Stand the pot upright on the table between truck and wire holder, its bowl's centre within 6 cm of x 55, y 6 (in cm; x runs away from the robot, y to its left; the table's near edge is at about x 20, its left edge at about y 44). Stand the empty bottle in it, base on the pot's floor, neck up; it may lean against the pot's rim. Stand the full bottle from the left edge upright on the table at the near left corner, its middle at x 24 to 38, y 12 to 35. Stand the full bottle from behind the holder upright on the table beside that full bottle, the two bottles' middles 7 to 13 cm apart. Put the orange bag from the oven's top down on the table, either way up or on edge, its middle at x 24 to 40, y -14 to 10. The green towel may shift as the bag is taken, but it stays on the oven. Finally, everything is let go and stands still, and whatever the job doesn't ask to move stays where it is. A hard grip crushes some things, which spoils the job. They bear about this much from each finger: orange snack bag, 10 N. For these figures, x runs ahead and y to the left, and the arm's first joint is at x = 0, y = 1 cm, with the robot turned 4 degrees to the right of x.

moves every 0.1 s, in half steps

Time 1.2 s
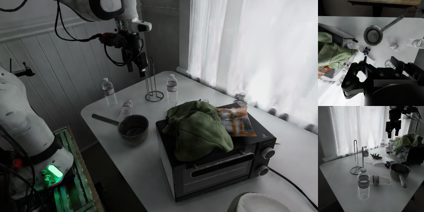C538 R468584412502600492435508576087e380478345

R492530500498514498460
R486560501496526496460
R472610501492546494460
R464648502488562493468
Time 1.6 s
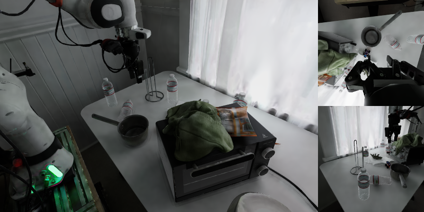C538 R465593413501599490447509585059e383478347

R462672498486572491478
R462680498486576491488
R468666498488570491500
R472648497488564491500
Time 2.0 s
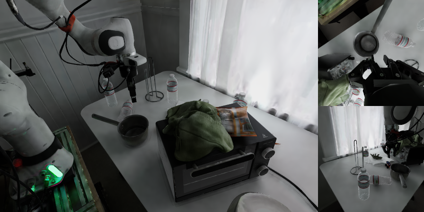C538 R458618413500599483482517597041e394479357

R482614499490550492500
R488584501494540494500
R498548500496524496500
R504520500498514496500
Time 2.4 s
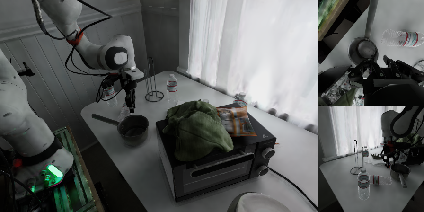C538 R455632413498598480501520598041e403482363

R510504500498506496500
R512496499
R512496499
R510496498
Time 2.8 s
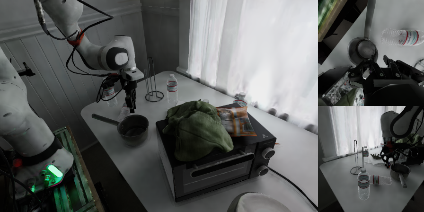C538 R456632413499598480503520598041e404482364

R506498498
hold
hold
hold
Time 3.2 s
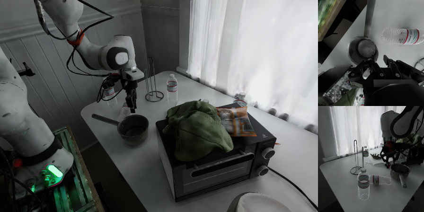C538 R456632413500598479503521598041e404483364

hold
hold
R500522496
R502544492
R501564488
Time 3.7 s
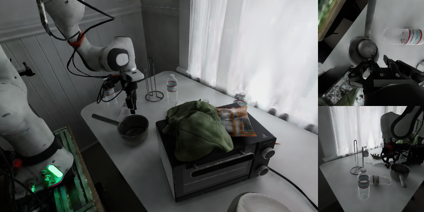C538 R456634412500598478503522598041e406483365

R501578488
R501578488
R502572490
R504548494
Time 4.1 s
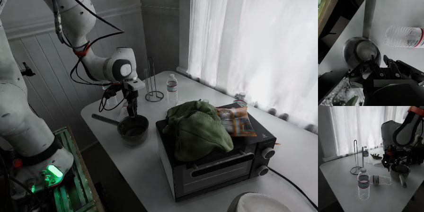C538 R456645410499597478503522597041e413487368

R504528500
R506510504
R506502504
R506500502504500498460
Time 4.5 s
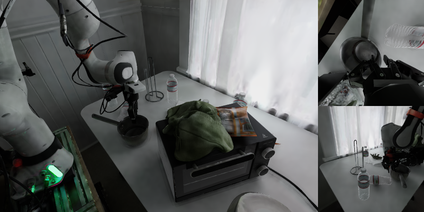C538 R456647410499598478503522598039e415488370

R504502500502500498460
R502502500502500498462
R498502500502500500472
R496502500500500500482
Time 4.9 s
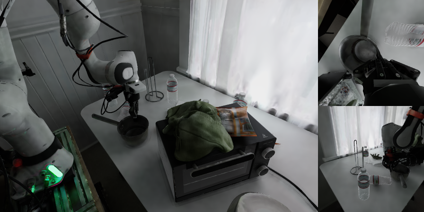C538 R457647410499598479503521598008e416488370

R494502498500500500492
R494502498500500500492
R494502498500500500492
R494500498
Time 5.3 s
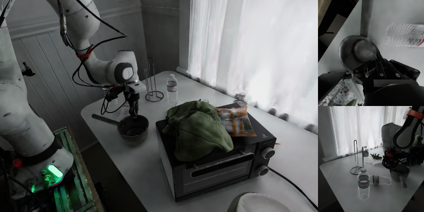C538 R457647411500598479503521598008e415488370

R494500498
R494500498
R494500498
R494500498
R494500498
R496502498
R496502498
R496502498
R496502498
R496502498
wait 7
R498480498
R498456498
R496440506500488500492
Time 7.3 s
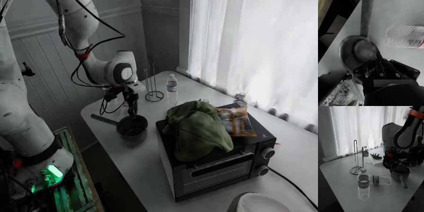C538 R456647410500598479503521598008e414488369

R499424518500474500492
R502406534498452500492
R502394542498436500492
R502398550498426500492
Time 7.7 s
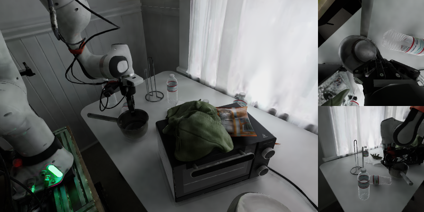C538 R454639416504598481480520596008e409485367

R502404552498422500492
R504420550496420500492
R506434550496420500492
R512452551496418498492
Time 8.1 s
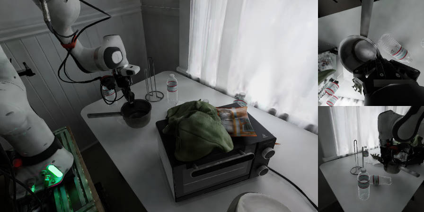C538 R452632424510598484445519581008e403483366

R519464555496416496492
R529480563498416496492
R535494568498416496492
R545512568500416496492
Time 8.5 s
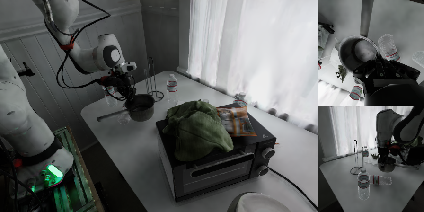C538 R451632430517598489417520552008e404483367

R551526568500416498492
R559534557500424498492
R566536547500430498492
R570528537500446496492
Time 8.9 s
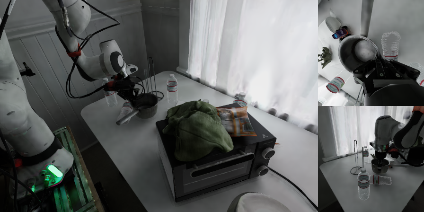C538 R453640436518598496404519518008e411487372

R568518531500456496492
R559502527500472496492
R553490524502482494492
R547480522502490494492
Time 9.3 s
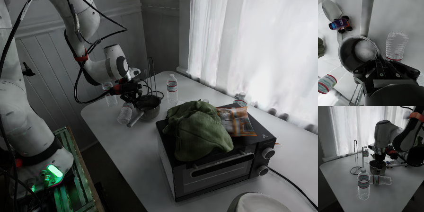C538 R455644437518598498402518506008e416490374

R545476520502492492492
R545474518502494492492
R545474518502494494492
R539478514502496494492
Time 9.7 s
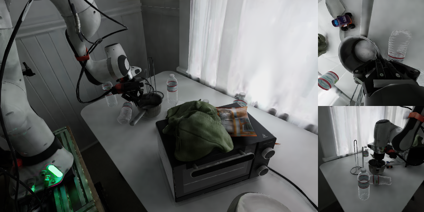C538 R458642439519598500402519504008e416490374

R528484507
R512492499
R500496496
R496498496
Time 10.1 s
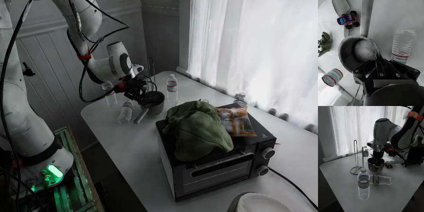C538 R462641440521598500402521504008e417490374

R496498496
R496498496
R496498498
R496498498
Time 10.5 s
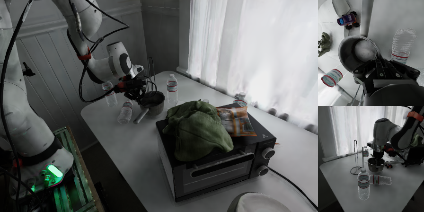C538 R461641440521598500402521503008e416490374

R496498498
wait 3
R498510498
R498520498
R498528498
R500534500
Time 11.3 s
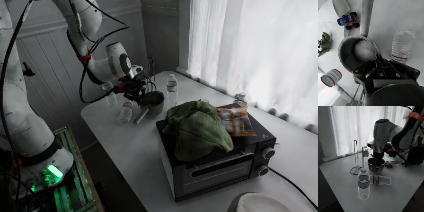C538 R461642439522598499402522502008e417491374

R500536502
R500536506
R501528512
R501522516
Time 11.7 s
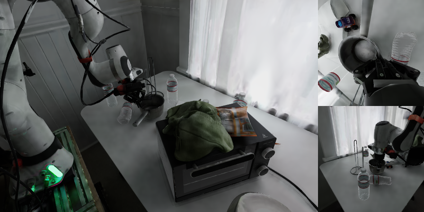C538 R460644437522598498402522503008e418491375

R503518518
R505516518
R505518518
R505518518
R503516516
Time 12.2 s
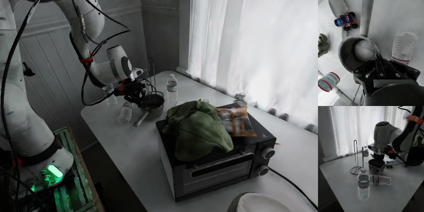C538 R461645438521598499402521503008e418492376

R500514510
R500508506
hold
hold
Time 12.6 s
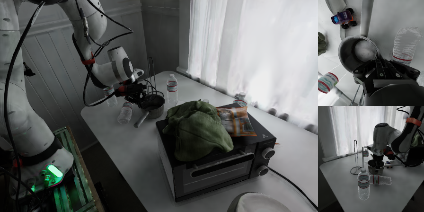C538 R461647440521598500402521504008e420493377

hold
hold
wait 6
R498498498498500500528
R498498498498500500528
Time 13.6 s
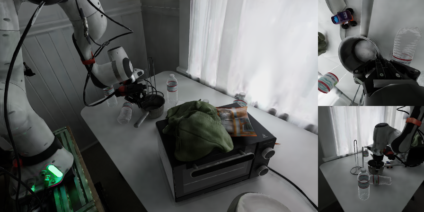C538 R461647440521598500402521504013e420493377

R498498498498500500527
R498500496498500500517
R498500496498500500508
R498500496
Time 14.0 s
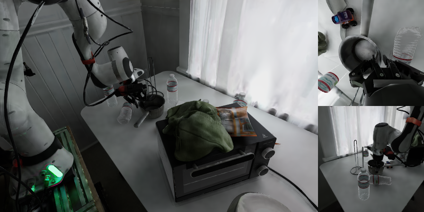C538 R461647440521598500402521504036e419493377

R498500496
R498500496
R498500496
hold
hold
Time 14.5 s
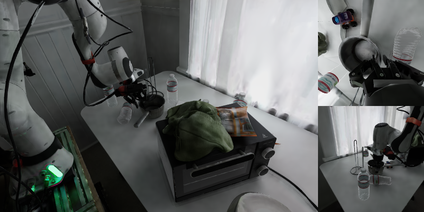C538 R461647440521598499402521503036e419493377

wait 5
R494476498
R488452499
R490426496
R494408490
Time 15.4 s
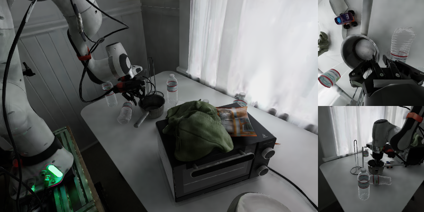C538 R460641441521598499402521504036e416490374

R527410475500510500500
R554420459500522498500
R593426444498534498500
R619432436498542498500
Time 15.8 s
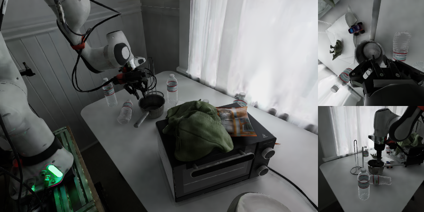C538 R467628435522597495404522516036e409485367

R637432433498548500500
R647430433500550498500
R651432433500552498500
R649434431498552498500
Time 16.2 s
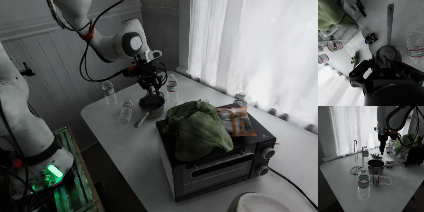C538 R488617423521597487411525539036e408484363

R647438429498554498464
R647440427498556498464
R647446425500558498468
R649454423500558500478
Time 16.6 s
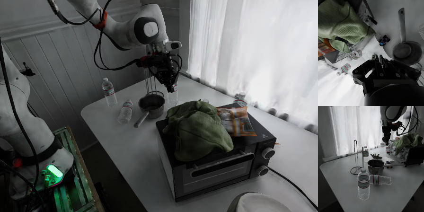C538 R507604410519596480426528561007e411484361

R650462419500558500488
R652466417500560500500
R652470413498558500500
R650472409498558498500
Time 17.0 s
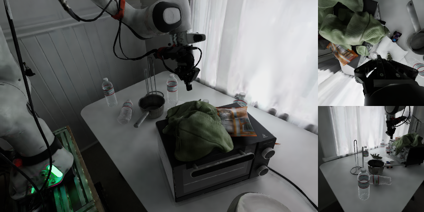C538 R526594395513596474447529579000e418487360

R645476401498556498500
R643478393498556498500
R632486380498560498500
R624490370498564498500
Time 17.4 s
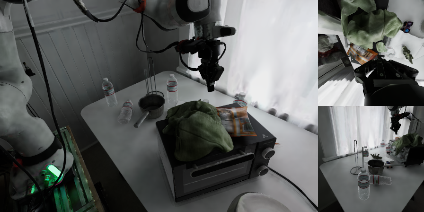C538 R542587377507595469472531591000e427492359

R600506361498570498500
R579516354496572496500
R548532364496568496500
R524542377496564496500
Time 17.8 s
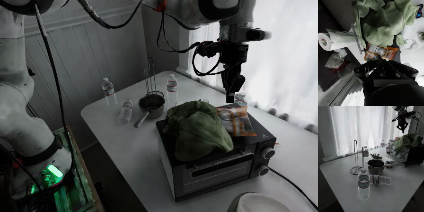C538 R549585354497594467504533594000e435497357

R508544408496550498500
R501542430498538498500
R504534462498524498500
R507530480498514498500
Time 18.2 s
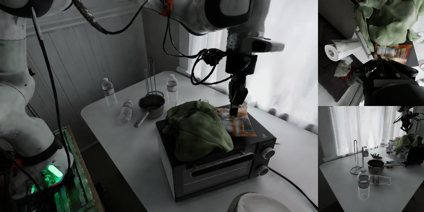C538 R548587345492594467521534592000e436498355

R510528490500510500500
R510526492500506500500
R510526492
R512526489
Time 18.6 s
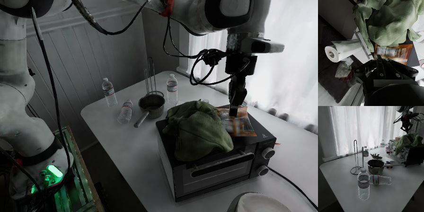C538 R548588345491594467523534591000e437499355

R512524489
R514518491
R514508495
R514500499
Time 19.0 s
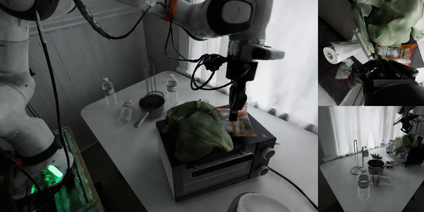C538 R548591343490594467524535591000e438500355

R510496502
R506496502
hold
hold
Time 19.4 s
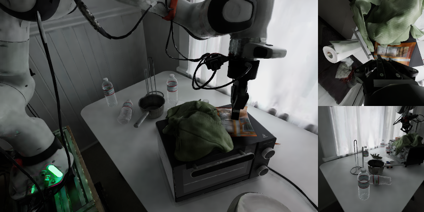C538 R549590343491594467524534591000e438500355

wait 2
R502520502500502500500
R506538502
R506550504500504500500
R506554502
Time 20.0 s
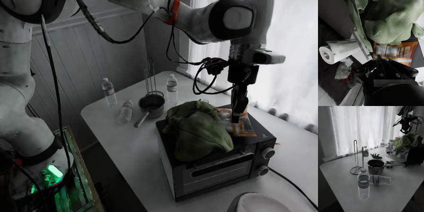C538 R550595344491594467525534591000e440502355

R502548502
R500540500
R498522500
R496510500
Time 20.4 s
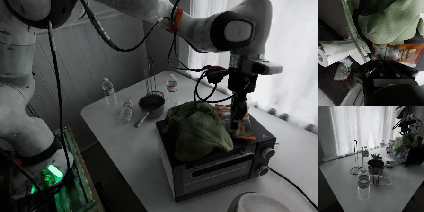C538 R551601344491594467525534590000e442504356

R505504520500492500500
R514502539500484500500
R523502559500474500500
R529502571498466502500
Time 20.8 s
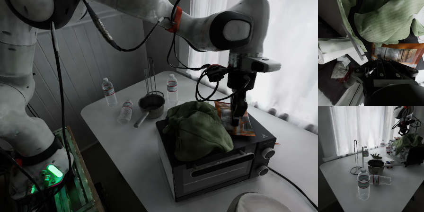C538 R553601349493595468520533592000e443505357

R532502575496462502500
R535502570496460502500
R537502566494460500500
R539502562494460500500
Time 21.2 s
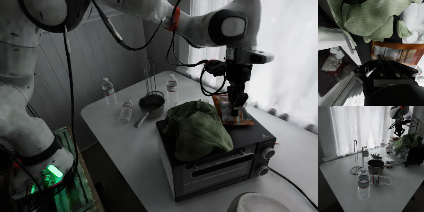C538 R558601361499595469504531595000e444507360

R537502554492464500500
R532502549492468500500
R523502529492476500500
R517502513494484500500
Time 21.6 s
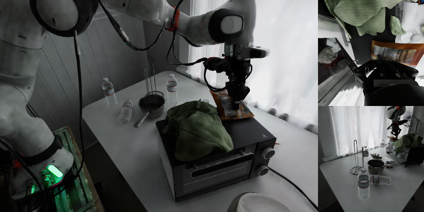C538 R561601368503595468493532594000e445510362

R510502502494488500500
R506502498494492500500
R504502498494492500500
R504500498494492500500
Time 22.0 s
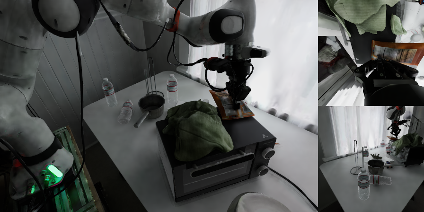C538 R562601368503595467490533594000e446510362

R504500498496494500500
hold
hold
hold
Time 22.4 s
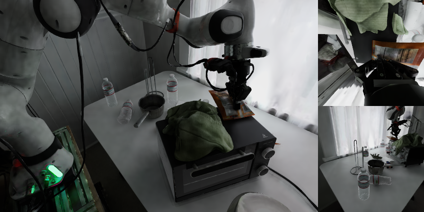C538 R563601368504594466488534593000e446510363

hold
hold
R496470508
R495440514
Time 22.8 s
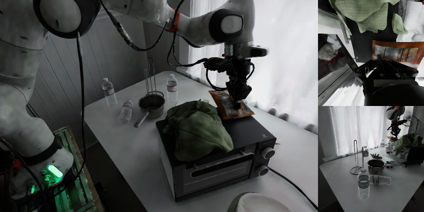C538 R563600368505594466488534593000e446510363

R488424537488498499540
R475418555476494497540
R462436592456490494540
R454458620439488489540
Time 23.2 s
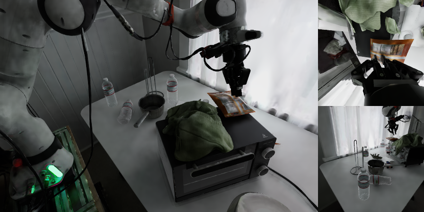C538 R562591378510589455483546587027e444511369

R452484628429486485534
R460502624423484482524
R476526587421490480515
R491542557421496478505
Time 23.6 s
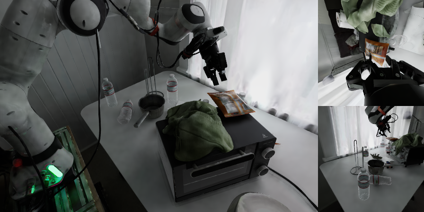C538 R554592398522565427479576562056e440518386

R503554524427500475500
R510558508433504475500
R512544497447504478500
R510530498459504480500
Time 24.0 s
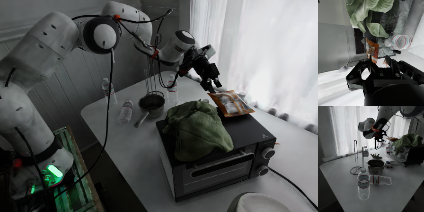C538 R554603399528537411486593534055e442537397

R508506500475504485500
R504486502485504489500
R502476502494504492500
R498472502496504494500
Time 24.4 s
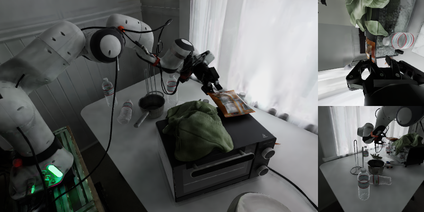C538 R556605399529529409490596528055e442545399

R496476500496504496500
R494480500496504496500
R494488500
R494496500
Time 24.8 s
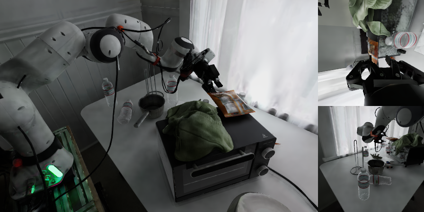C538 R556603400529527408492596526055e442545400

R496500500
R496502498
hold
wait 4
R503502480492502498500
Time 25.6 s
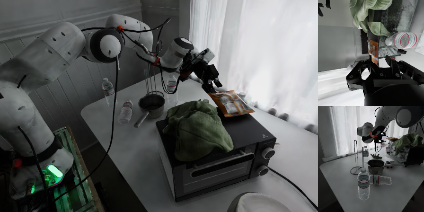C538 R555602399528526408492597525055e442546400

R508500460484504495500
R512500447478504493500
R515500445476502493500
R518498449482500495500
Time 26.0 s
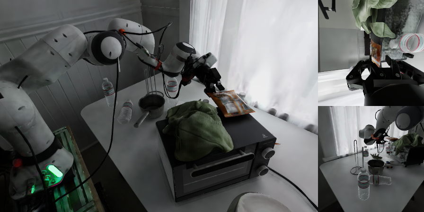C538 R556603392526518405494598517055e443548400

R518496453488498495500
R518494455492496496500
R520494457496496496500
R517496469498494498500
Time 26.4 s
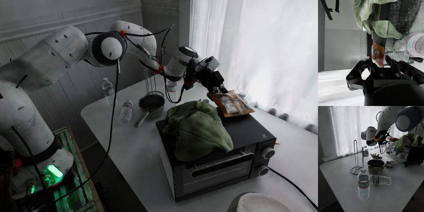C538 R558603386525513404495599513055e444549399

R513496481500494498500
R510494490502494498500
R508494496502494498500
R508494496502494498500
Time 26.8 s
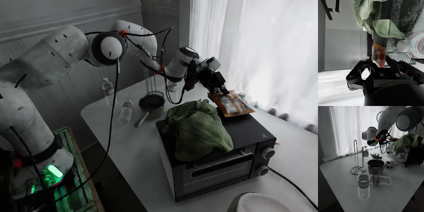C538 R559603385525513404496599512055e444548398

R508496496502494498500
R504498496
R498504496
R496506496
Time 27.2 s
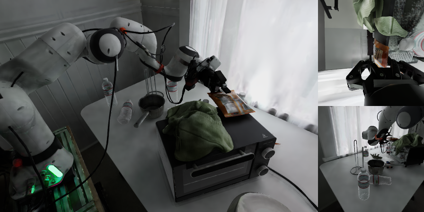C538 R559601385527513405497599513055e444546398

R498508498
R500506498
R502502498
hold
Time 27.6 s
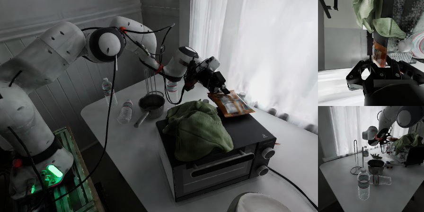C538 R559602384527514405496599513055e444545398

hold
hold
hold
hold
hold
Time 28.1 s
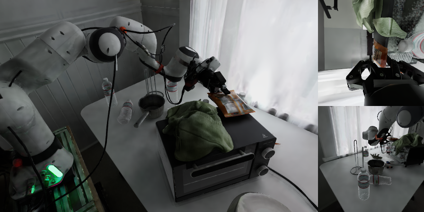C538 R559602384527514405496599513055e444545398

R502500502500500500476
R502500502500500500476
R502500502500500500480
R502500502500500500490
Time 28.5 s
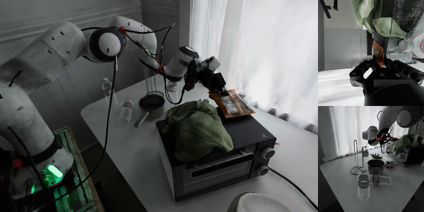C538 R559602384527514405496599513032e444545398

hold
hold
hold
hold
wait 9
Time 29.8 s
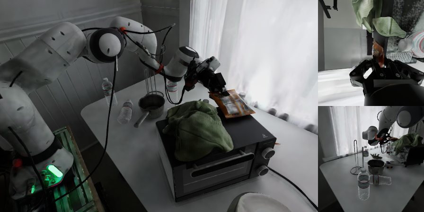C538 R559602384527514405496599513032e444545398

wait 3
R498484502
R496468504
R496460506
R492454504
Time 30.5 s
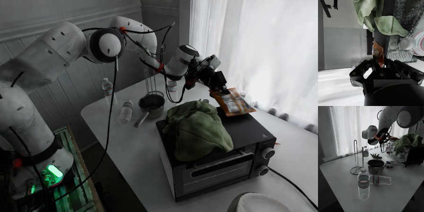C538 R560600385528514405496599514032e444545398

R492460502
R490470500
R490478498
R488482499
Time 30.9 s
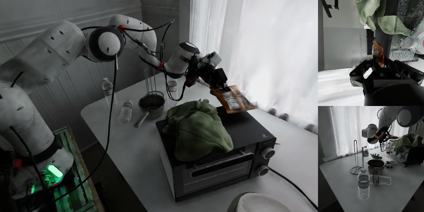C538 R560598386527515405496599514032e444544398

R488484499
R488484499
R490486498
R490488498
R492492496
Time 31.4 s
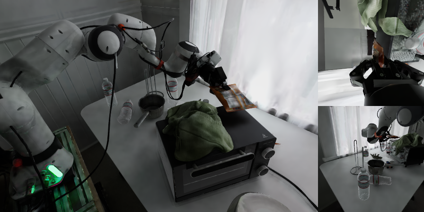C538 R559596386527514405496599514032e443543398

R494496496
R498500496
hold
hold
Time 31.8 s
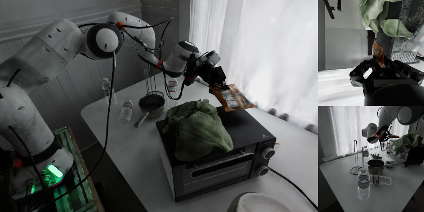C538 R559596385527513405495599513032e443542398

R504502502
R504502502
R504502502
R504502502
R504502502
R504502502
R504502502
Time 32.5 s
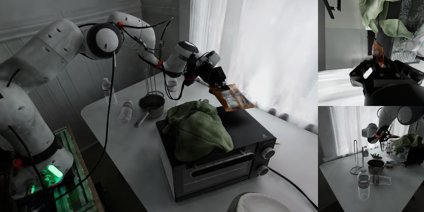C538 R559596385527514405496599513032e443542398

hold
hold
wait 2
R496472504502498500500
R492444508502494502500
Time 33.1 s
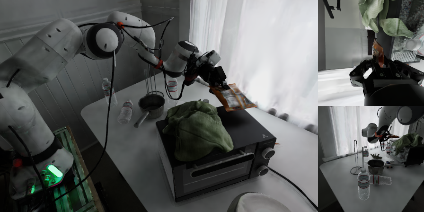C538 R559594386528514405496599513032e442540398

R466402510506490504500
R440372507508488508500
R398368497510486510500
R365378486511484514500
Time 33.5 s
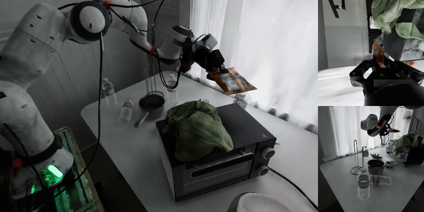C538 R554576389533516407497599516032e434523396

R337408474511484514500
R314438461511484514500
R299474447509482514500
R295498440507482516500
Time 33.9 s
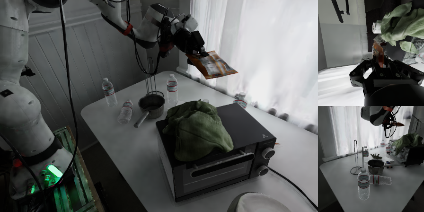C538 R532561388538522410493597521032e417498386

R293520440507480514500
R297526446509480512500
R308532457508480508500
R316538463510480506500
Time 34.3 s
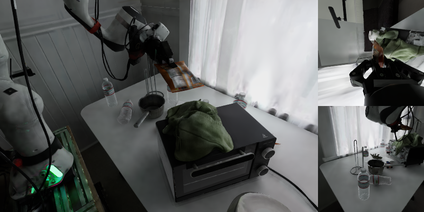C538 R504568382544528415485596523032e403484370

R328552466510482504500
R336564468510484504500
R347582473512486503500
R353594477512488505500
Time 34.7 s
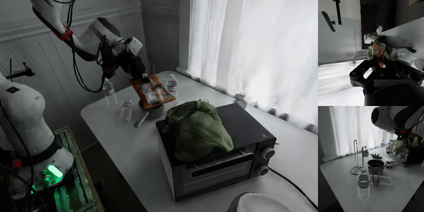C538 R480580379552531420481595524032e394480359

R361604483512490505500
R369608486510492506500
R377614492510494504500
R386618497510494504500
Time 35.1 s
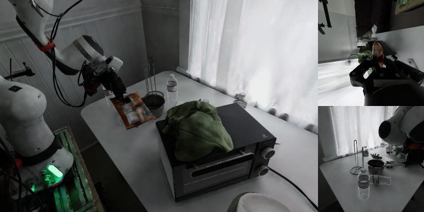C538 R460598376556537426476593528032e391479359

R396626505508494504500
R404634511506494504500
R421644520506492504500
R433650525506492504500
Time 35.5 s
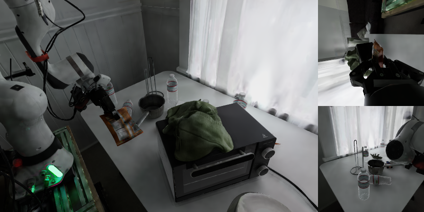C538 R445619377560543433471590532032e392482370

R455640530504494502500
R476628535502494502500
R496604538
R508586538500496498500
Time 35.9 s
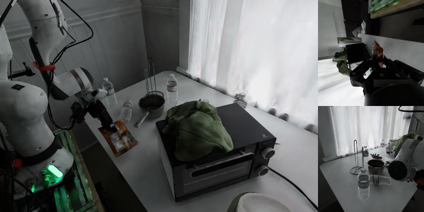C538 R439636378561546436467589533032e395490387

R514570533
R513562529
R513556525
R513554521
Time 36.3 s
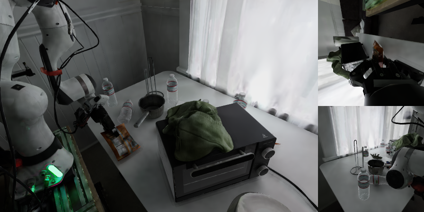C538 R439645380562546436467589532032e397496395

R515540519
R515528519
R515516519
R515510519
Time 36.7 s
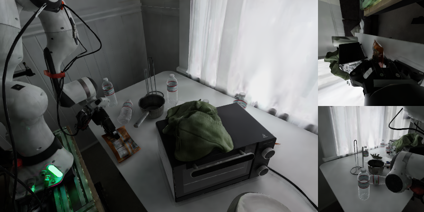C538 R439648380562546436467589532032e398500399

R515508519
R515506519
R515506515
R510504510
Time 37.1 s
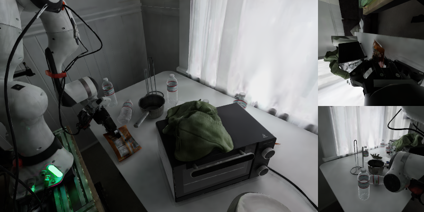C538 R440649382562546436468589533032e398500400

R506504504
hold
hold
hold
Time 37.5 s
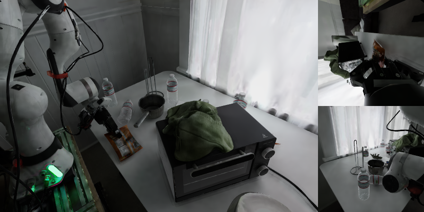C538 R441649382562545436468589532032e399501401

hold
hold
R500498498500500500512
R500498498500500500512
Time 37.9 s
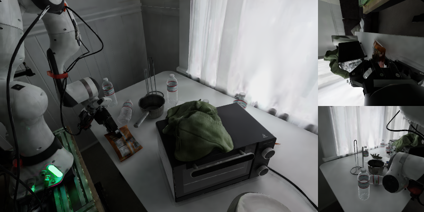C538 R441649382562545436468589532039e399501401

R500498498500500500509
hold
hold
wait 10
R483492517
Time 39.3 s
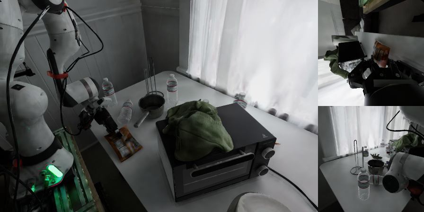C538 R441649382563545436468589532044e398501401

R466486534
R448478552
R435470567
R437462575
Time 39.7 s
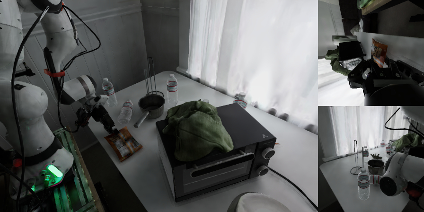C538 R435648388563546437469589533044e397500400

R444458579498502502500
R483452571504502508500
R519448563511504516500
R563436565519506523500
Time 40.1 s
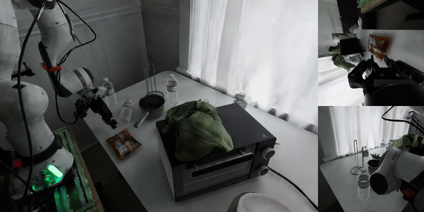C538 R434642399562549439466587536044e395497396

R595426570525506529500
R614422581532506535500
R622420586536504534500
R621422594538502534512
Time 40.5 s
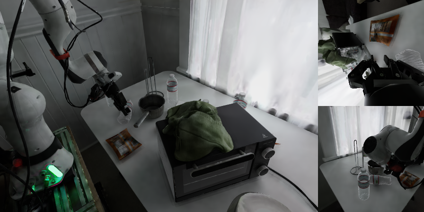C538 R452632410551567446456574550045e399488382

R615426601538500536512
R605434611540500540509
R602440619542502542500
R602446625544502542500
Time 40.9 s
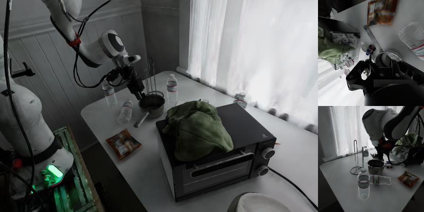C538 R470621425536585461445553565056e402485373

R606448627542502540500
R610452629540500538500
R612458633538500536500
R614468635536500534500
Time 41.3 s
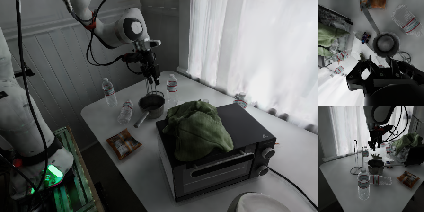C538 R487609440519596481440527575056e408487373

R615474637534500532500
R602480627527498531500
R590484618523498529500
R567494601517498525500
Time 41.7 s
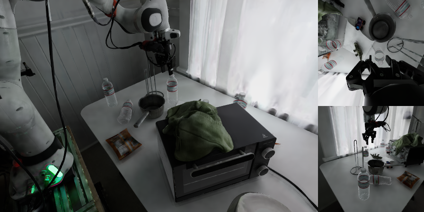C538 R504603453508600495438509578056e418493378

R548500586513498521500
R523508567509496516500
R506514552505496512500
R494516540504496510500
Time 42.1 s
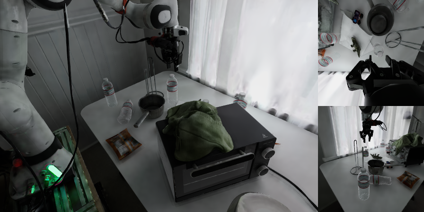C538 R510601458505600499438504578056e423498381

R488516533502498510500
R485514529502498510500
R485512527502498510500
R489512525502498508500
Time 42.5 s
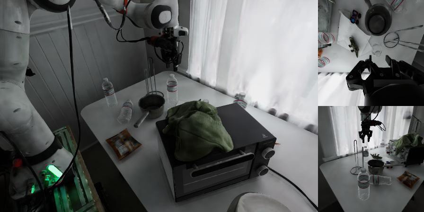C538 R509602461502600499437502578056e424499383

R495510516
R498506508
hold
hold
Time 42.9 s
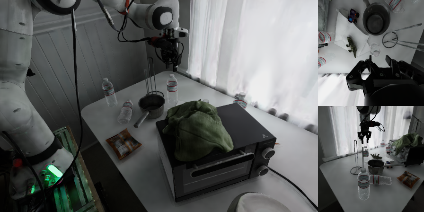C538 R509604463500600500437500578056e425501384

R500496496
R498498496
R498498496
R496498496
R496498498
R496498498
R496498496
R498498496
R498498496
R498518496
R500536494
R502554496
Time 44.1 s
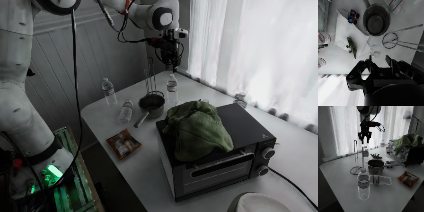C538 R508605462499600499437500578056e426501384

R506566500
R508566504
R510562508
R510544508
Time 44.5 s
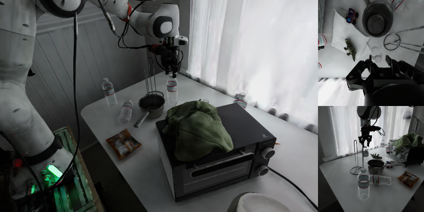C538 R507613461498600499437500578056e427503385

R510526508
R510514508
R510508508
R510508508504500496460
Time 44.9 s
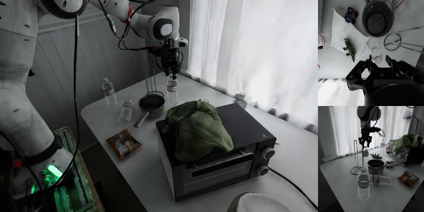C538 R508615461499600499437500578054e428504385

R510508508504500496460
R508508506502500498460
R504508504500500498460
R504506502500498500468
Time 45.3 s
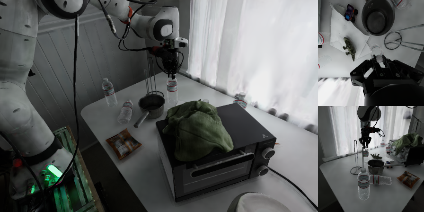C538 R509615462500600500437500578027e428504385

R502506502500498500473
R502506502500500500473
R502506502500500500473
R502506502
R502506502
R500506502
R500506502
R500506502
R500506502
R500504502
R500506502
R500506502
R500506502
R500506502
R500506502
R500506502
R500506502
R500506502
R500506502
R500506502
R500484502
R500462502
R504444500
R508426498
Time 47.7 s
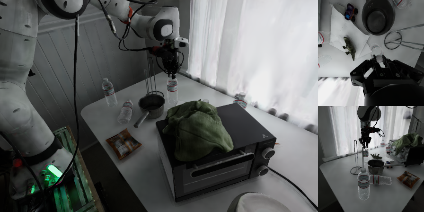C538 R509614462500600500437500578027e428504385

R508396492
R507372486
R481358473
R454350464
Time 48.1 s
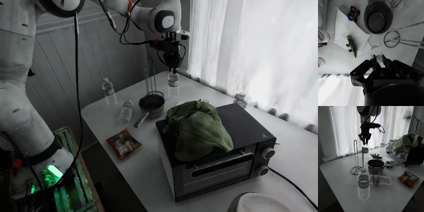C538 R511605462500600500437500578027e426501383

R408360454
R371372444
R339396436
R323412430
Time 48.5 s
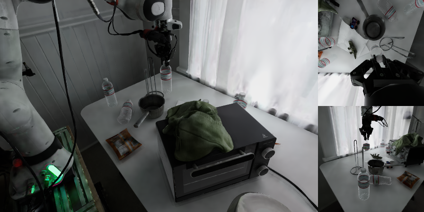C538 R497593459499600500435499576027e417492376

R314428429
R316438429
R321448430502506496490
R325454430504506494490
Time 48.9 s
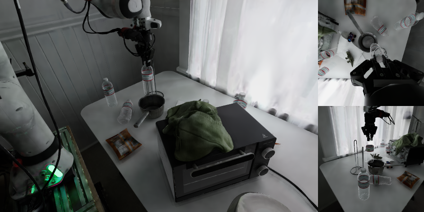C538 R473589452498600498435500576027e402483366

R327462432504506494490
R331468432506506494490
R335478432506506494490
R339488432506506494490
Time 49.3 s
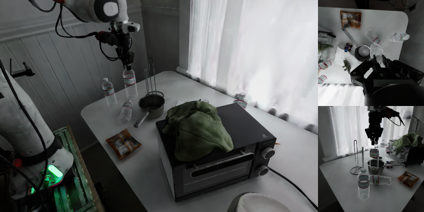C538 R448590446498600497435500576027e389478355

R345502431506506494490
R349512431506506494490
R363526434506508494490
R375536436506508494490
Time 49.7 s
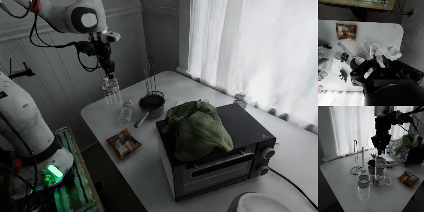C538 R426598439498600497435501576027e379478346

R399540443508506494490
R420538452508506494490
R446528462508506494490
R463520472508506496490
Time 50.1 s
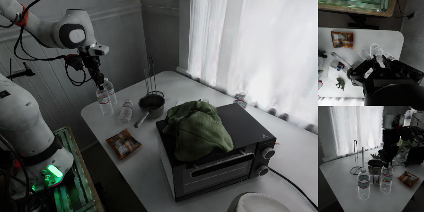C538 R414608433498600497435501576027e375478343

R479514483508506496490
R488514491506506496490
R494510496506506496490
R494506502504506496490
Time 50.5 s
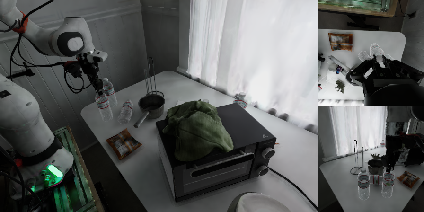C538 R412614430499600498435501576027e375478343

R496500504504506498490
R498494504504504498490
R498494502504504498490
R498496500
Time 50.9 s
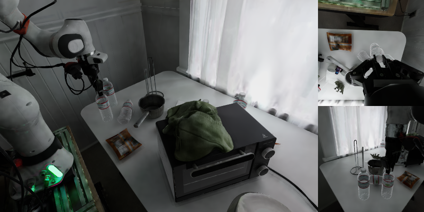C538 R412615431499600499435500576027e376478344

hold
hold
R498498498
R498498498
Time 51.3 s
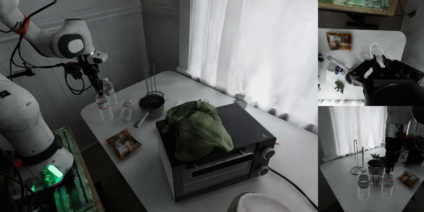C538 R412615431499600500436500577027e376478344

R496498498
R496498496
R496498496
R496498496
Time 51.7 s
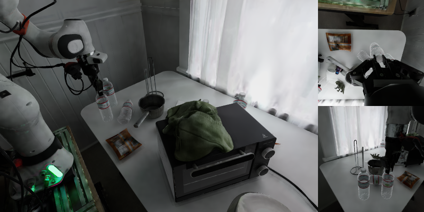C538 R412615431500600500437500577027e376478344

R498496496
R498496496
R498496498
hold
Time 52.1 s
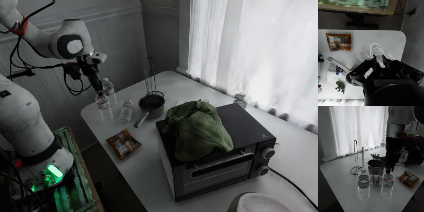C538 R412615431500600500437500578027e376478343

hold
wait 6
R502496500500500500525
R502496500500500500525
R502496500500500500525
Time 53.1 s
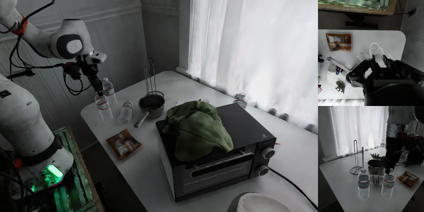C538 R412614431500600501437500578040e375478343

R502498500498500500517
R500502498498500500507
R500504496
R500504498
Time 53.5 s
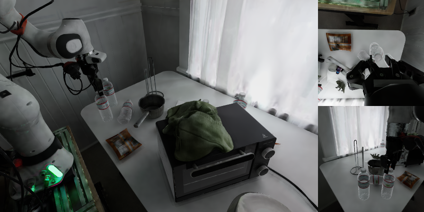C538 R412614431500600501437500578052e375478343

R500504498
R500504500
hold
hold
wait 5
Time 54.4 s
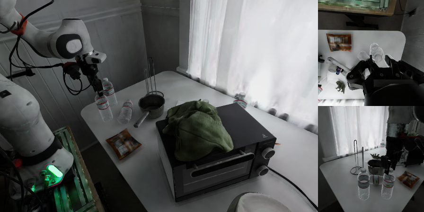C538 R411614431500600500437500578052e375478343

hold
R504500502
R504500502
R504500502
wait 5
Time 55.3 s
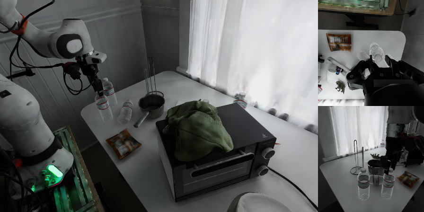C538 R411614431500600500437500578052e375478343

hold
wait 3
R500474502
R500448504
R499438528
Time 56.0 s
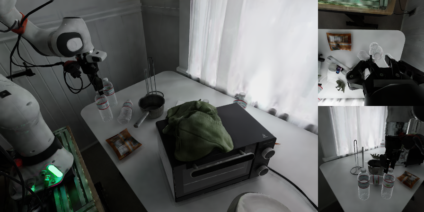C538 R412612432500600500437500578052e375478343

R496436550
R494448592
R492464627
R491482639
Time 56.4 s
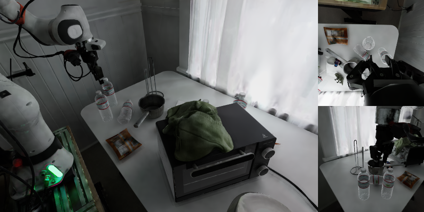C538 R412603446503600503437500577052e377478346

R493498641494500506500
R495506614492500506500
R496508590492502506500
R497506554492502506500
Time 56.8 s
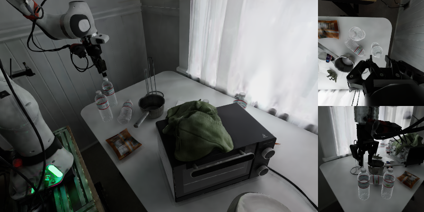C538 R412603463502600502437499578052e385479360

R495504526494500504500
R494500506
R494498496
R494496492
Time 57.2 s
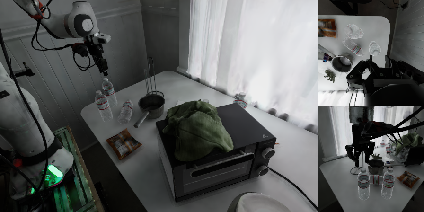C538 R412603466501600501437499578052e387480363

R494496492
R496496494
R496496496
R498498498
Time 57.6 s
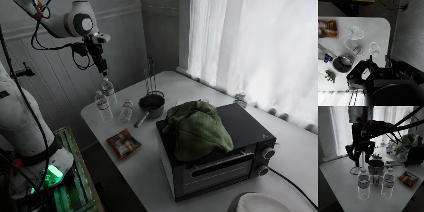C538 R411603465500600500437500577052e387480363

hold
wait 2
R502518498
R506538496
R506556496
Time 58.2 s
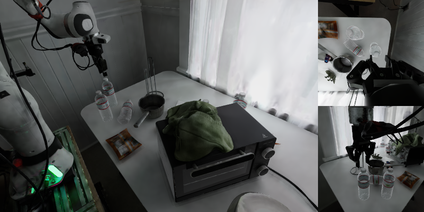C538 R411604465500600499437501578052e388480364

R504570498
R502570502
R500564504
R500544506
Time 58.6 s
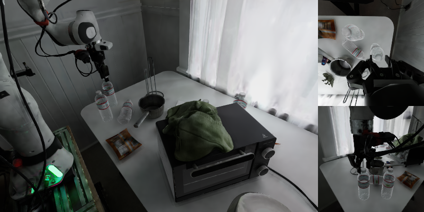C538 R412613464500600498437502578052e391481368

R500528506
R502516506
R502510504
R502508504504500500460
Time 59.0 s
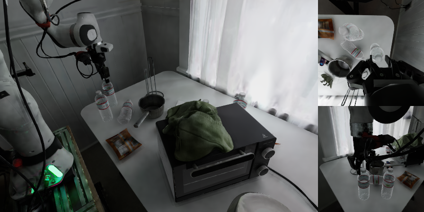C538 R412614464500600499437501578050e392482369

R502510502504500500460
R502508500502500500460
R502506498502500500461
R500502498500500500471
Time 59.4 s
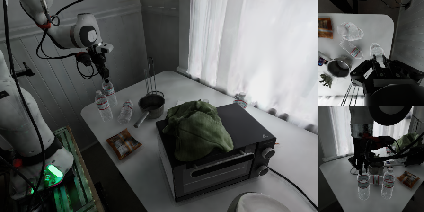C538 R412615465500600500437500578028e392482369

R500502498500500500472
R500502498500500500472
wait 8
R498502498
R498502498
R498502498
R498502498
R498502498
R498502498
R498502498
R498502498
R498502498
R496480496
R496460496
R481454483
R467446472
R442444449
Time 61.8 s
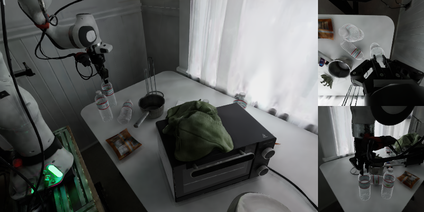C538 R410615463500600500437500578028e390481367

R421442434
R419446430
R423450432
R445466447
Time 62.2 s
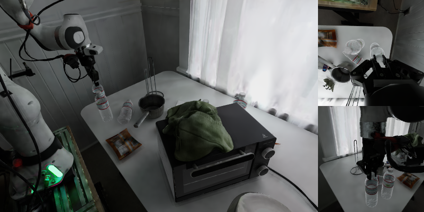C538 R399613454500600499436501577028e384479360

R464480464
R479490483
R488496499
R490492510506504500490
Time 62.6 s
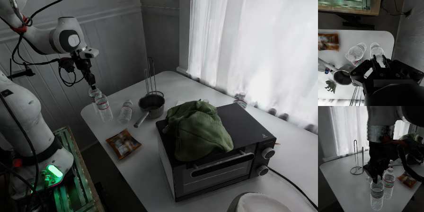C538 R397615449501600498436502577028e381478356

R491490512
R490494510
R490498510
R490498510
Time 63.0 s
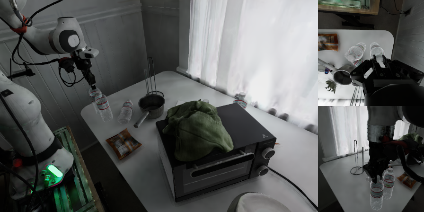C538 R397615449501600499437501577028e381478356

R490498508
R490498508
R490498508
R490498508
R490498508
R490498508
R490498506
R490498506
R490498506
R490498506
R490498506
R490498506
R490498506
R490498506
R490498506502500502524
R490498506502500502525
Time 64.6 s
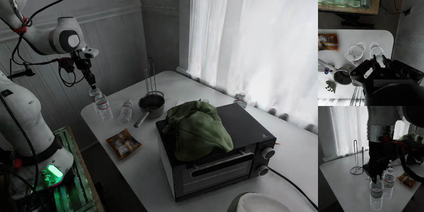C538 R397615449501600500437501578032e381478356

R490498506500500502524
R490496508500500502516
R492494510500500502507
R496492510
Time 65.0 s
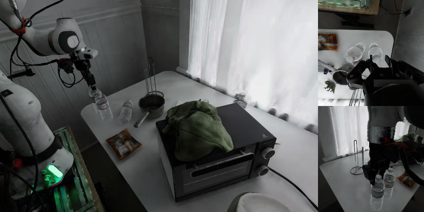C538 R396616449501600500436501577052e381478357

R498492508
R500494506
R500496502
hold
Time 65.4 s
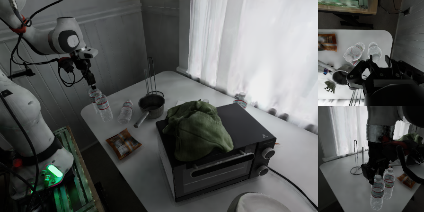C538 R396615450501600501437500578052e381478357

hold
hold
hold
hold
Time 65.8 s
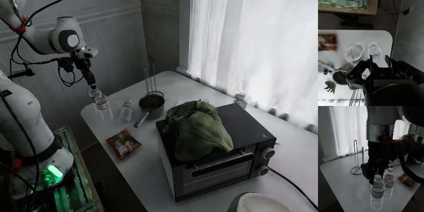C538 R396615450500600500437500578052e381478357

hold
hold
hold
R502476498500500500526
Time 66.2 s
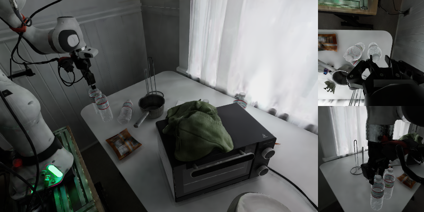C538 R396615450500600500437500577053e380478356

R502452498500500500526
R506434500502500500522
R514424497502500498513
R526444497496492498500
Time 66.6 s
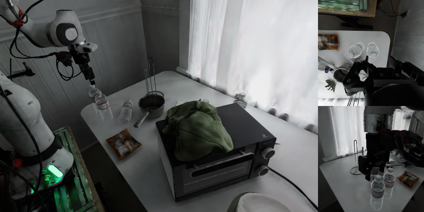C538 R396608452499600499436500577077e379478354

R538468496488484499500
R560502503474472501500
R583526512462460504500
R603556521454452504500
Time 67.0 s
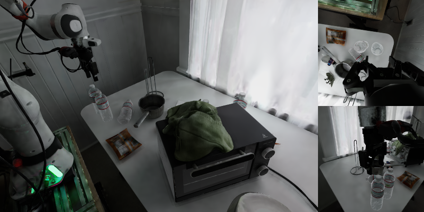C538 R402605450499599486425508566077e383479358

R611578529450448508500
R617604528446448509500
R617618526446446509500
R617630522448446506500
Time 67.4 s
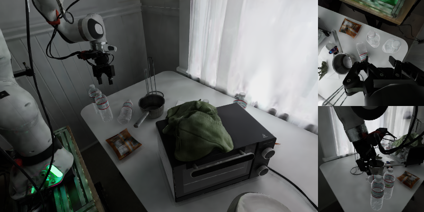C538 R417617451501592461410518539077e399487379

R617638518450448506500
R605628513456454504500
R593618512462458502500
R573592513472466497500
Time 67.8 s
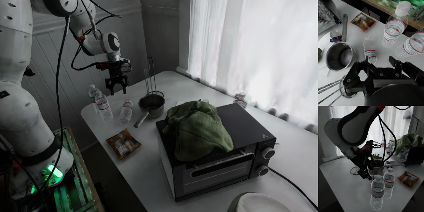C538 R431635451506582443403517515077e412503397

R557568513478474495500
R541538512486482493500
R531516513492488490500
R524504509498490490500
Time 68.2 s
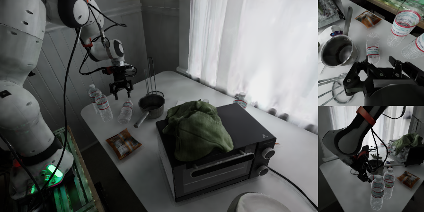C538 R434641452508578438402516507077e415511403

R522500507499492488500
R520500503499492488500
R520502501497492488500
R514502499498494490500
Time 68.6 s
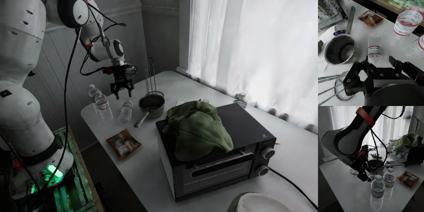C538 R436641453512577438402519504077e414511404

R508502500500496494500
R504502500
hold
hold
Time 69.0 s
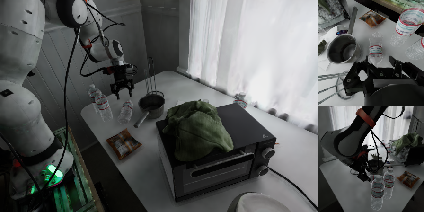C538 R437641453514577438402520503077e413511404

hold
hold
hold
hold
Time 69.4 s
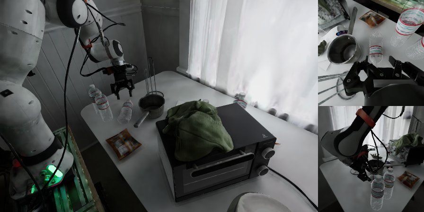C538 R437641452514577438402521503077e413511404

R505520484
R510538467
R514556453
R513564445
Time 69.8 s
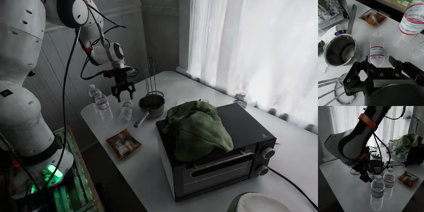C538 R438646449515577438402521503077e414512404

R512562449
R508556454
R505536470
R501520484
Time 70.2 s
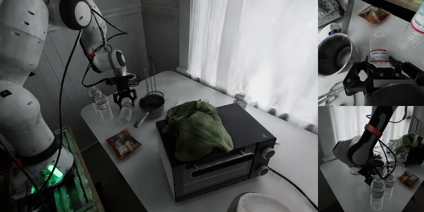C538 R440653443514577437402521503077e416513404

R498508494
R498504498
R498502498502502500460
R498502498502502500460
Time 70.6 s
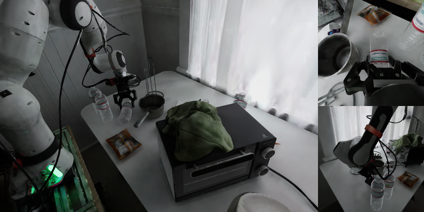C538 R440654442514577438402521503069e416513404

R498502496502502500460
R498502496500500502460
R500502496500500502460
R498502496500500502460
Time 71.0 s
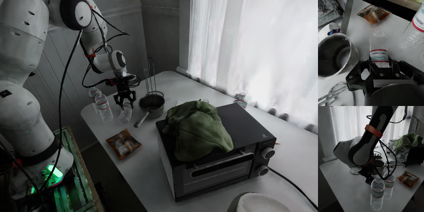C538 R440654442514577438402521504058e416513404

R498502496500500502460
R498500498500500502460
hold
hold
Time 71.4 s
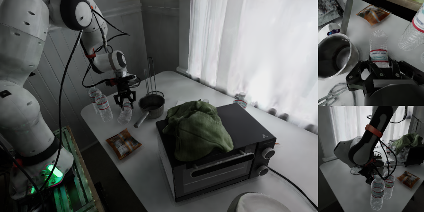C538 R440654442514577438402521504058e417513404

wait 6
R498474500
R500450500
R506426498508494506490
R512406495514490509490
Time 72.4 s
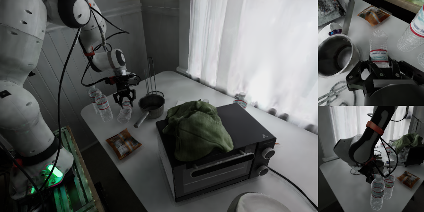C538 R440650443514578440402519502058e416510401

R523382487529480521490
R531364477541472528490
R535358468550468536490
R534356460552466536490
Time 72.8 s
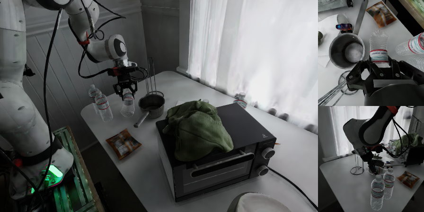C538 R446635443508591459401504490058e413495385

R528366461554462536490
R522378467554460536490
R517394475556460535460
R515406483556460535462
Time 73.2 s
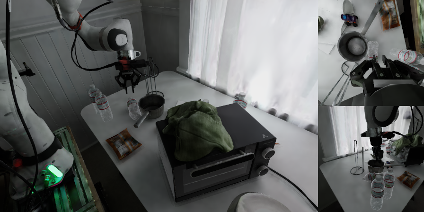C538 R450619438494599486405490469026e403483367

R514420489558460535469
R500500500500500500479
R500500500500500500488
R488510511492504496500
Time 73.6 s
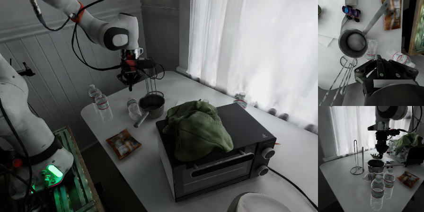C538 R452615435486599497410486459000e399481362

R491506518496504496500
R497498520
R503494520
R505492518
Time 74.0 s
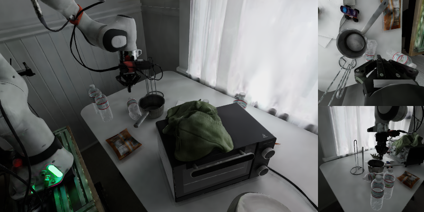C538 R450616435487599496409486460000e399481362

R505492518
R505492518
R505492516
R504496510
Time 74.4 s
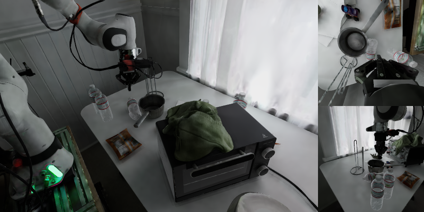C538 R451615437488599497409488461000e399481363

R504498504
hold
R500502496
R498500496
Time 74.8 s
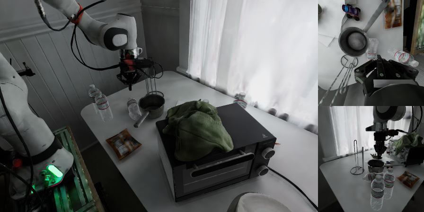C538 R451615437488599497409487461000e399481363

R498498496
R498498498
hold
hold
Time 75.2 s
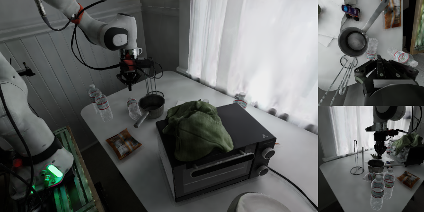C538 R451615437487599496409487461000e400481363

hold
R495514512490502490540
R487532527481504481540
R476558553468508467540
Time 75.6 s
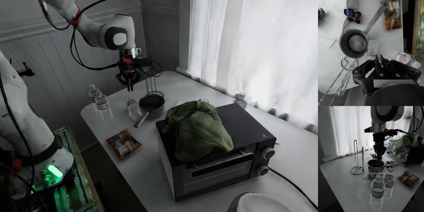C538 R451617438494599489408491462017e401482365

R474554553475508473540
R467570570468510467540
R470580578462512460540
R470592592456514450537
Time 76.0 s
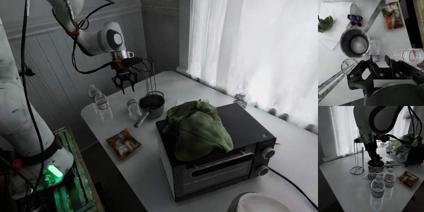C538 R447625445514594470406504466055e407488377

R468596596456516452527
R470596594460516456518
R484584575468514465508
R493568560477510475500
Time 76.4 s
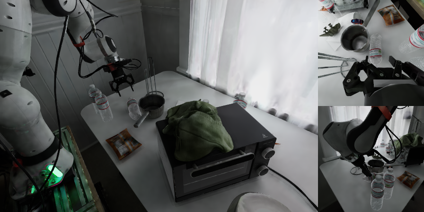C538 R441637456533581451407519469078e410503398

R500546538485508487500
R503526524494506494500
R501512514
R498504508
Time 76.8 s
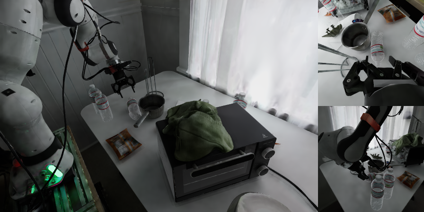C538 R443640460536576446407523471077e410511405

R492502504
R490506502
R488506501
R488506501
R490506500
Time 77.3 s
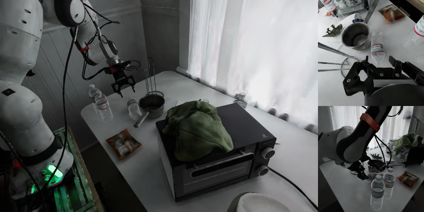C538 R442641460536576446407523471077e410511405

R492504500
R494502500
R496500500
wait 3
R503514482500500504500
R510526465500498506500
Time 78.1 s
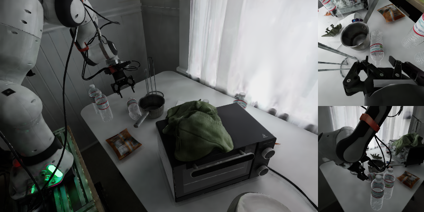C538 R442641460535576446407522471077e410511405

R516540453500496506500
R520548447500496506500
R526552451502494504500
R530552455502494500500
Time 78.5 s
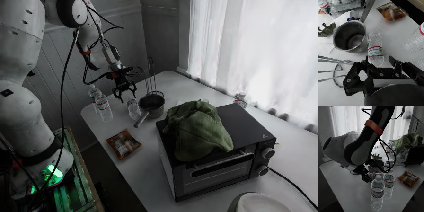C538 R443648453532577445406519472077e413512405

R530546463502492498500
R529542469502492498500
R521528479502494498500
R517516487502494496500
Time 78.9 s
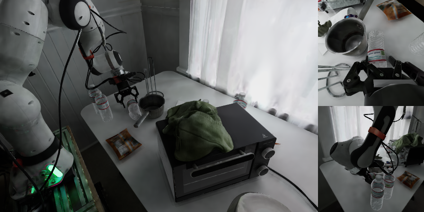C538 R445653449531577445406518472077e415513405

R516506493504494496500
R514502495504494496500
R514502495504494496460
R514502495502494496460
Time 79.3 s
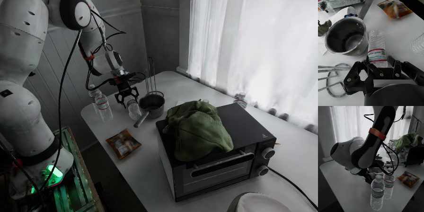C538 R446654449532577446406519471069e415513405

R512500493502494498460
R506498496502496498460
R504498496502498498460
R502498496502498500460
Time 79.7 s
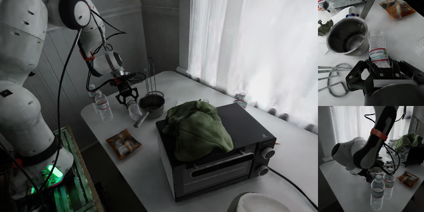C538 R447654449534577447407520470058e415513405

R500498498500500500460
hold
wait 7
R488476497
R478454495
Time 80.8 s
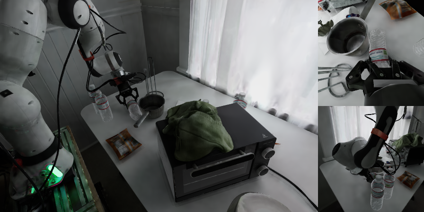C538 R447653448534578447407520469058e414512404

R467432488
R459416480500500502490
R456406464511492516490
R456402450521482529490
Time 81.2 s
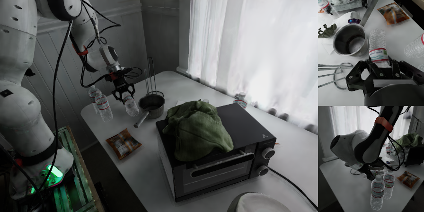C538 R443644448534580451407519468058e411504398

R463394438532474543490
R474384425540468548490
R490380424544466550490
R499380428546464550490
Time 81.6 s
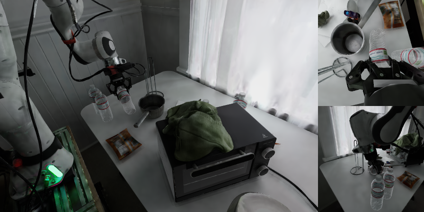C538 R439630442516595472410502457058e404488377

R509390440544464546490
R510418457536470532490
R517424469535470530490
R513448483525478521490
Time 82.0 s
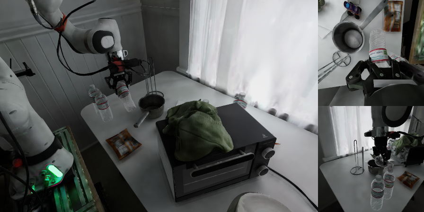C538 R441617435499600491417494445058e393480361

R530444491531474529490
R546436494538470536490
R566428497544464546490
R584422502547462552490
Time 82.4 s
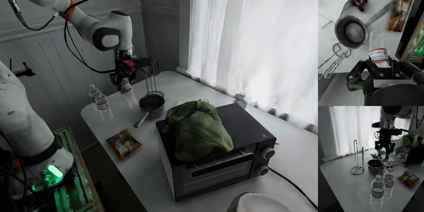C538 R447610433481598508426491433058e392479357

R595434516549460554490
R597452529551460556490
R600484541551460556490
R604510549551460558490
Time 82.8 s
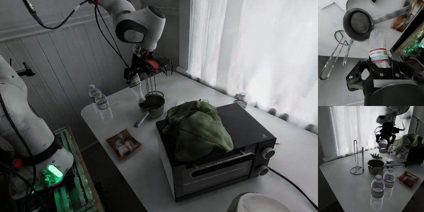C538 R459600432454586524441491419058e404482359

R601532553547462554490
R595542554544466548490
R578542548536472540490
R564536543532478533490
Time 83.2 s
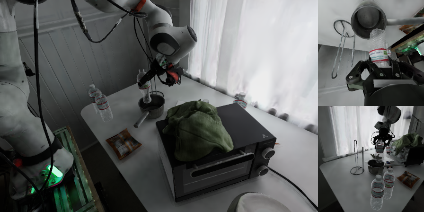C538 R470606436434569529455495411058e426494367

R546518536523484521490
R529504531517490513490
R519492523512494509490
R511486520510496508490
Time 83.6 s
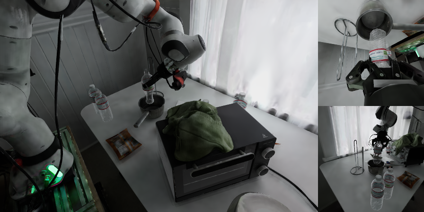C538 R474609438429564529459497409058e434501370

R509486516510496506490
R507490514510498506490
R506496510508498506490
R504502506506500504490
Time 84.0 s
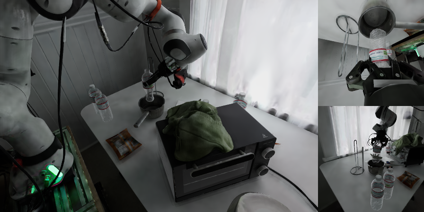C538 R474607440428562531460499408058e435501370

R504504502
hold
hold
R498496502
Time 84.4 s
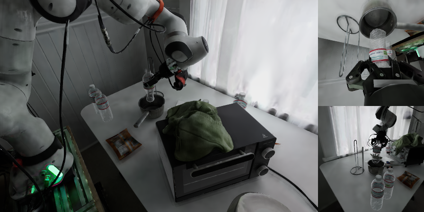C538 R475608440427561532460500408058e436503369

R498496500
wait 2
R498498498
R498498498
hold
R500512498490500500490
R502526498482500501490
R502552498482500501490
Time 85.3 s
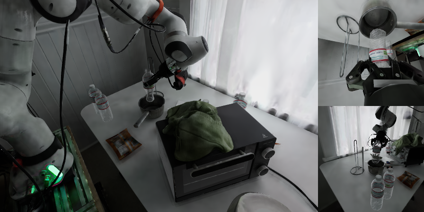C538 R475608440427561531459498409058e437503370

R502580496486498499490
R506602496488496499490
R510612496490496496490
R510602498492496496490
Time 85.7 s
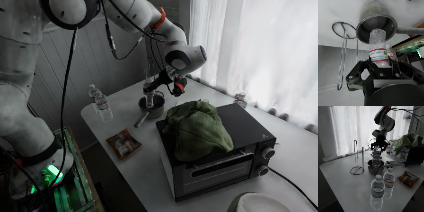C538 R474619440426560529459494409058e440507372

R512586499496496494490
R512564499496494494490
R514546499498494492490
R512536499498494492490
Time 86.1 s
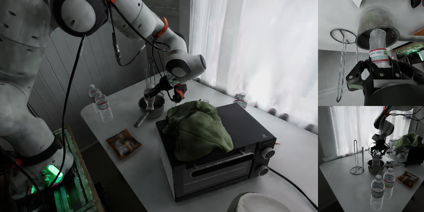C538 R474626440426560530458493409058e443511373

R512534499498494492490
R510530500496494492490
R510528500496494494490
R508524498496494494490
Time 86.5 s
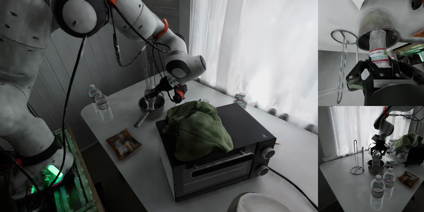C538 R474627440426560530458493409058e443512373

R508524498496494494490
R508522498496494494490
R508522498496494494490
R506520498498496494490
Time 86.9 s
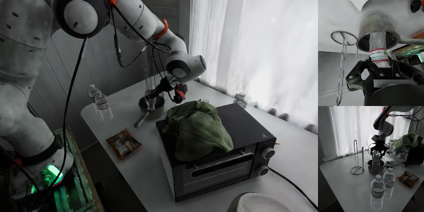C538 R475629440426562528460493409058e443512374

R504514500
R502508498
R502504498
R502504498
R502504498
R502504498
R502504498
R502504498
R502504498
R502504498
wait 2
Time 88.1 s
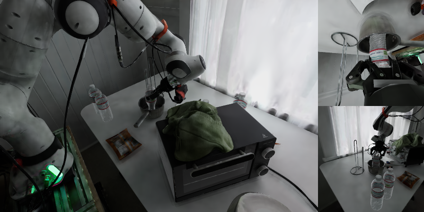C538 R475630440427563527460493408058e444513374

R500504498500500500524
R500502498500500500524
R500502498500500500524
R496496498500500502516
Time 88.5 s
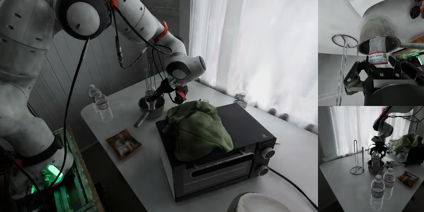C538 R476632440428564527460494409078e444514374

R494488500500500504507
R496484502
R496484502
R496484502
R494484502
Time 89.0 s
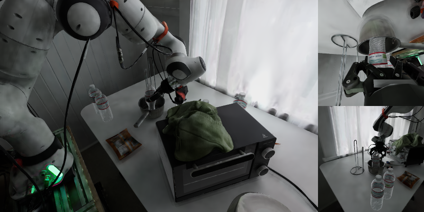C538 R476632440427563527460493408082e444514374

R496486502
R496490502
R498494502
R514482495
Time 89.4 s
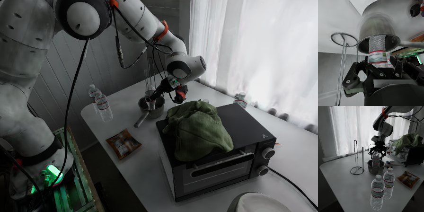C538 R475630440427563527461493408082e444513374

R529472489
R543460484
R553454477
R557446475
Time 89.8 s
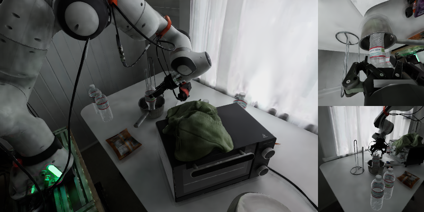C538 R481624438427562528460494409082e445513373

R559440473
R559430473
R559422473
R551434478
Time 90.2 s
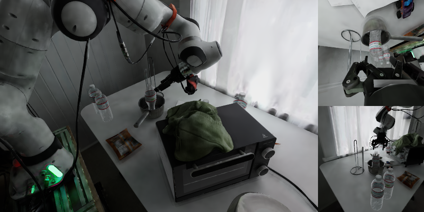C538 R489612435426561529460494409082e445513370

R543446480
R527474487
R516494491
R508508494
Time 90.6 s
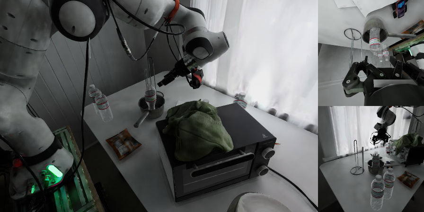C538 R493605434427562528460494409082e446513369

R504514496
R504514498
R504512500
R504508502
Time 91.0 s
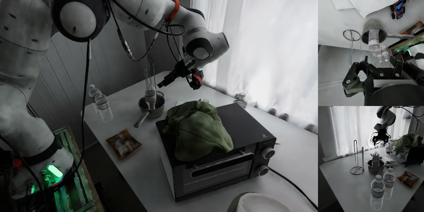C538 R493606433427562527460493409082e446513369

R504504504
R502502502
hold
hold
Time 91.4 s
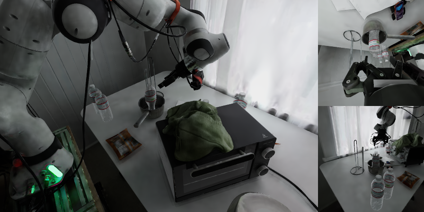C538 R493607433427562527460493409082e446514369

hold
hold
hold
hold
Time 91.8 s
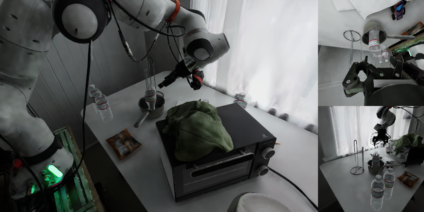C538 R493607433427562527460493409082e446514369

hold
hold
hold
hold
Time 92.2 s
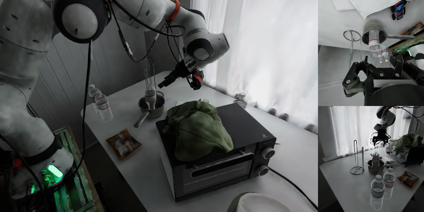C538 R493607433427562527460493409082e446514369

hold
hold
hold
hold
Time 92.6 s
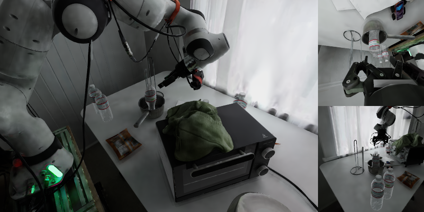C538 R493607433427562527460493409082e446514369

done
